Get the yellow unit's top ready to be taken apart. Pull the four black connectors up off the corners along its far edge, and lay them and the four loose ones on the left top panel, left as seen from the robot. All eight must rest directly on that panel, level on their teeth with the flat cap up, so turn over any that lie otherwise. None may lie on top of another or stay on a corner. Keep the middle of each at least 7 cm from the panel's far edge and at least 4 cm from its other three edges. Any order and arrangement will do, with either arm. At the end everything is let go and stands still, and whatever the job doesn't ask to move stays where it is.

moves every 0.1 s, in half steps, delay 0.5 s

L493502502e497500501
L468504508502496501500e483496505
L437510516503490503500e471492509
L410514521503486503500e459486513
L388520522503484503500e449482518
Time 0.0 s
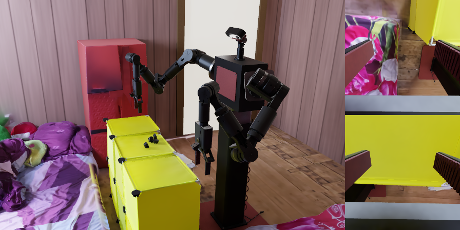C520 R440685776501600500467500594087e475652816 L532683570500600501463499593087e578655558

L372524518502480507500e443478522
L362526512497478508500e440474525
L359528503495478507500e435468528
L358526492491478507500e434464530
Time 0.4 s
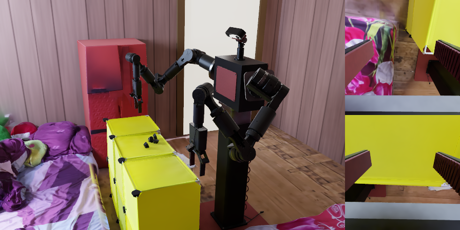C520 R440685776501600500467500594087e475652816 L521686572499600504456496590087e573654559

L362522482488478510500e439462529
L372518473485480512500e443460528
L388512464483484511500e448460528
L404506459484486509500e455464526
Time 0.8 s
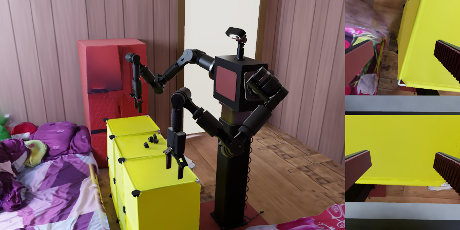C520 R440685775501600500467500594087e475652816 L493693574494600503442494581087e562649564

L422498463487488508500e462466523
L442494471489492507500e473474516
L466492482492496504500e484484509
L486492493e492492504
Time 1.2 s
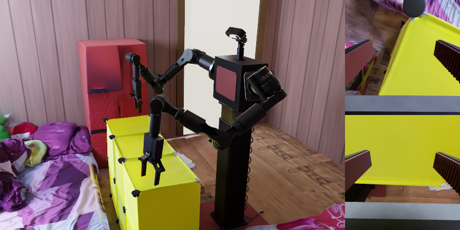C520 R440685775501600500467500594087e475652816 L467699569487599492431497572087e551642569

L494492500
L496494501
L497494501
L497494501
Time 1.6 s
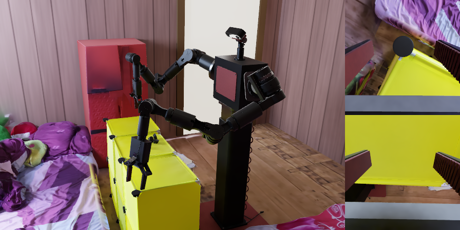C520 R440685775501600500466500594087e475652816 L455700562484597483426500567087e545637573

L497496501
hold
hold
hold
L504512501e508510496
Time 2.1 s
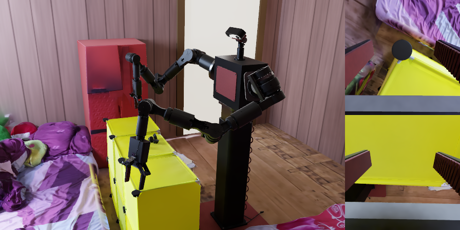C520 R440685775501600500466500594087e475652816 L455700562484597483426500567087e544636573

L513532505e520526497
L517538506e522530497
L511524504e514518497
L504506501
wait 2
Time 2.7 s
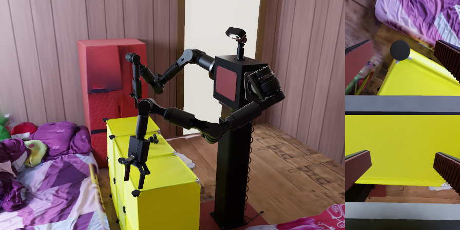C520 R440685775501600500466500594087e475652816 L455701563483597482426500568087e545637573

hold
L501512503500500500460
L501520504500500500460
L501516503500500500467
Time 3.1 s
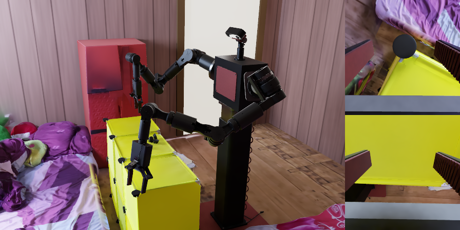C520 R440685775501600500466500594087e475652816 L457705563484597482426500567087e547640573

L502506501500500500470
L500502500500500500487
L499502502500500500490
L499500502500500500490
L499500502502500501490
L499486502
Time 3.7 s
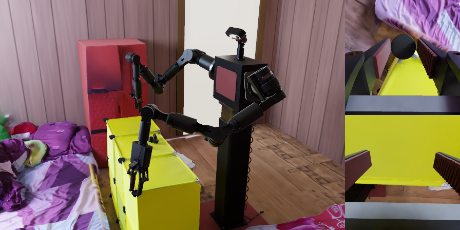C520 R440685775501600500466500594087e475652816 L457706563484597482426500567040e547641573

L499472502
L499452502
L501438503
L500460500
L496488499
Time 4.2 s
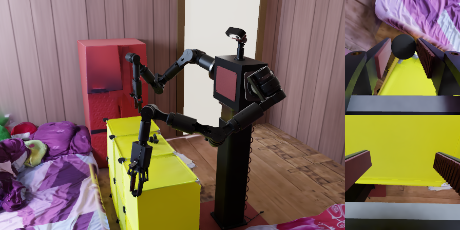C520 R440685775501600500466500594087e475652816 L457706563483597482426500567039e547640573

hold
hold
hold
L498498512500508500490e503504499
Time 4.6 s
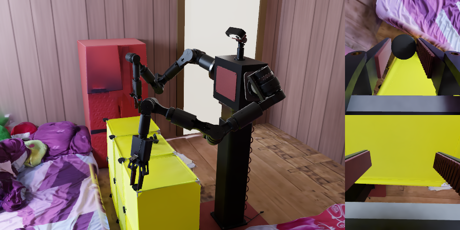C520 R440685775501600500466500594087e475652816 L457696564483597483426499568039e546638573

L494498547499528502490e504506499
L492498588499554502490e509510499
L498502625499572502490e510512501
L511506648500582500490e510514501
L529512657498586499490e510512501
L541514646500578500490e510512501
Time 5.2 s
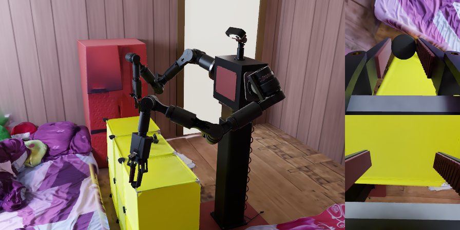C520 R440685775501600500466500594087e475652816 L456696568481597484432499574039e546638573

L546512621501564498490e510512501
L533508573501538498490e506506502
L513504528500514500490e503504499
L502502505
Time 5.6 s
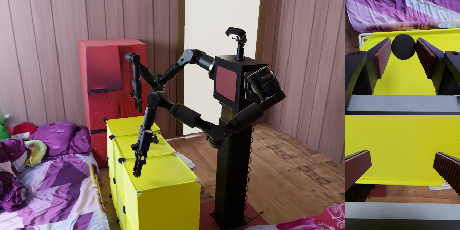C520 R440685775501600500466500594087e475652816 L458696597475597497487500599039e548640573

hold
hold
hold
L500510500
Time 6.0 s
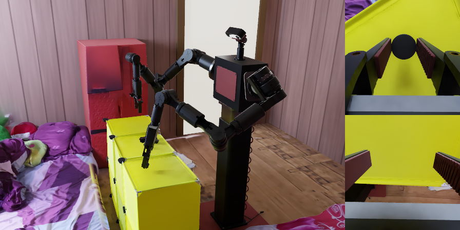C520 R440685775501600500466500594087e475652816 L464698615476597505518499598039e549642573

L500518500
L502518501
L502516501
L500512500
L500506500500500500514
L500502500500500500514
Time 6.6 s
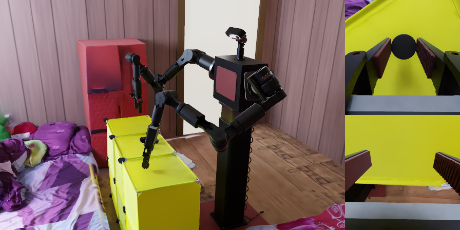C520 R440685775501600500466500594087e475652816 L464700614476597505518499598039e549642573

L500500500500500500512
hold
hold
hold
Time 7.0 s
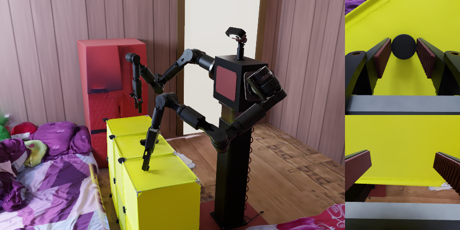C520 R440685775501600500466500594087e475652816 L464702614476597505518499598041e550643573

hold
L500472500500500500511
L500444500500500500511
L497460501500500500508
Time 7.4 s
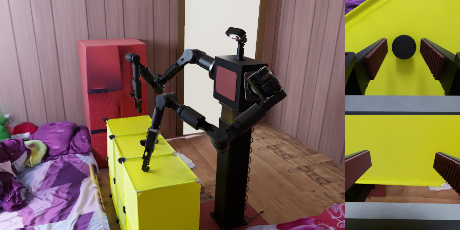C520 R440685775501600500466500594087e475652816 L464702614476597505518499598051e550642573

L497486501
hold
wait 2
L497500501502502501500e501500498
L493502508502506501500e499500502
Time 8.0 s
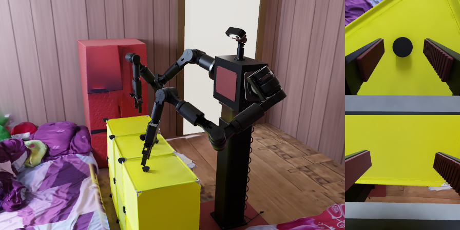C520 R440685775501600500466500594087e475652816 L464696615476597505519500598061e548640573

L484506515504512499500e494498506
L474508525506520500500e490494509
L467506533510524501500e487492512
L461506537511528504500e486492514
L456506540511530506500e483490517
L453504543513530507500e482488519
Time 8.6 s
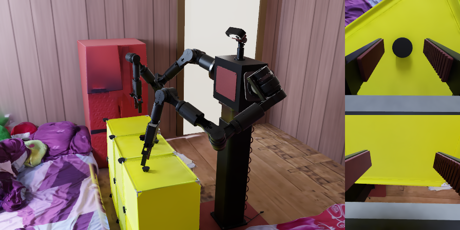C520 R440685775501600500466500594087e475652816 L463697615477597507523499597061e547640574

L448502545514530509500e480486520
L446500544513532511500e482486521
L447500542512530513500e482486521
L447498541514526515500e484486520
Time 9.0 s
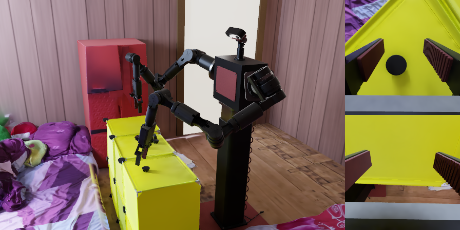C520 R440685775501600500466500594087e475652816 L455699622477596519544493589061e545638576

L447496536511526517500e485488518
L451496529509522516500e485486518
L455494526509518516500e488488515
L460496522507516515500e491490514
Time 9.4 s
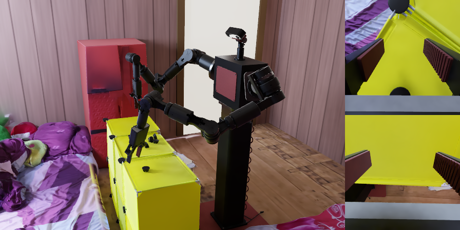C520 R440685775501600500466500594087e475652816 L444699631476591533565490575061e541636581

L469496516504512512500e492492512
L477496511504508508500e495494509
L485498505502504505500e496498505
L495498502e500502500
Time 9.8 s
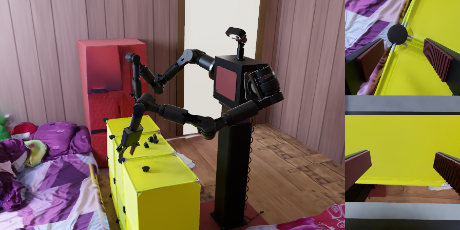C520 R440685775501600500466500594087e475652816 L434699638472585544579495561061e538633585

hold
hold
hold
hold
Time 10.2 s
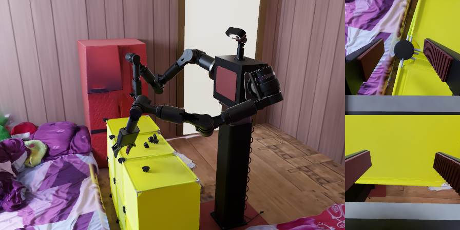C520 R440685775501600500466500594087e475652816 L429698640469582548583498556061e536631587

L500514500e504506501
L502538501e507516505
L504546499e509518503
L504526499e506510502
L502506501
hold
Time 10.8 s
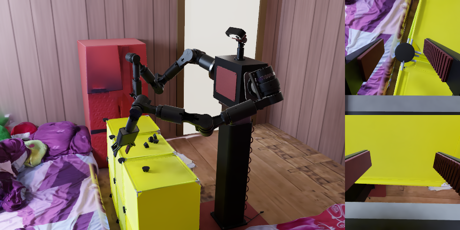C520 R440685775501600500466500594087e475652816 L428698641468581549583499555061e536632587

hold
hold
L500510500500500500485
L502518501500500500485
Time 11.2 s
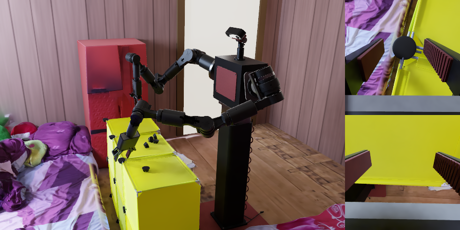C520 R440685775501600500466500594087e475652816 L430705641469582548583498556061e537634588

L502514501500500500472
L500504500500500500484
L500500500500500500490
L500500500500500500490
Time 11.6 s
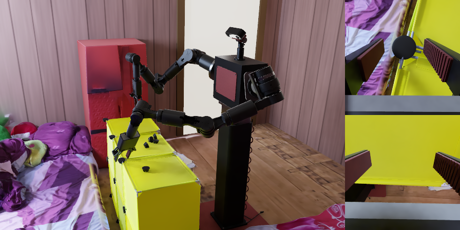C520 R440685775501600500466500594087e475652816 L429705641469582548583499556057e537634588

L499502497500500500490
L500486500
L500472500
L499454497
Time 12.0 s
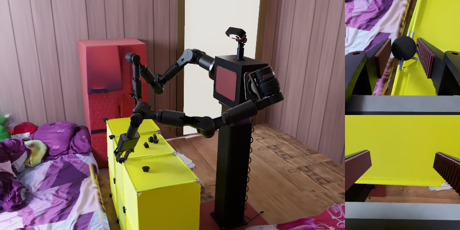C520 R440685775501600500466500594087e475652816 L429706641469582549583499556039e537634588

L502438501
L526428475503496499490
L546424449505490498490
L553426436505488498490
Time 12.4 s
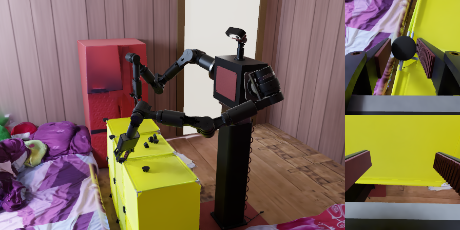C520 R440685775501600500466500594087e475652816 L429704641469582548583499556039e537634587

L556428433505488498490
L531458460504494501490
L507490486
hold
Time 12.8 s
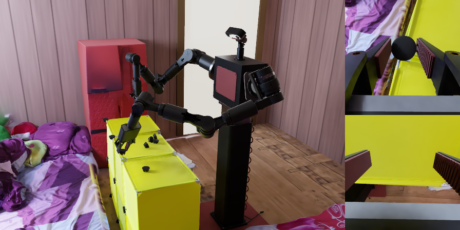C520 R440685775501600500466500594087e475652816 L434689637468581549581496559039e539633580

hold
hold
L506508494e505506498
L527528473501496498490e529526485
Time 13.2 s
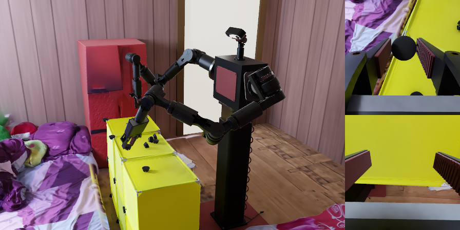C520 R440685775501600500466500594087e475652816 L441680628466580550577494563039e545635570

L551550446499492497490e560550468
L573564422498488499490e590566458
L587566406497484501490e613570451
L595558396496484501490e621560454
L591544399493484502490e614546460
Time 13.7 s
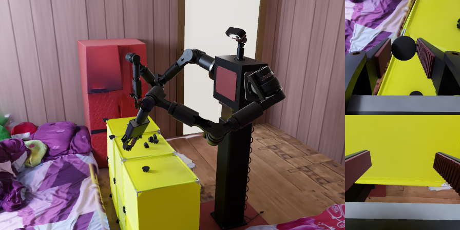C520 R440685775501600500466500594087e475652816 L443682627465579550577494563039e550639568

L576532417493486502490e598530469
L551518446494492500490e562516482
L521508478e524504492
L503500497
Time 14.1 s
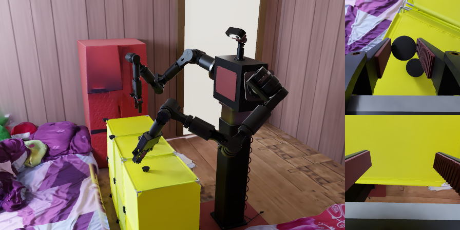C520 R440685775501600500466500594087e475652816 L460694609460580545571496571039e568650560

L500500500
hold
hold
L500512500
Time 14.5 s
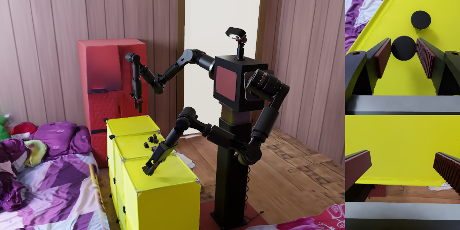C520 R440685775501600500466500594087e475652816 L471699597457582538566499575039e582655555

L500524500
L500528500
L503526499
L501512498500500500514
L500502500500500500514
L500500500500500500512
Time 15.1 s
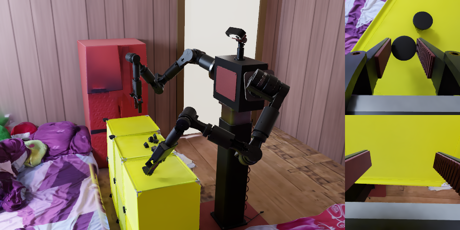C520 R440685775501600500466500594087e475652816 L470699596456581538565500576039e583655555

hold
hold
hold
hold
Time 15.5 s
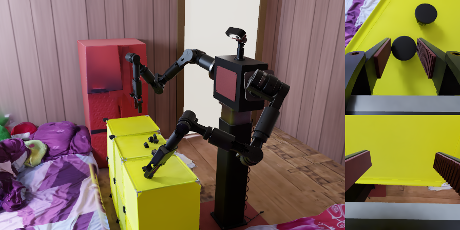C520 R440685775501600500466500594087e475652816 L470702596456582538565499576048e584656556

L500472500
L500444500
L502430537505498487500
L500424570509494474500
L498452548505500485500
L495480515
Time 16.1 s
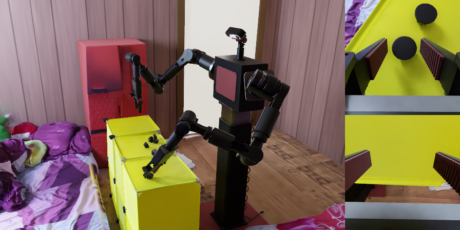C520 R440685775501600500466500594087e475652816 L471702597458582538565499576051e581655556

hold
hold
hold
L497502509e497500503
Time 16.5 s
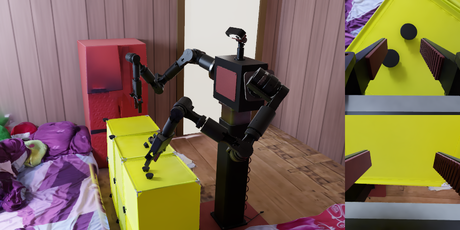C520 R440685775501600500466500594087e475652816 L470688606465584541563488577051e573650556

L490508539501498498500e484502515
L487514578500496494500e466502530
L482518615498498493500e450498546
L482518646496498494500e439494559
L485516671495498496500e432490571
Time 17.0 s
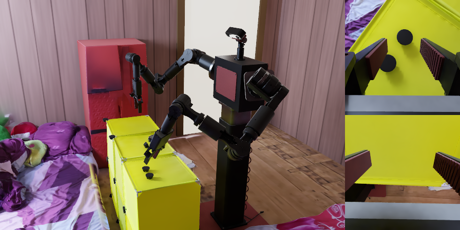C520 R440685775501600500466500594087e475652816 L471688606466585541563488577051e569650558

L492512684492500497500e431486581
L500508691491500501500e429478591
L507502687492502506500e437476592
L517498678492502510500e444472590
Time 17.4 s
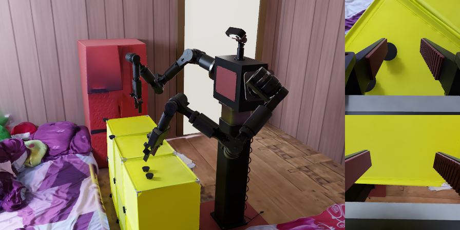C520 R440685775501600500466500594087e475652816 L468693627469587539558485580051e561649567

L522496663493502513500e452470587
L526496641493504513500e461470579
L527494616494502511500e471472570
L521496584497502509500e479478552
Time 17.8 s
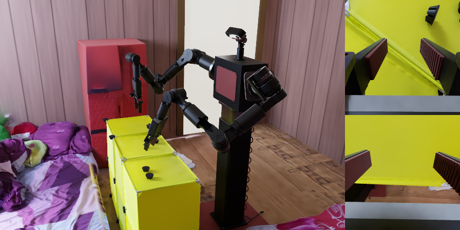C520 R440685775501600500466500594087e475652816 L467695666468589533556489582051e548645583

L513496552497504508500e489486530
L506498519e495494513
L501498504
hold
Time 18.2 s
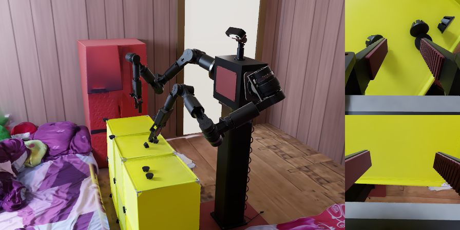C520 R440685775501600500466500594087e475652816 L472694695462587529555496583051e540640598

hold
hold
L501520498e508510496
L505558493e519528488
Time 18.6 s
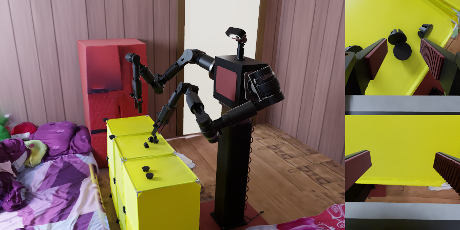C520 R440685775501600500466500594087e475652816 L474694702459586530557499582051e538638604

L508568490e522532487
L506538494e513518492
L503510497
hold
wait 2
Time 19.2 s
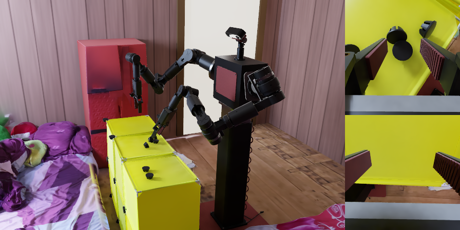C520 R440685775501600500466500594087e475652816 L474702702459586530557499582051e539641603

L492508506500500500494
L484518509500500500494
L490514505501500498495
L497504503501500498482
L499500502500500500483
L500500500500500500489
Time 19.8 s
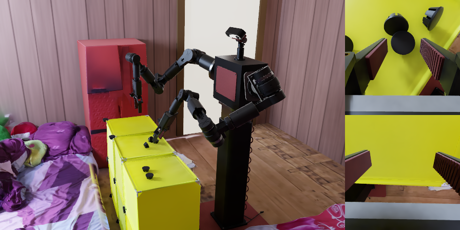C520 R440685775501600500466500594087e475652816 L474704701459587529557499582051e541643603

L500502500500500500490
L500500500500500500490
L500500500500500500490
L500476500
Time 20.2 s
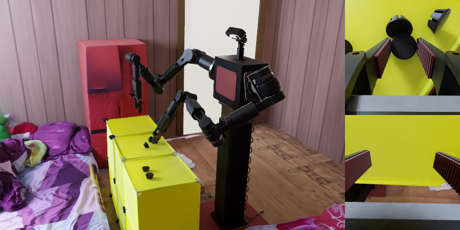C520 R440685775501600500466500594087e475652816 L472706702459587529557499582039e540642603

L500452500
L499440502
L499440502
L501424479
L504408455
L501442468
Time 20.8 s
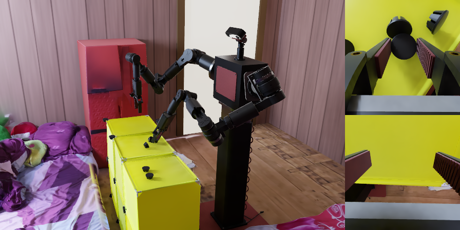C520 R440685775501600500466500594087e475652816 L472702702460587529557499582039e539641603

L499482491
hold
hold
L499506480500494500490e506510489
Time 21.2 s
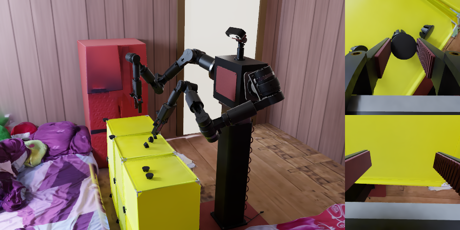C520 R440685775501600500466500594087e475652816 L473686698460587529557499582039e536636602

L495524430503480499490e525532460
L497544367503466497490e550556425
L504560306502452494490e576570400
L518562271501442496490e600570387
L536556258498440499490e614560388
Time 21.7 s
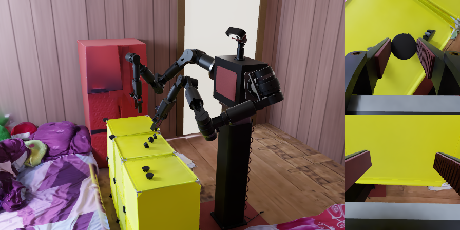C520 R440685775501600500466500594087e475652816 L473683696459586529556499583039e537636597

L548542271496446501490e612542400
L550528314494456500490e596526422
L535512383495474502490e559510453
L516504455497490501490e526504480
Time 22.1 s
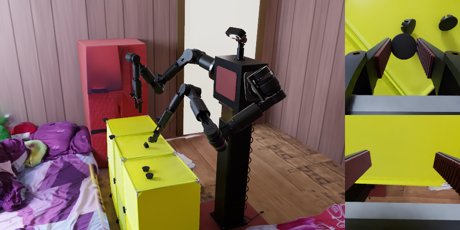C520 R440685775501600500466500594087e475652816 L473693659453587516525496597039e550646582

L504504489
L500500500
hold
hold
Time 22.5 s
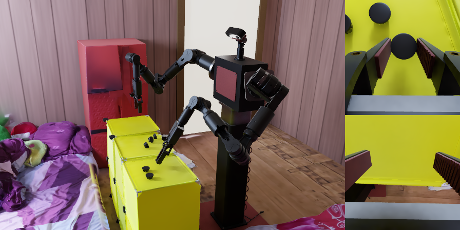C520 R440685775501600500466500594087e475652816 L482700621450587497493499600039e568653566

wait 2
L500512500
L500524500
L498526499
L503526499
L500514500500500500514
L500504500500500500514
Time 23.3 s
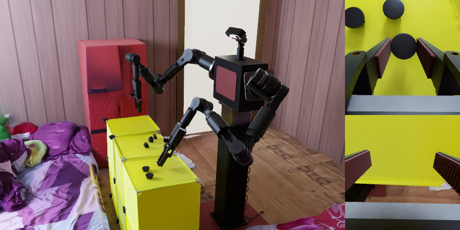C520 R440685775501600500466500594087e475652816 L482700620449586497492499600039e570654564

L500500500500500500512
hold
hold
hold
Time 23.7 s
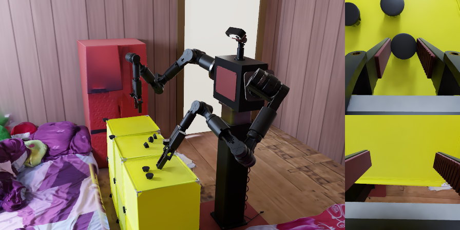C520 R440685775501600500466500594087e475652816 L482704620450586497492499600041e572655564

hold
L500454500500500500511
L500406500500500500511
L495430502501500503508e471492515
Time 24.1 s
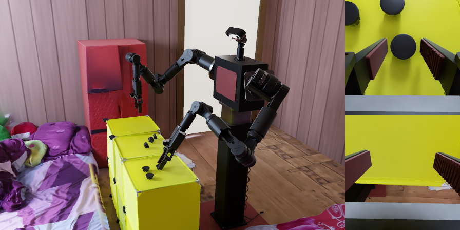C520 R440685775501600500466500594087e475652816 L482704620450586497492499600051e571654564

L497478503e494504511
hold
hold
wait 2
L485504535502508501500e486500516
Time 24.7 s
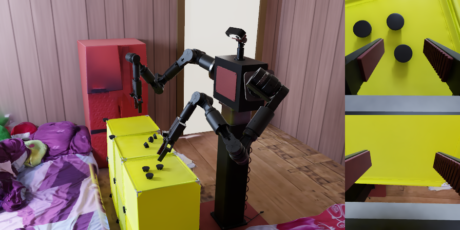C520 R440685775501600500466500594087e475652816 L482692620449586497492499600061e567653565

L452510629504526506500e457504555
L423512738508546513500e425502603
L424500813508560520500e413494637
L446484829506562524500e419482649
L475474784502554524500e438474633
L493480685500534517500e464480589
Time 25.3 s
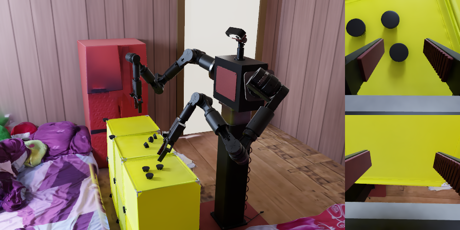C520 R440685775501600500466500594087e475652816 L478694631448585502500498600061e563653573

L500488578500514506500e487490538
L499496515
hold
hold
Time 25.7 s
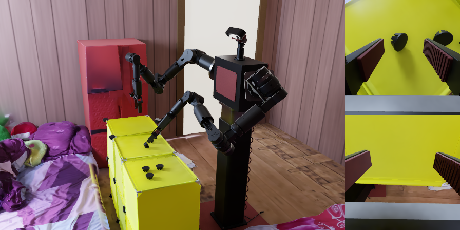C520 R440685775501600500466500594087e475652816 L466693694442576529542497591061e550651594

hold
L499514497e507508498
L499538496500496500500e516516497
L501544496e518518498
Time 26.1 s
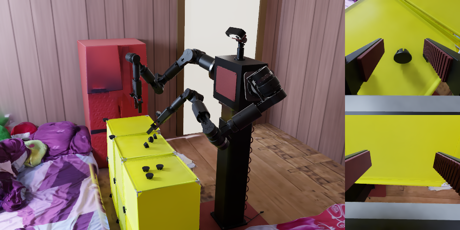C520 R440685775501600500466500594087e475652816 L466691704442574533548499588061e546650603

L503524499e510510497
L502506501
hold
hold
hold
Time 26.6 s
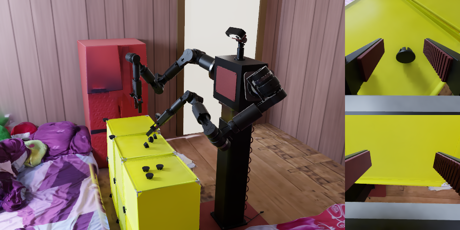C520 R440685775501600500466500594087e475652816 L465696703441574532546499589061e547651603

L501510503500500500492
L503524503500500500492
L503528503500500500493
L503520503
L502518501500500500494
L500524500500500500494e497496490
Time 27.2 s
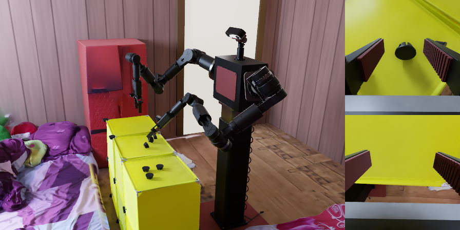C520 R440685775501600500466500594087e475652816 L465698703441574532546499589060e549652603

L500518500500500500478e495494490
L498504499499500502482
L498498499500500500489
L501500498500500500491
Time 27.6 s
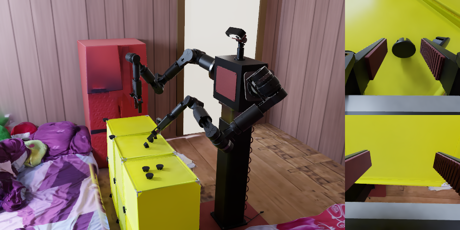C520 R440685775501600500466500594087e475652816 L466702704441574532546499589051e550653603

L500500500500500500491
L500500500500500500491
L500474500
L500452500
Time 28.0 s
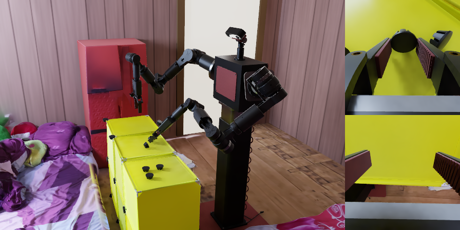C520 R440685775501600500466500594087e475652816 L467705704441574532546499589039e549653602

L499440502
L500440500
L506432466506488494490
L514426433511476487490e485478471
L516424421512472483490e485478469
L514424418512472483490
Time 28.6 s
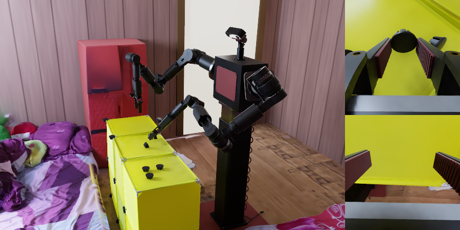C520 R440685775501600500466500594087e475652816 L467698704441574532546499589039e547651602

L514424418512472483490
L516422421512472485490
L514422420514472486490
L516424421514474484490
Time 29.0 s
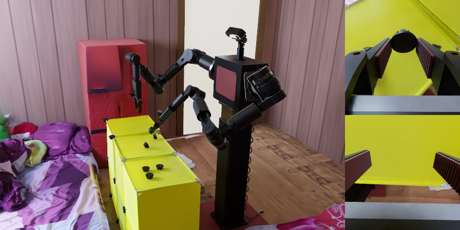C520 R440685775501600500466500594087e475652816 L469683693443578528533490594039e544647599

L508454454508484490490
L500484489
hold
hold
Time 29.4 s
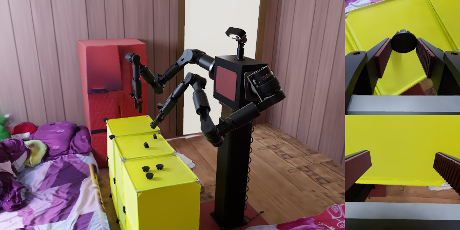C520 R440685775501600500466500594087e475652816 L473668676448582524510478597039e541643596

hold
L500504494503496499490e503504497
L498516476510486491490e509510486
L496534452516472480490e518516474
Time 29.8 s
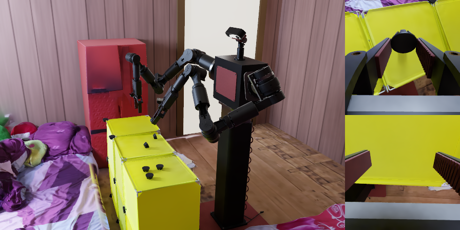C520 R440685775501600500466500594087e475652816 L473661669449583523502474597039e540640594

L496550428523456472490e525522465
L501562409530444464490e536530453
L506570394534436459490e545534446
L513574386534430457490e550534444
L522576380535426455490e557532442
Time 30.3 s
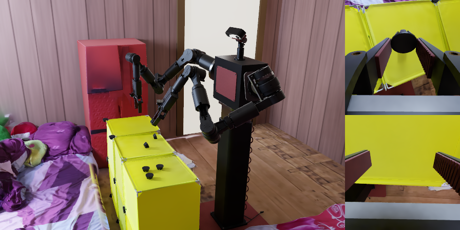C520 R440685775501600500466500594087e475652816 L473664665453585524489468594039e542642591

L529574377536422453490e562530439
L537568379536422453490e563526442
L540558387533426456490e563522448
L540550395529432461490e561518454
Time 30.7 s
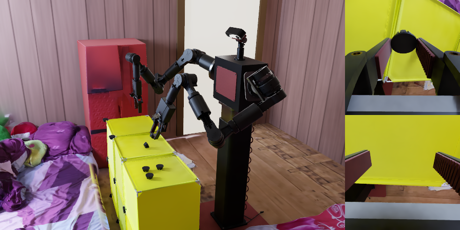C520 R440685775501600500466500594087e475652816 L475678645467591526438458567039e550648582

L536540411525440466490e555514460
L533530427520450473490e546508467
L526520446516464480490e534506476
L516512467508480488490e520502486
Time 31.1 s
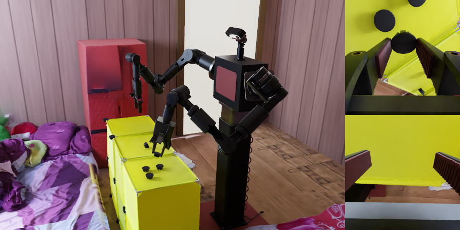C520 R440685775501600500466500594087e475652816 L481692621481591536403476509039e562653570

L505504487502492494490e506500494
hold
hold
hold
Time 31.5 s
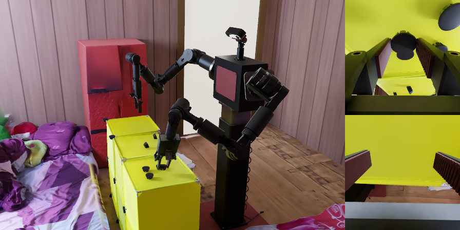C520 R440685775501600500466500594087e475652816 L488699605485589544405498470039e571656564

hold
L500510500
L500518500
L502520501
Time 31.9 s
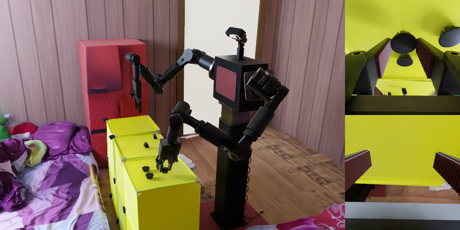C520 R440685775501600500466500594087e475652816 L489700603485589544406501467039e573656562

L503520499
L500514500
L500506500500500500514
L500500500499500502514
L500500500500500500512
hold
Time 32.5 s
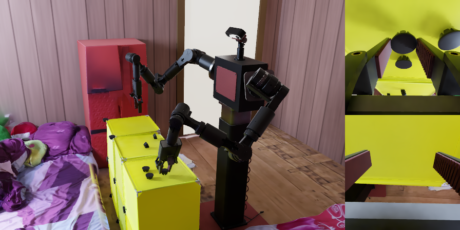C520 R440685775501600500466500594087e475652816 L488702603485588544406501466039e574657562

hold
hold
hold
L500470500
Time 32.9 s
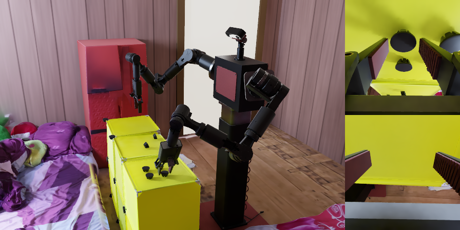C520 R440685775501600500466500594087e475652816 L489703603485588544406501466051e575657563

L500440500
L497456501
L498486499
hold
hold
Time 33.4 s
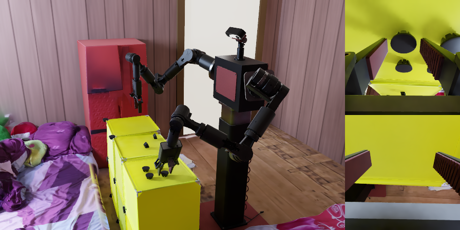C520 R440685775501600500466500594087e475652816 L490702603486589544406502466051e574656562

hold
L525492443490500499500e513488475
L587466323467502490500e538454424
L639436242448500484500e556424392
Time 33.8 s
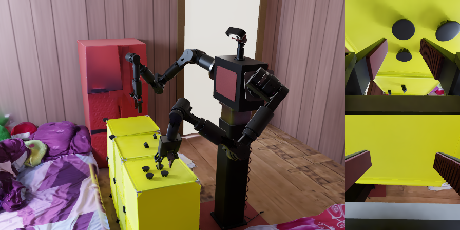C520 R440685775501600500466500594087e475652816 L488696603485588544406501467051e573653559

L620432288456498486500e550432414
L558464404479498493500e525464460
L511490481
hold
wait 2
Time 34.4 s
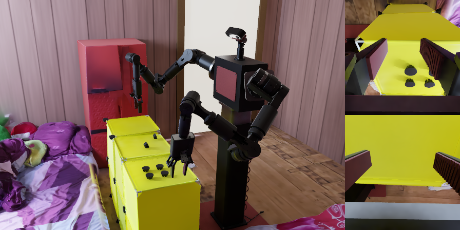C520 R440685775501600500466500594087e475652816 L511686563493598518406500467051e579646548

R498500495498498499500e499500497
R488502481496490499500e496496492
R476504460494480500500e491492484
R468506440490472499500e487488476
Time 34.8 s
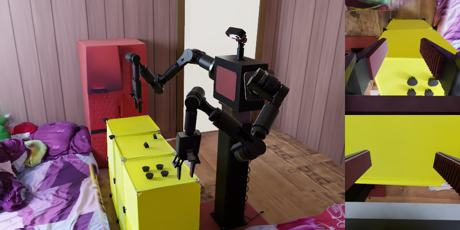C520 R440685775501600500466500594087e475652815 L512685561494599516406500467051e581642544

R461508426487466500500e485484471
R452510415487460502500e482480468
R451512406487456502500e479474463
R450512403486454503500e478472460
R447512400485454505500e479470458
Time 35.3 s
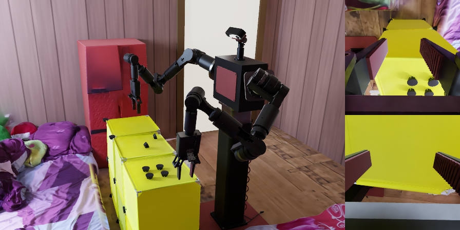C520 R436686768501600495453505588087e473650813 L512685561494599516406500467051e581642544

R447514405487456508500e479466458
R449516410490456509500e481466459
R451518419492458510500e483464460
R452516427493462513500e485464465
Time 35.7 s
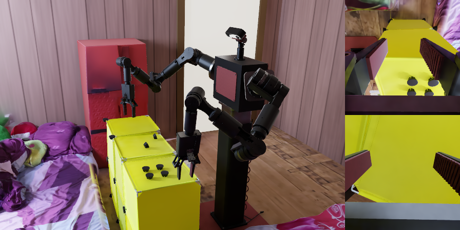C520 R425689749503599486426511566087e469646806 L512685561494599516406500467051e581642544

R457516442496466511500e487468470
R461516454499470510500e489470473
R468512465499478510500e492476480
R477508475499484508500e494484487
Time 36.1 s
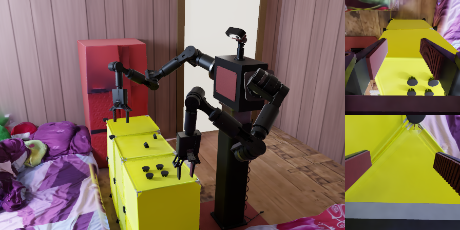C520 R414692730502598478407510536087e465639798 L512685561494599516406500467051e581642544

R486504486499490504500e496490492
R494500494e499496496
hold
hold
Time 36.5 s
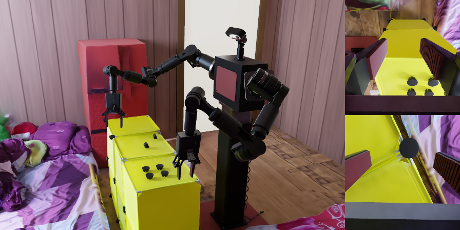C520 R405696720499597477401502514087e463633792 L512685561494599516406500467051e581642544

hold
hold
R498516499e504506499
R499548497e509518499
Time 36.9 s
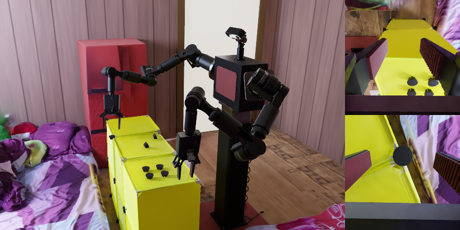C520 R404696718499597476400501509087e463632791 L512685561494599516406500467051e581642544

R501554498e511520500
R502530501e506510500
R502508501
hold
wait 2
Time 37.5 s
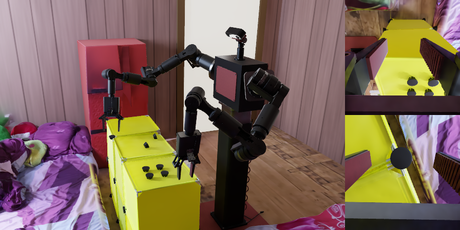C520 R403703718498597476400501509087e464633790 L512685561494599516406500467051e581642544

R500510500500500500460
R498520499500500500460
R500514500500500500460
R502504501500502500471
R500500500500500500490
R499502502502500501491
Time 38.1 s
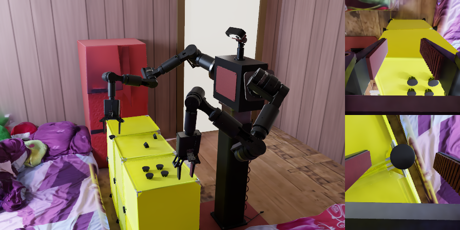C520 R403704717498597476400500509079e464634790 L512685561494599516406500467051e581642544

R500502500500500500492
R500500500500500500492
R497486501
R499472502
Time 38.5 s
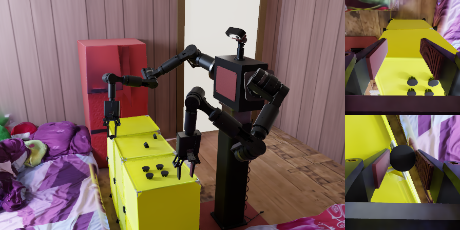C520 R404706717498597475400501509038e465635790 L512685561494599516406500467051e581642544

R500444500
R502422501
R527420478
R552422455
R562424446
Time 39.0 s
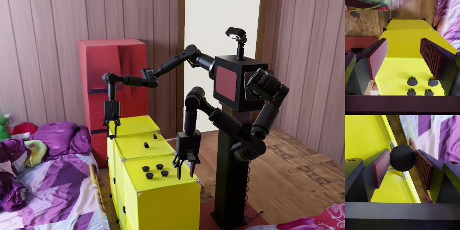C520 R404705717498597476400500509038e464634790 L512685561494599516406500467051e581642544

R564424444
R564422444
R564424446
R537454467
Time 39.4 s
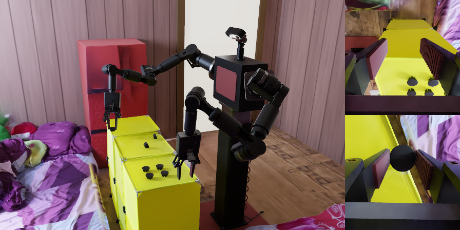C520 R409688714498597476401501511038e462629787 L512685561494599516406500467051e581642544

R510486489
hold
hold
hold
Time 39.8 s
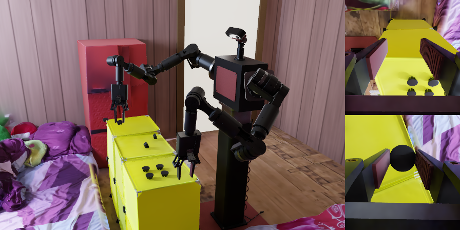C520 R422673703498597476401501511038e463627781 L512685561494599516406500467051e581642544

R512510485e505504491
R546536444501498496490e521514465
R591566394502494494490e543524435
R637584354502492494490e564530410
R680590335501488496490e584530396
R708584334500484500490e597526395
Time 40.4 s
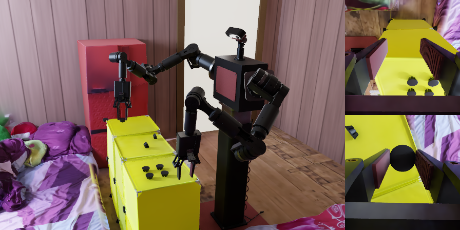C520 R424671700498597476401500510038e465626775 L512685561494599516406500467051e581642544

R716568348499482502490e603516401
R705550374499482504490e598506416
R665532406498486506490e581502440
R607516445497490503490e551500463
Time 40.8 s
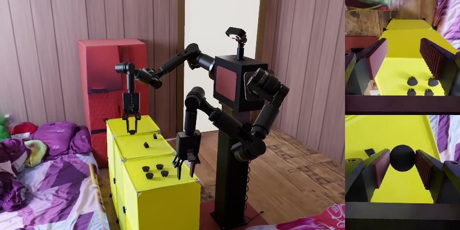C520 R450687673502597477400504506038e476630762 L512685561494599516406500467051e581642544

R543506479e519500488
R508502496
hold
hold
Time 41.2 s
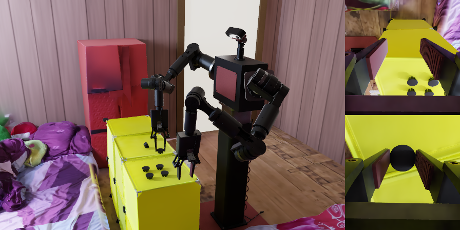C520 R491699646502597477400501495038e493633746 L512685561494599516406500467051e581642544

hold
R500512500
R500524500
R502528501
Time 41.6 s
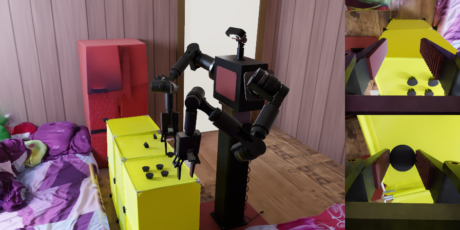C520 R496700644502597476400500493038e498634743 L512685561494599516406500467051e581642544

R502526501
R500514500500500500516e490494503
R500504500500500500516e489490502
R499500502502498501513
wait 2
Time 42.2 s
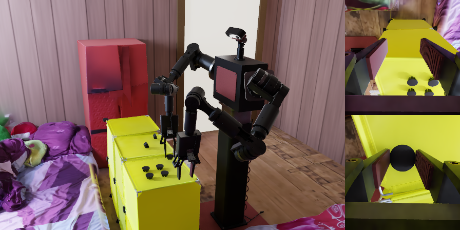C520 R495704644502597476400500494038e498634743 L512685561494599516406500467051e581642544

hold
hold
R500452500500500500510
R500406500500500500510
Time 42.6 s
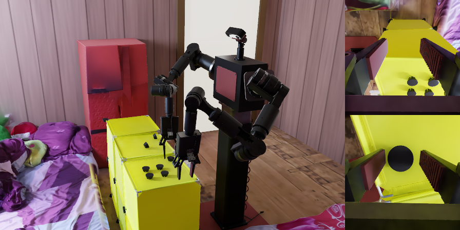C520 R495705644502597476400500494052e497634744 L512685561494599516406500467051e581642544

R477402524497500501508
R456416552
R447424564
R445426565e442478539
R463456538e462482523
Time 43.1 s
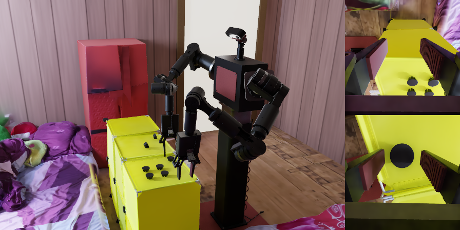C520 R496696644502597477400501494060e495632744 L512685561494599516406500467051e581642544

R486488510
hold
hold
hold
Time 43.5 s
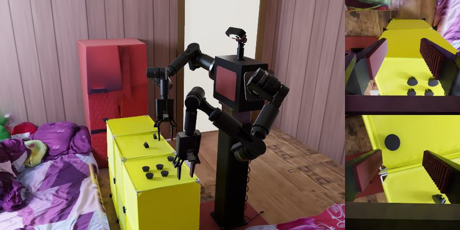C520 R487680656502597476400501494061e487628748 L512685561494599516406500467051e581642544

hold
R490502503500502500500e496498505
R466512513500512500500e483502517
R430524528500524500500e468504537
R395534545500532500500e453506560
R368542565497542501500e441506581
R347550590499550502500e435504604
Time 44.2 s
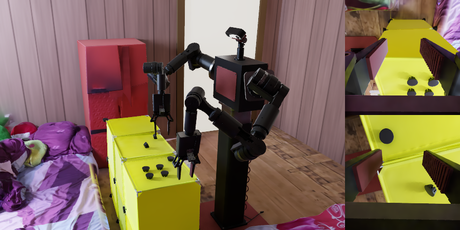C520 R484677657501597475400500494061e482627752 L512685561494599516406500467051e581642544

R331554616499554502500e434496619
R323552638499560504500e439488635
R320550665500564506500e445478648
R327542687500564506500e455466654
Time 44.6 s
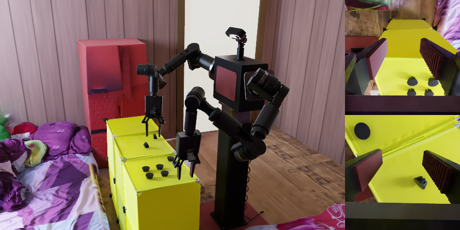C520 R465684666496597475402501519061e474627763 L512685561494599516406500467051e581642544

R341534702500564506500e469454657
R350522716499566508500e483442655
R367510722499564510500e495430649
R389498721499558510500e506422636
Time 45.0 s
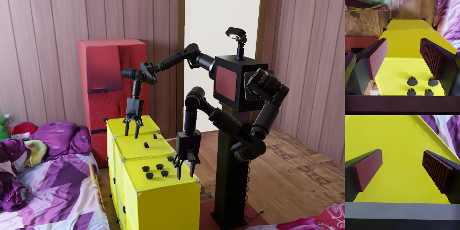C520 R429695692483596478420500560061e463625789 L512685561494599516406500467051e581642544

R409486714499554510500e517418619
R425476698499552510500e524418600
R440470680500546511500e526418582
R455468654501538509500e528426563
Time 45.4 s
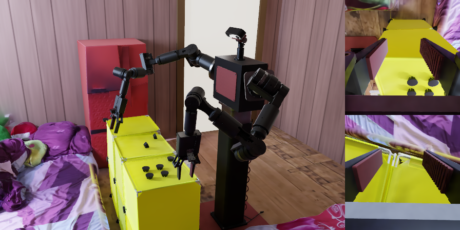C520 R398700734470594487458499591061e458614819 L512685561494599516406500467051e581642544

R466468624499530508500e525438549
R478474592500522506500e521454535
R489484554501512504500e513474517
R494492521e506488506
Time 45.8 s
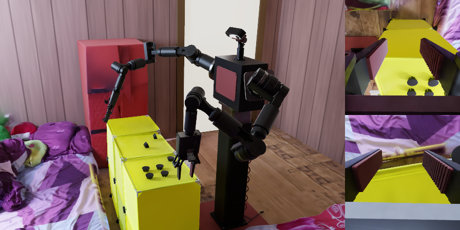C520 R382696774460592498496500600061e461599841 L512685561494599516406500467051e581642544

R501500504
hold
hold
hold
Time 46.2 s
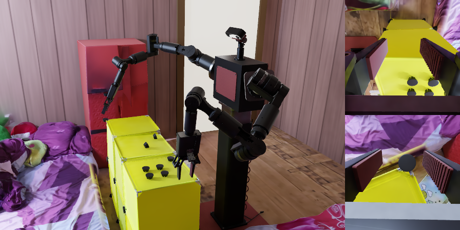C520 R377690795456590505513500599061e465589849 L512685561494599516406500467051e581642544

hold
R498526499e496516494
R501578498e491542488
R507592498e491546488
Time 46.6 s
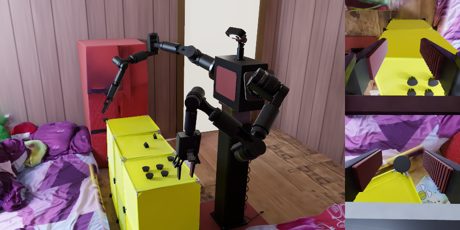C520 R377691795456590505513500599061e466589850 L512685561494599516406500467051e581642544

R507552498e496526492
R504514499
hold
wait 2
R497506503500500500485
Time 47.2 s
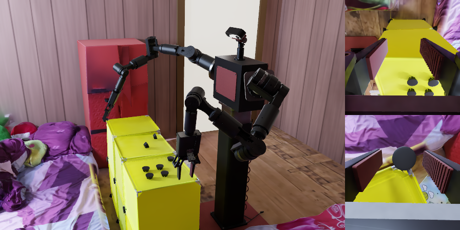C520 R379705794457590505512500599061e465594849 L512685561494599516406500467051e581642544

R494510504500500500485
R497508503500500500473
R499504502500500500486
R499500502500500500490
R500500500500500500491
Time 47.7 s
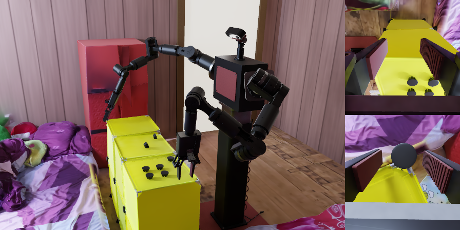C520 R378705794456590505513501599057e465595848 L512685561494599516406500467051e581642544

R500500500500500500491
R500486500
R500474500
R500454500
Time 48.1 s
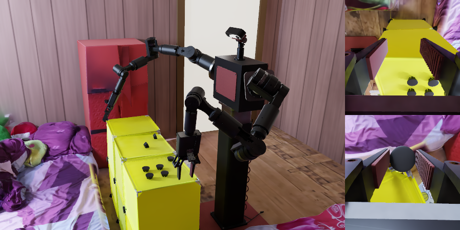C520 R378705795456590505513501599039e465594848 L512685561494599516406500467051e581642544

R500438500
R517428470
R534424440
R541422428
R543422426
R544422424
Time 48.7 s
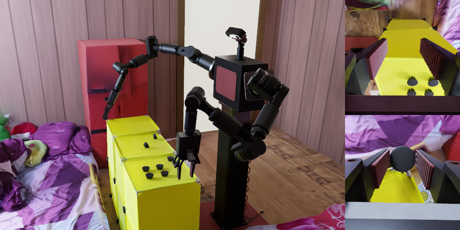C520 R378697795457590505513500599039e465591849 L512685561494599516406500467051e581642544

R542424424
R542422424
R542422424
R525454454
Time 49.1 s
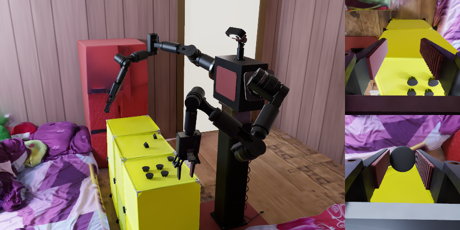C520 R386681783457590506514500599039e464588846 L512685561494599516406500467051e581642544

R506486483
hold
hold
hold
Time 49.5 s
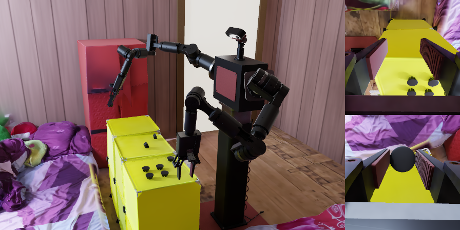C520 R395665768457590506514500599039e460589839 L512685561494599516406500467051e581642544

hold
R501504490501496498490e498504493
R505518462499488496490e492514480
R514536420496480492490e486528461
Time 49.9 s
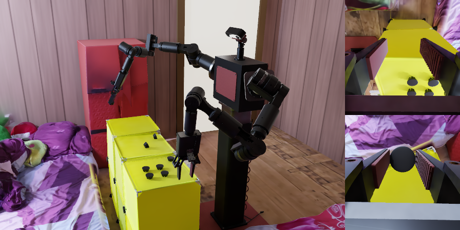C520 R396663765456590505513501599039e459590835 L512685561494599516406500467051e581642544

R525550382495470490490e482540443
R542560347493458489490e481548423
R556566320493450489490e484554407
R575570302494446492490e489554388
R595568288494442494490e498552376
R617564281494436494490e509550367
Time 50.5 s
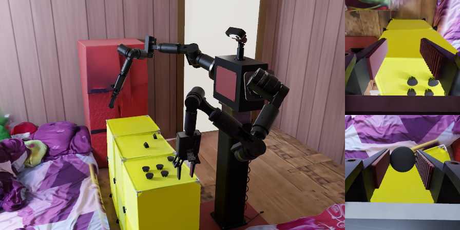C520 R399670751460592498498501600039e457595828 L512685561494599516406500467051e581642544

R636556281494434498490e522544361
R651550293495434502490e532536363
R657542310496436505490e543526369
R659534328495440507490e551520376
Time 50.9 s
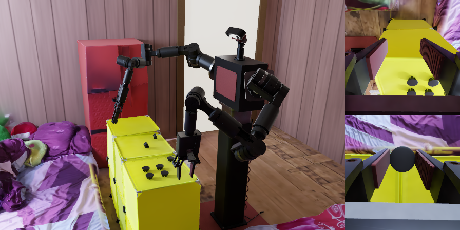C520 R413684711471593480458506591039e455605807 L512685561494599516406500467051e581642544

R655526352495446509490e554514390
R639520378497452509490e553508406
R622514403497460509490e548506424
R593508431497470508490e539504446
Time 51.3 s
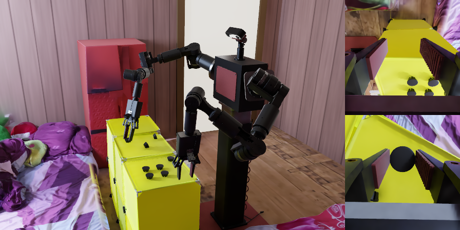C520 R442695668483592466420507560039e461612781 L512685561494599516406500467051e581642544

R556504463499482504490e523502470
R522502487e508500488
R503500497
hold
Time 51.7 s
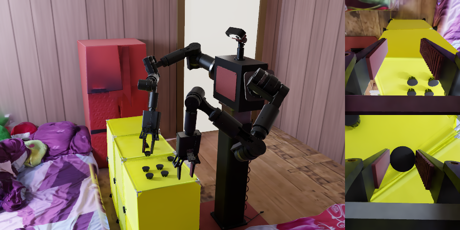C520 R470699642490590458404502527039e470615762 L512685561494599516406500467051e581642544

hold
hold
hold
R500508500
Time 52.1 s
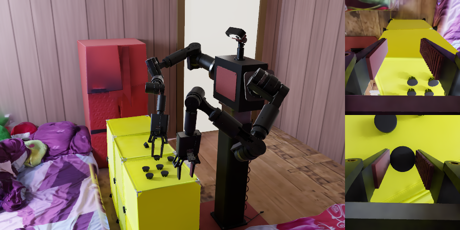C520 R477700637492590457402500520039e474615756 L512685561494599516406500467051e581642544

R502516501
R502518501
R500518500
R500510500500500500515
R500504500500500500515
R500500500500500500513
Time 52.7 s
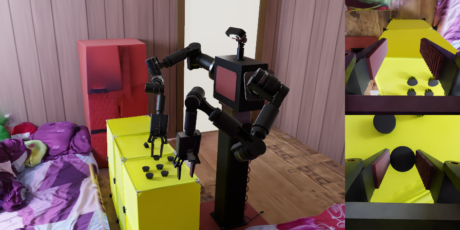C520 R477701637492590457402500520039e474615756 L512685561494599516406500467051e581642544

hold
hold
hold
hold
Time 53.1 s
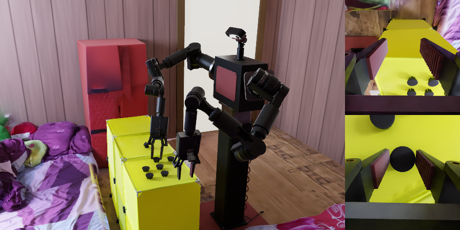C520 R477703637492590457402500520049e475617756 L512685561494599516406500467051e581642544

R500472500500500500511
R500444500500500500511
R501460498500500500508
R499486497
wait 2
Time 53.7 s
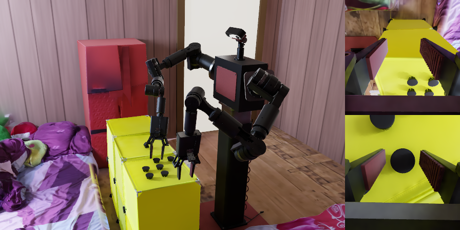C520 R477702638492590458402500519054e474616756 L512685561494599516406500467051e581642544

hold
R505498504501494504500e497496503
R517490512503478514500e495484502
R531482526508458526500e490468503
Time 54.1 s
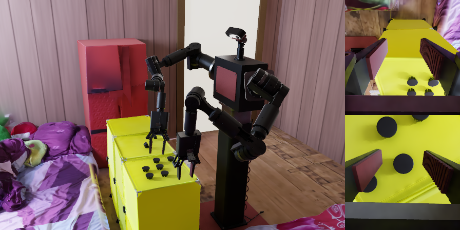C520 R477696637492590457402500519061e474612756 L512685561494599516406500467051e581642544

R541478545514440539500e488452504
R544482567520426550500e486438503
R539490593527418556500e487428508
R525498621534412559500e487420512
R507506647540410559500e488414515
R486508665546414557500e491412518
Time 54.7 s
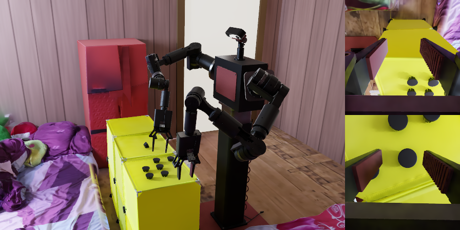C520 R483693642487591459402482490061e472606757 L512685561494599516406500467051e581642544

R465506674551420554500e497414520
R450500675550428550500e501420522
R446492663547440542500e503428522
R447486642541452534500e503440520
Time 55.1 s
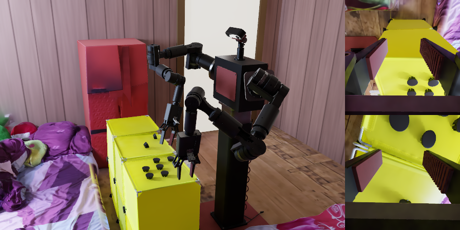C520 R489693667471590468446458428061e470591759 L512685561494599516406500467051e581642544

R456486610534466525500e502456518
R474490567521480514500e502474511
R489496526507494505500e500488506
R496500505
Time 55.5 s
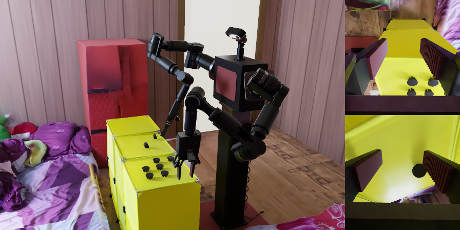C520 R480694703452586481506482402061e469576762 L512685561494599516406500467051e581642544

hold
hold
hold
R497514501e498510499
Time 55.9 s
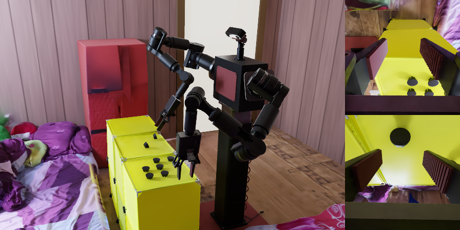C520 R474692718445582486524500403061e469569765 L512685561494599516406500467051e581642544

R492542504e494528494
R490550505e494532492
R496528505e497516497
R499508502
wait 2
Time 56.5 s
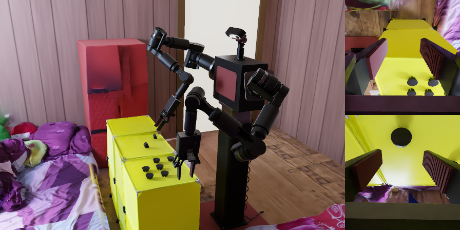C520 R473695718445582486524499403061e469571765 L512685561494599516406500467051e581642544

hold
R501512498500498500492
R500524500500498500492
R500530500500500500493
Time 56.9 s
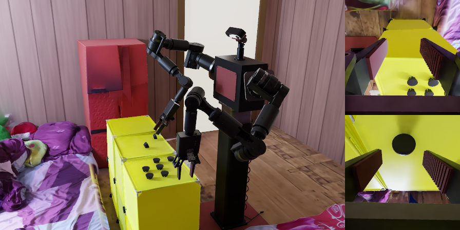C520 R472699719445582486524500403061e469574764 L512685561494599516406500467051e581642544

R500524500
R502522501500498500494e507504487
R500524500500498500494e507504486
R499516502502498501479
R500504500500500500484
R500500500500500500490
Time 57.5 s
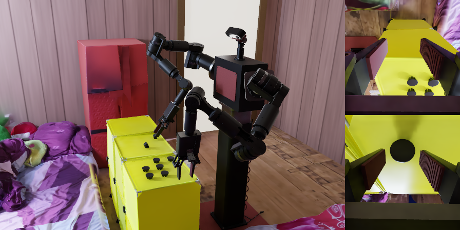C520 R472704719445582486524499403052e469577762 L512685561494599516406500467051e581642544

R500500500500500500491
R500502500500500500491
hold
R500466500
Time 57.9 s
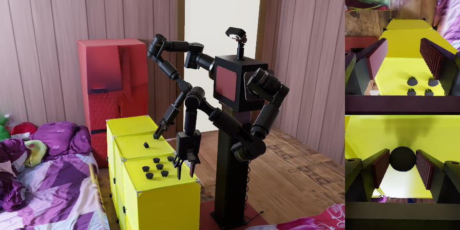C520 R472707719445582485525500403038e470578760 L512685561494599516406500467051e581642544

R500432500
R496412475489510494490
R490402450481518489490
R491440465487512493490e501452534
R496480488496504499490e506478506
hold
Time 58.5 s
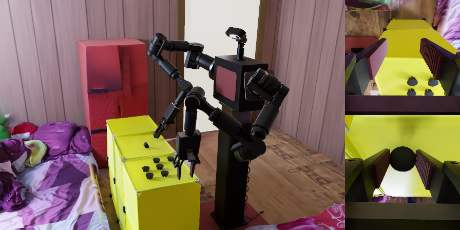C520 R473701719445582486525500403038e470573763 L512685561494599516406500467051e581642544

hold
hold
hold
R503502492496502499490e497502501
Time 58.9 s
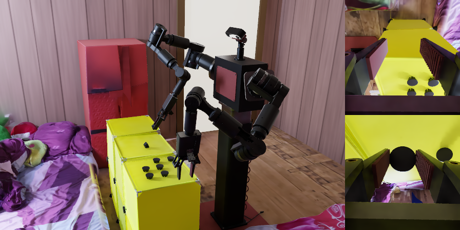C520 R471688713448584483517491402038e469564769 L512685561494599516406500467051e581642544

R510504465487508493490e497514497
R522508432477518487490e495526490
R532510399469528480490e493542483
R538508376461534473490e492554480
R538504359455542467490e492564480
R535500349452550462490e495574479
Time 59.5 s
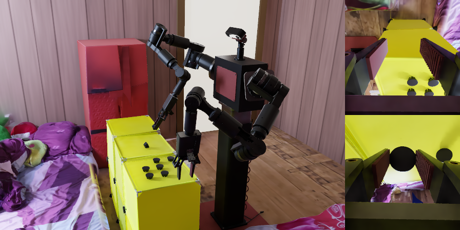C520 R472689710449584481514487402038e469566768 L512685561494599516406500467051e581642544

R526496346452558457490e500580477
R512496349451564453490e501586479
R493496359454568450490e504588482
R474500376457570448490e507588486
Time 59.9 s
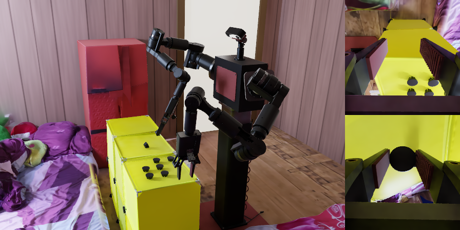C520 R479690685459586469484459410038e468576765 L512685561494599516406500467051e581642544

R456506393461572448490e510586491
R443518416467570450490e513582492
R435528438470568453490e516578497
R434536459475562457490e515570499
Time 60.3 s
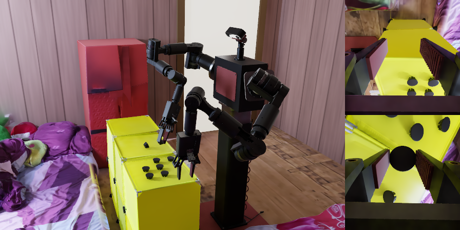C520 R482688653470583454431447450038e468592761 L512685561494599516406500467051e581642544

R437542475481554464490e517558500
R445540489487546470490e515546499
R459534496491534478490e513534500
R477522500494518487490e506520502
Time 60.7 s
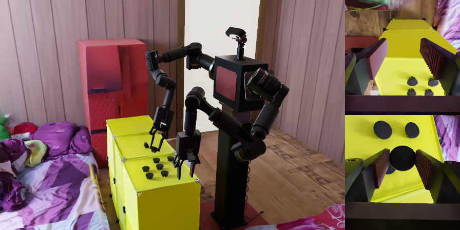C520 R471691634474580446404473507038e470608760 L512685561494599516406500467051e581642544

R491510501498506495490e501508503
R498502499
hold
hold
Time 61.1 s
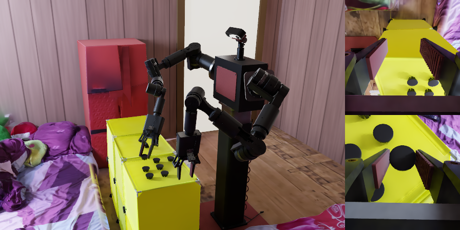C520 R459698631473580446409498542038e473618760 L512685561494599516406500467051e581642544

hold
R499512502
R500524500
R500530500
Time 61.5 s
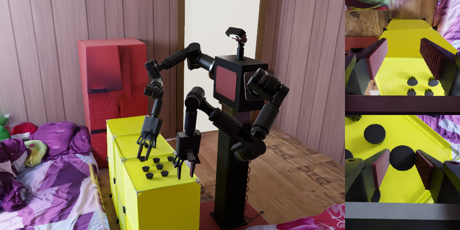C520 R458700631474580446410500544038e473620760 L512685561494599516406500467051e581642544

R502520501
R502506501502500501516
R500500500500500500516
R500500500499500502513
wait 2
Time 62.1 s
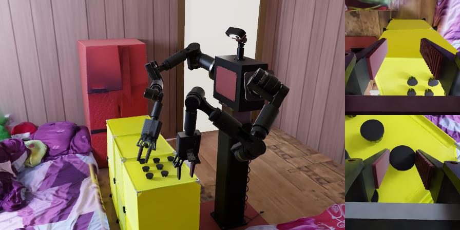C520 R458704631474580446411501545038e474622760 L512685561494599516406500467051e581642544

hold
hold
R500472500500500500510
R500444500500500500510
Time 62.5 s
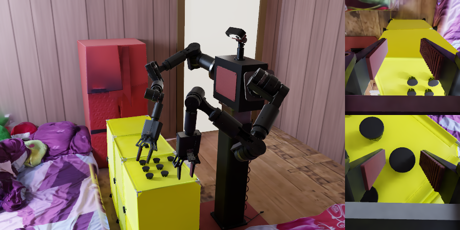C520 R458704631473580446411500545052e474621759 L512685561494599516406500467051e581642544

R501428534500500500508
R501422568
R496456547
R491488514
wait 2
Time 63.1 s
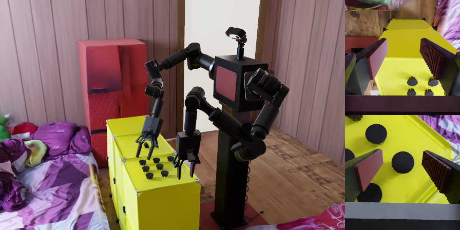C520 R460695633474580446411501545061e472618761 L512685561494599516406500467051e581642544

hold
R501498522501502498500e492492512
R502498573507512492500e473472539
R500502636515522488500e460452564
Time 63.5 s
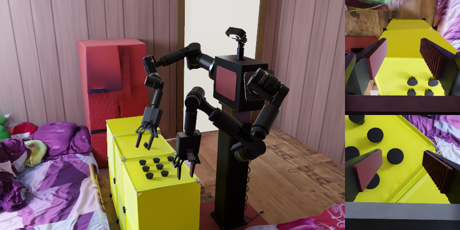C520 R458689639473580446411500545061e466614769 L512685561494599516406500467051e581642544

R500508678521526488500e455438584
R501512681522524491500e465440581
R500506630517516495500e477458558
R498500554506506500500e491482524
R499500510
hold
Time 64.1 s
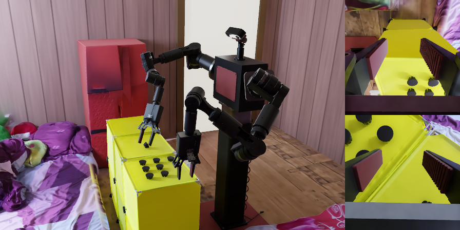C520 R460690664473587458418503558061e461608777 L512685561494599516406500467051e581642544

hold
hold
R500504500500504500500e502504494
R503514499500516500500e508518477
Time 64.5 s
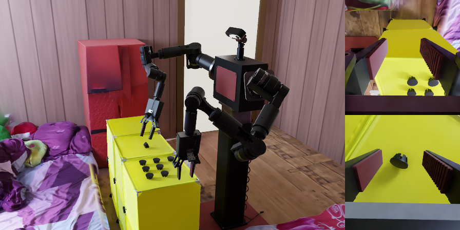C520 R459692681472590466423500564061e457602786 L512685561494599516406500467051e581642544

R507522498502530501500e516534457
R511526498502536501500e523540447
R514522497500532500500e523538453
R513514498500520500500e517526470
R507506498500508500500e507512486
hold
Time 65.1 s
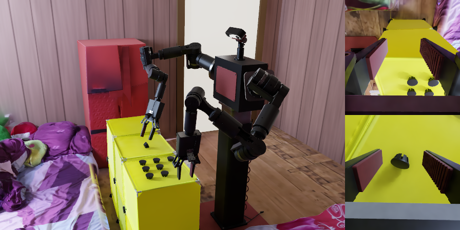C520 R460694681468590470432500573061e459604782 L512685561494599516406500467051e581642544

hold
hold
hold
R499512502500500500492
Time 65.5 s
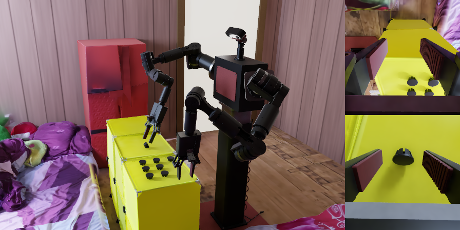C520 R462697680463590476445500583061e462610775 L512685561494599516406500467051e581642544

R497524501500500500492
R497530503500500500494
R499524504
R501522503500502500495
R500524500500504500495
R500516500500502500479
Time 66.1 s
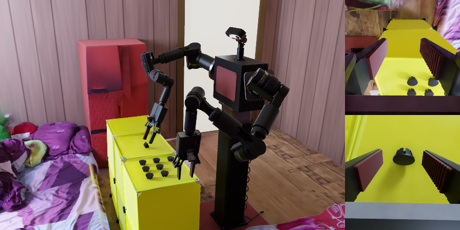C520 R461699680463590475445500584052e462611775 L512685561494599516406500467051e581642544

R500506500500500500483
R500500500500500500490
R500500500500500500491
R500500500500500500491
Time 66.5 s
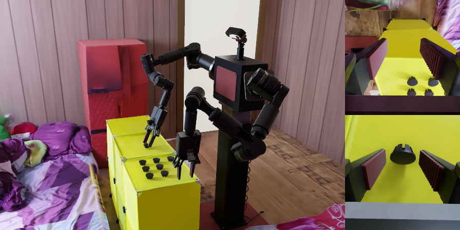C520 R461704680463590476447500585047e463613775 L512685561494599516406500467051e581642544

R500500500500500500491
R500476500
R500450500
R501440498
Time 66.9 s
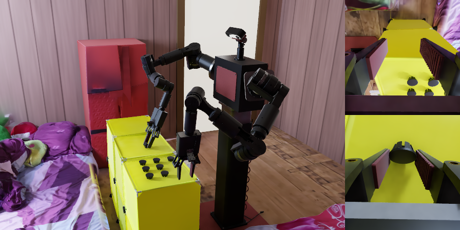C520 R461704680463590476447500585038e463613775 L512685561494599516406500467051e581642544

R499440497
R519434471495508490490
R542426443490518480490
R528454457494512487490
R510486484
hold
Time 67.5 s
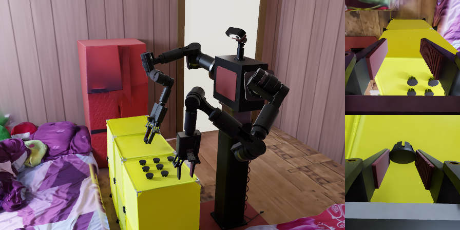C520 R462694681463590476447500585038e463609773 L512685561494599516406500467051e581642544

hold
hold
R512506490496506492490e503508499
R545524457487522470490e510530489
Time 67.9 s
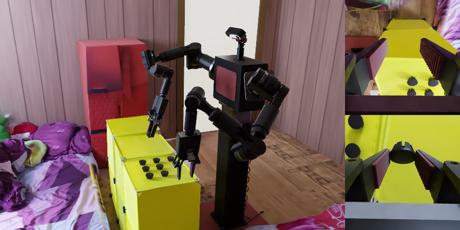C520 R467684673469592475454508588038e464606769 L512685561494599516406500467051e581642544

R587542417478544443490e525558477
R616546384474564418490e539578469
R624542366476578402490e550592467
R611534361478588395490e560596468
R586528373487588395490e564592476
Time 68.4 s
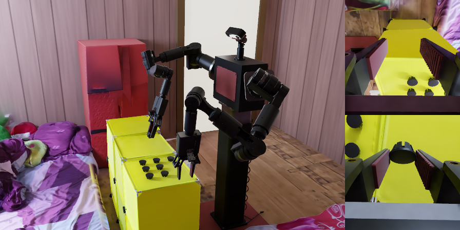C520 R470687670475593474462516591038e466610767 L512685561494599516406500467051e581642544

R555526394495580402490e563578478
R530526423500566422490e552560485
R514520456502540452490e532536492
R505512487500514481490e513514498
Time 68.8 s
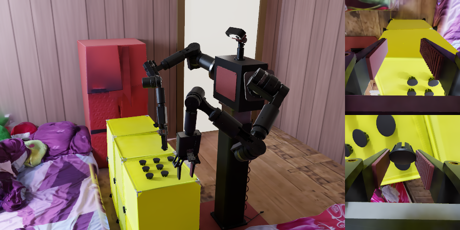C520 R494695643520588456536535587038e474625762 L512685561494599516406500467051e581642544

R501502496
hold
hold
hold
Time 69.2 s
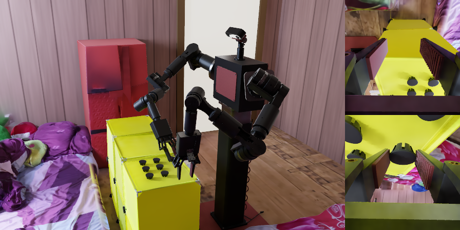C520 R501701627540570441582501557038e484638758 L512685561494599516406500467051e581642544

R500510500
R500522500
R502528501
R502522501
R500510500500500500516
R500502500500500500515
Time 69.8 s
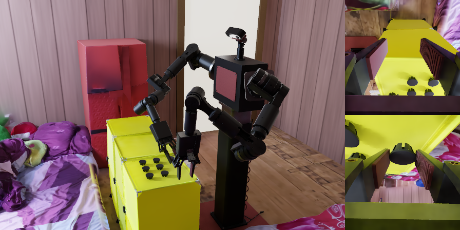C520 R502701626541569440583500556038e485639758 L512685561494599516406500467051e581642544

R501498498500500500513
hold
hold
hold
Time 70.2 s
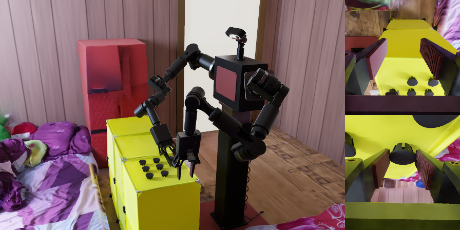C520 R502705626541569440583500556040e486640758 L512685561494599516406500467051e581642544

hold
R500470500
R500440500
R492412510
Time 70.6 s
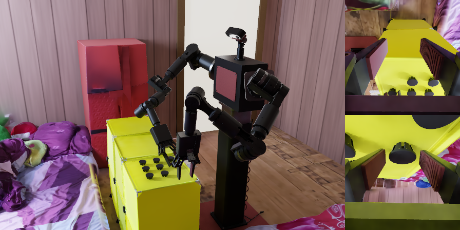C520 R502705626541569440583500556052e486640758 L512685561494599516406500467051e581642544

R484400522
R488438515
R495482502
hold
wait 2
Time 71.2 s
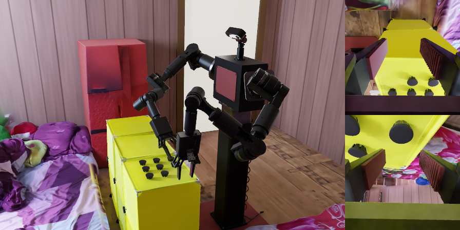C520 R501689628541569440583499556052e482637759 L512685561494599516406500467051e581642544

hold
hold
hold
hold
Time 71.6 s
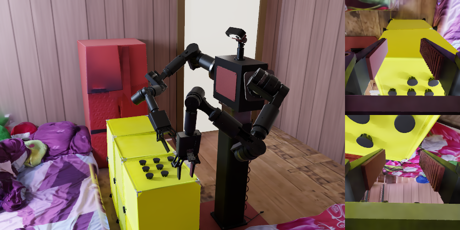C520 R500686628541568439583500556052e480635761 L512685561494599516406500467051e581642544

hold
hold
hold
hold
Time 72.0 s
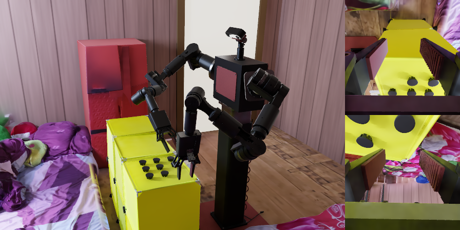C520 R500686628541568439583500556052e480635761 L512685561494599516406500467051e581642544

hold
hold
hold
hold
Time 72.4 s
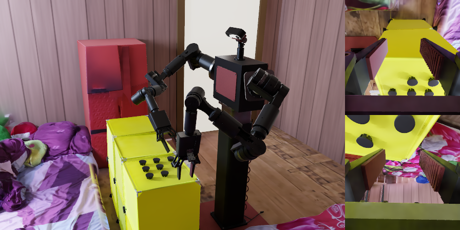C520 R500686628541568439583500556052e480635761 L512685561494599516406500467051e581642544

done
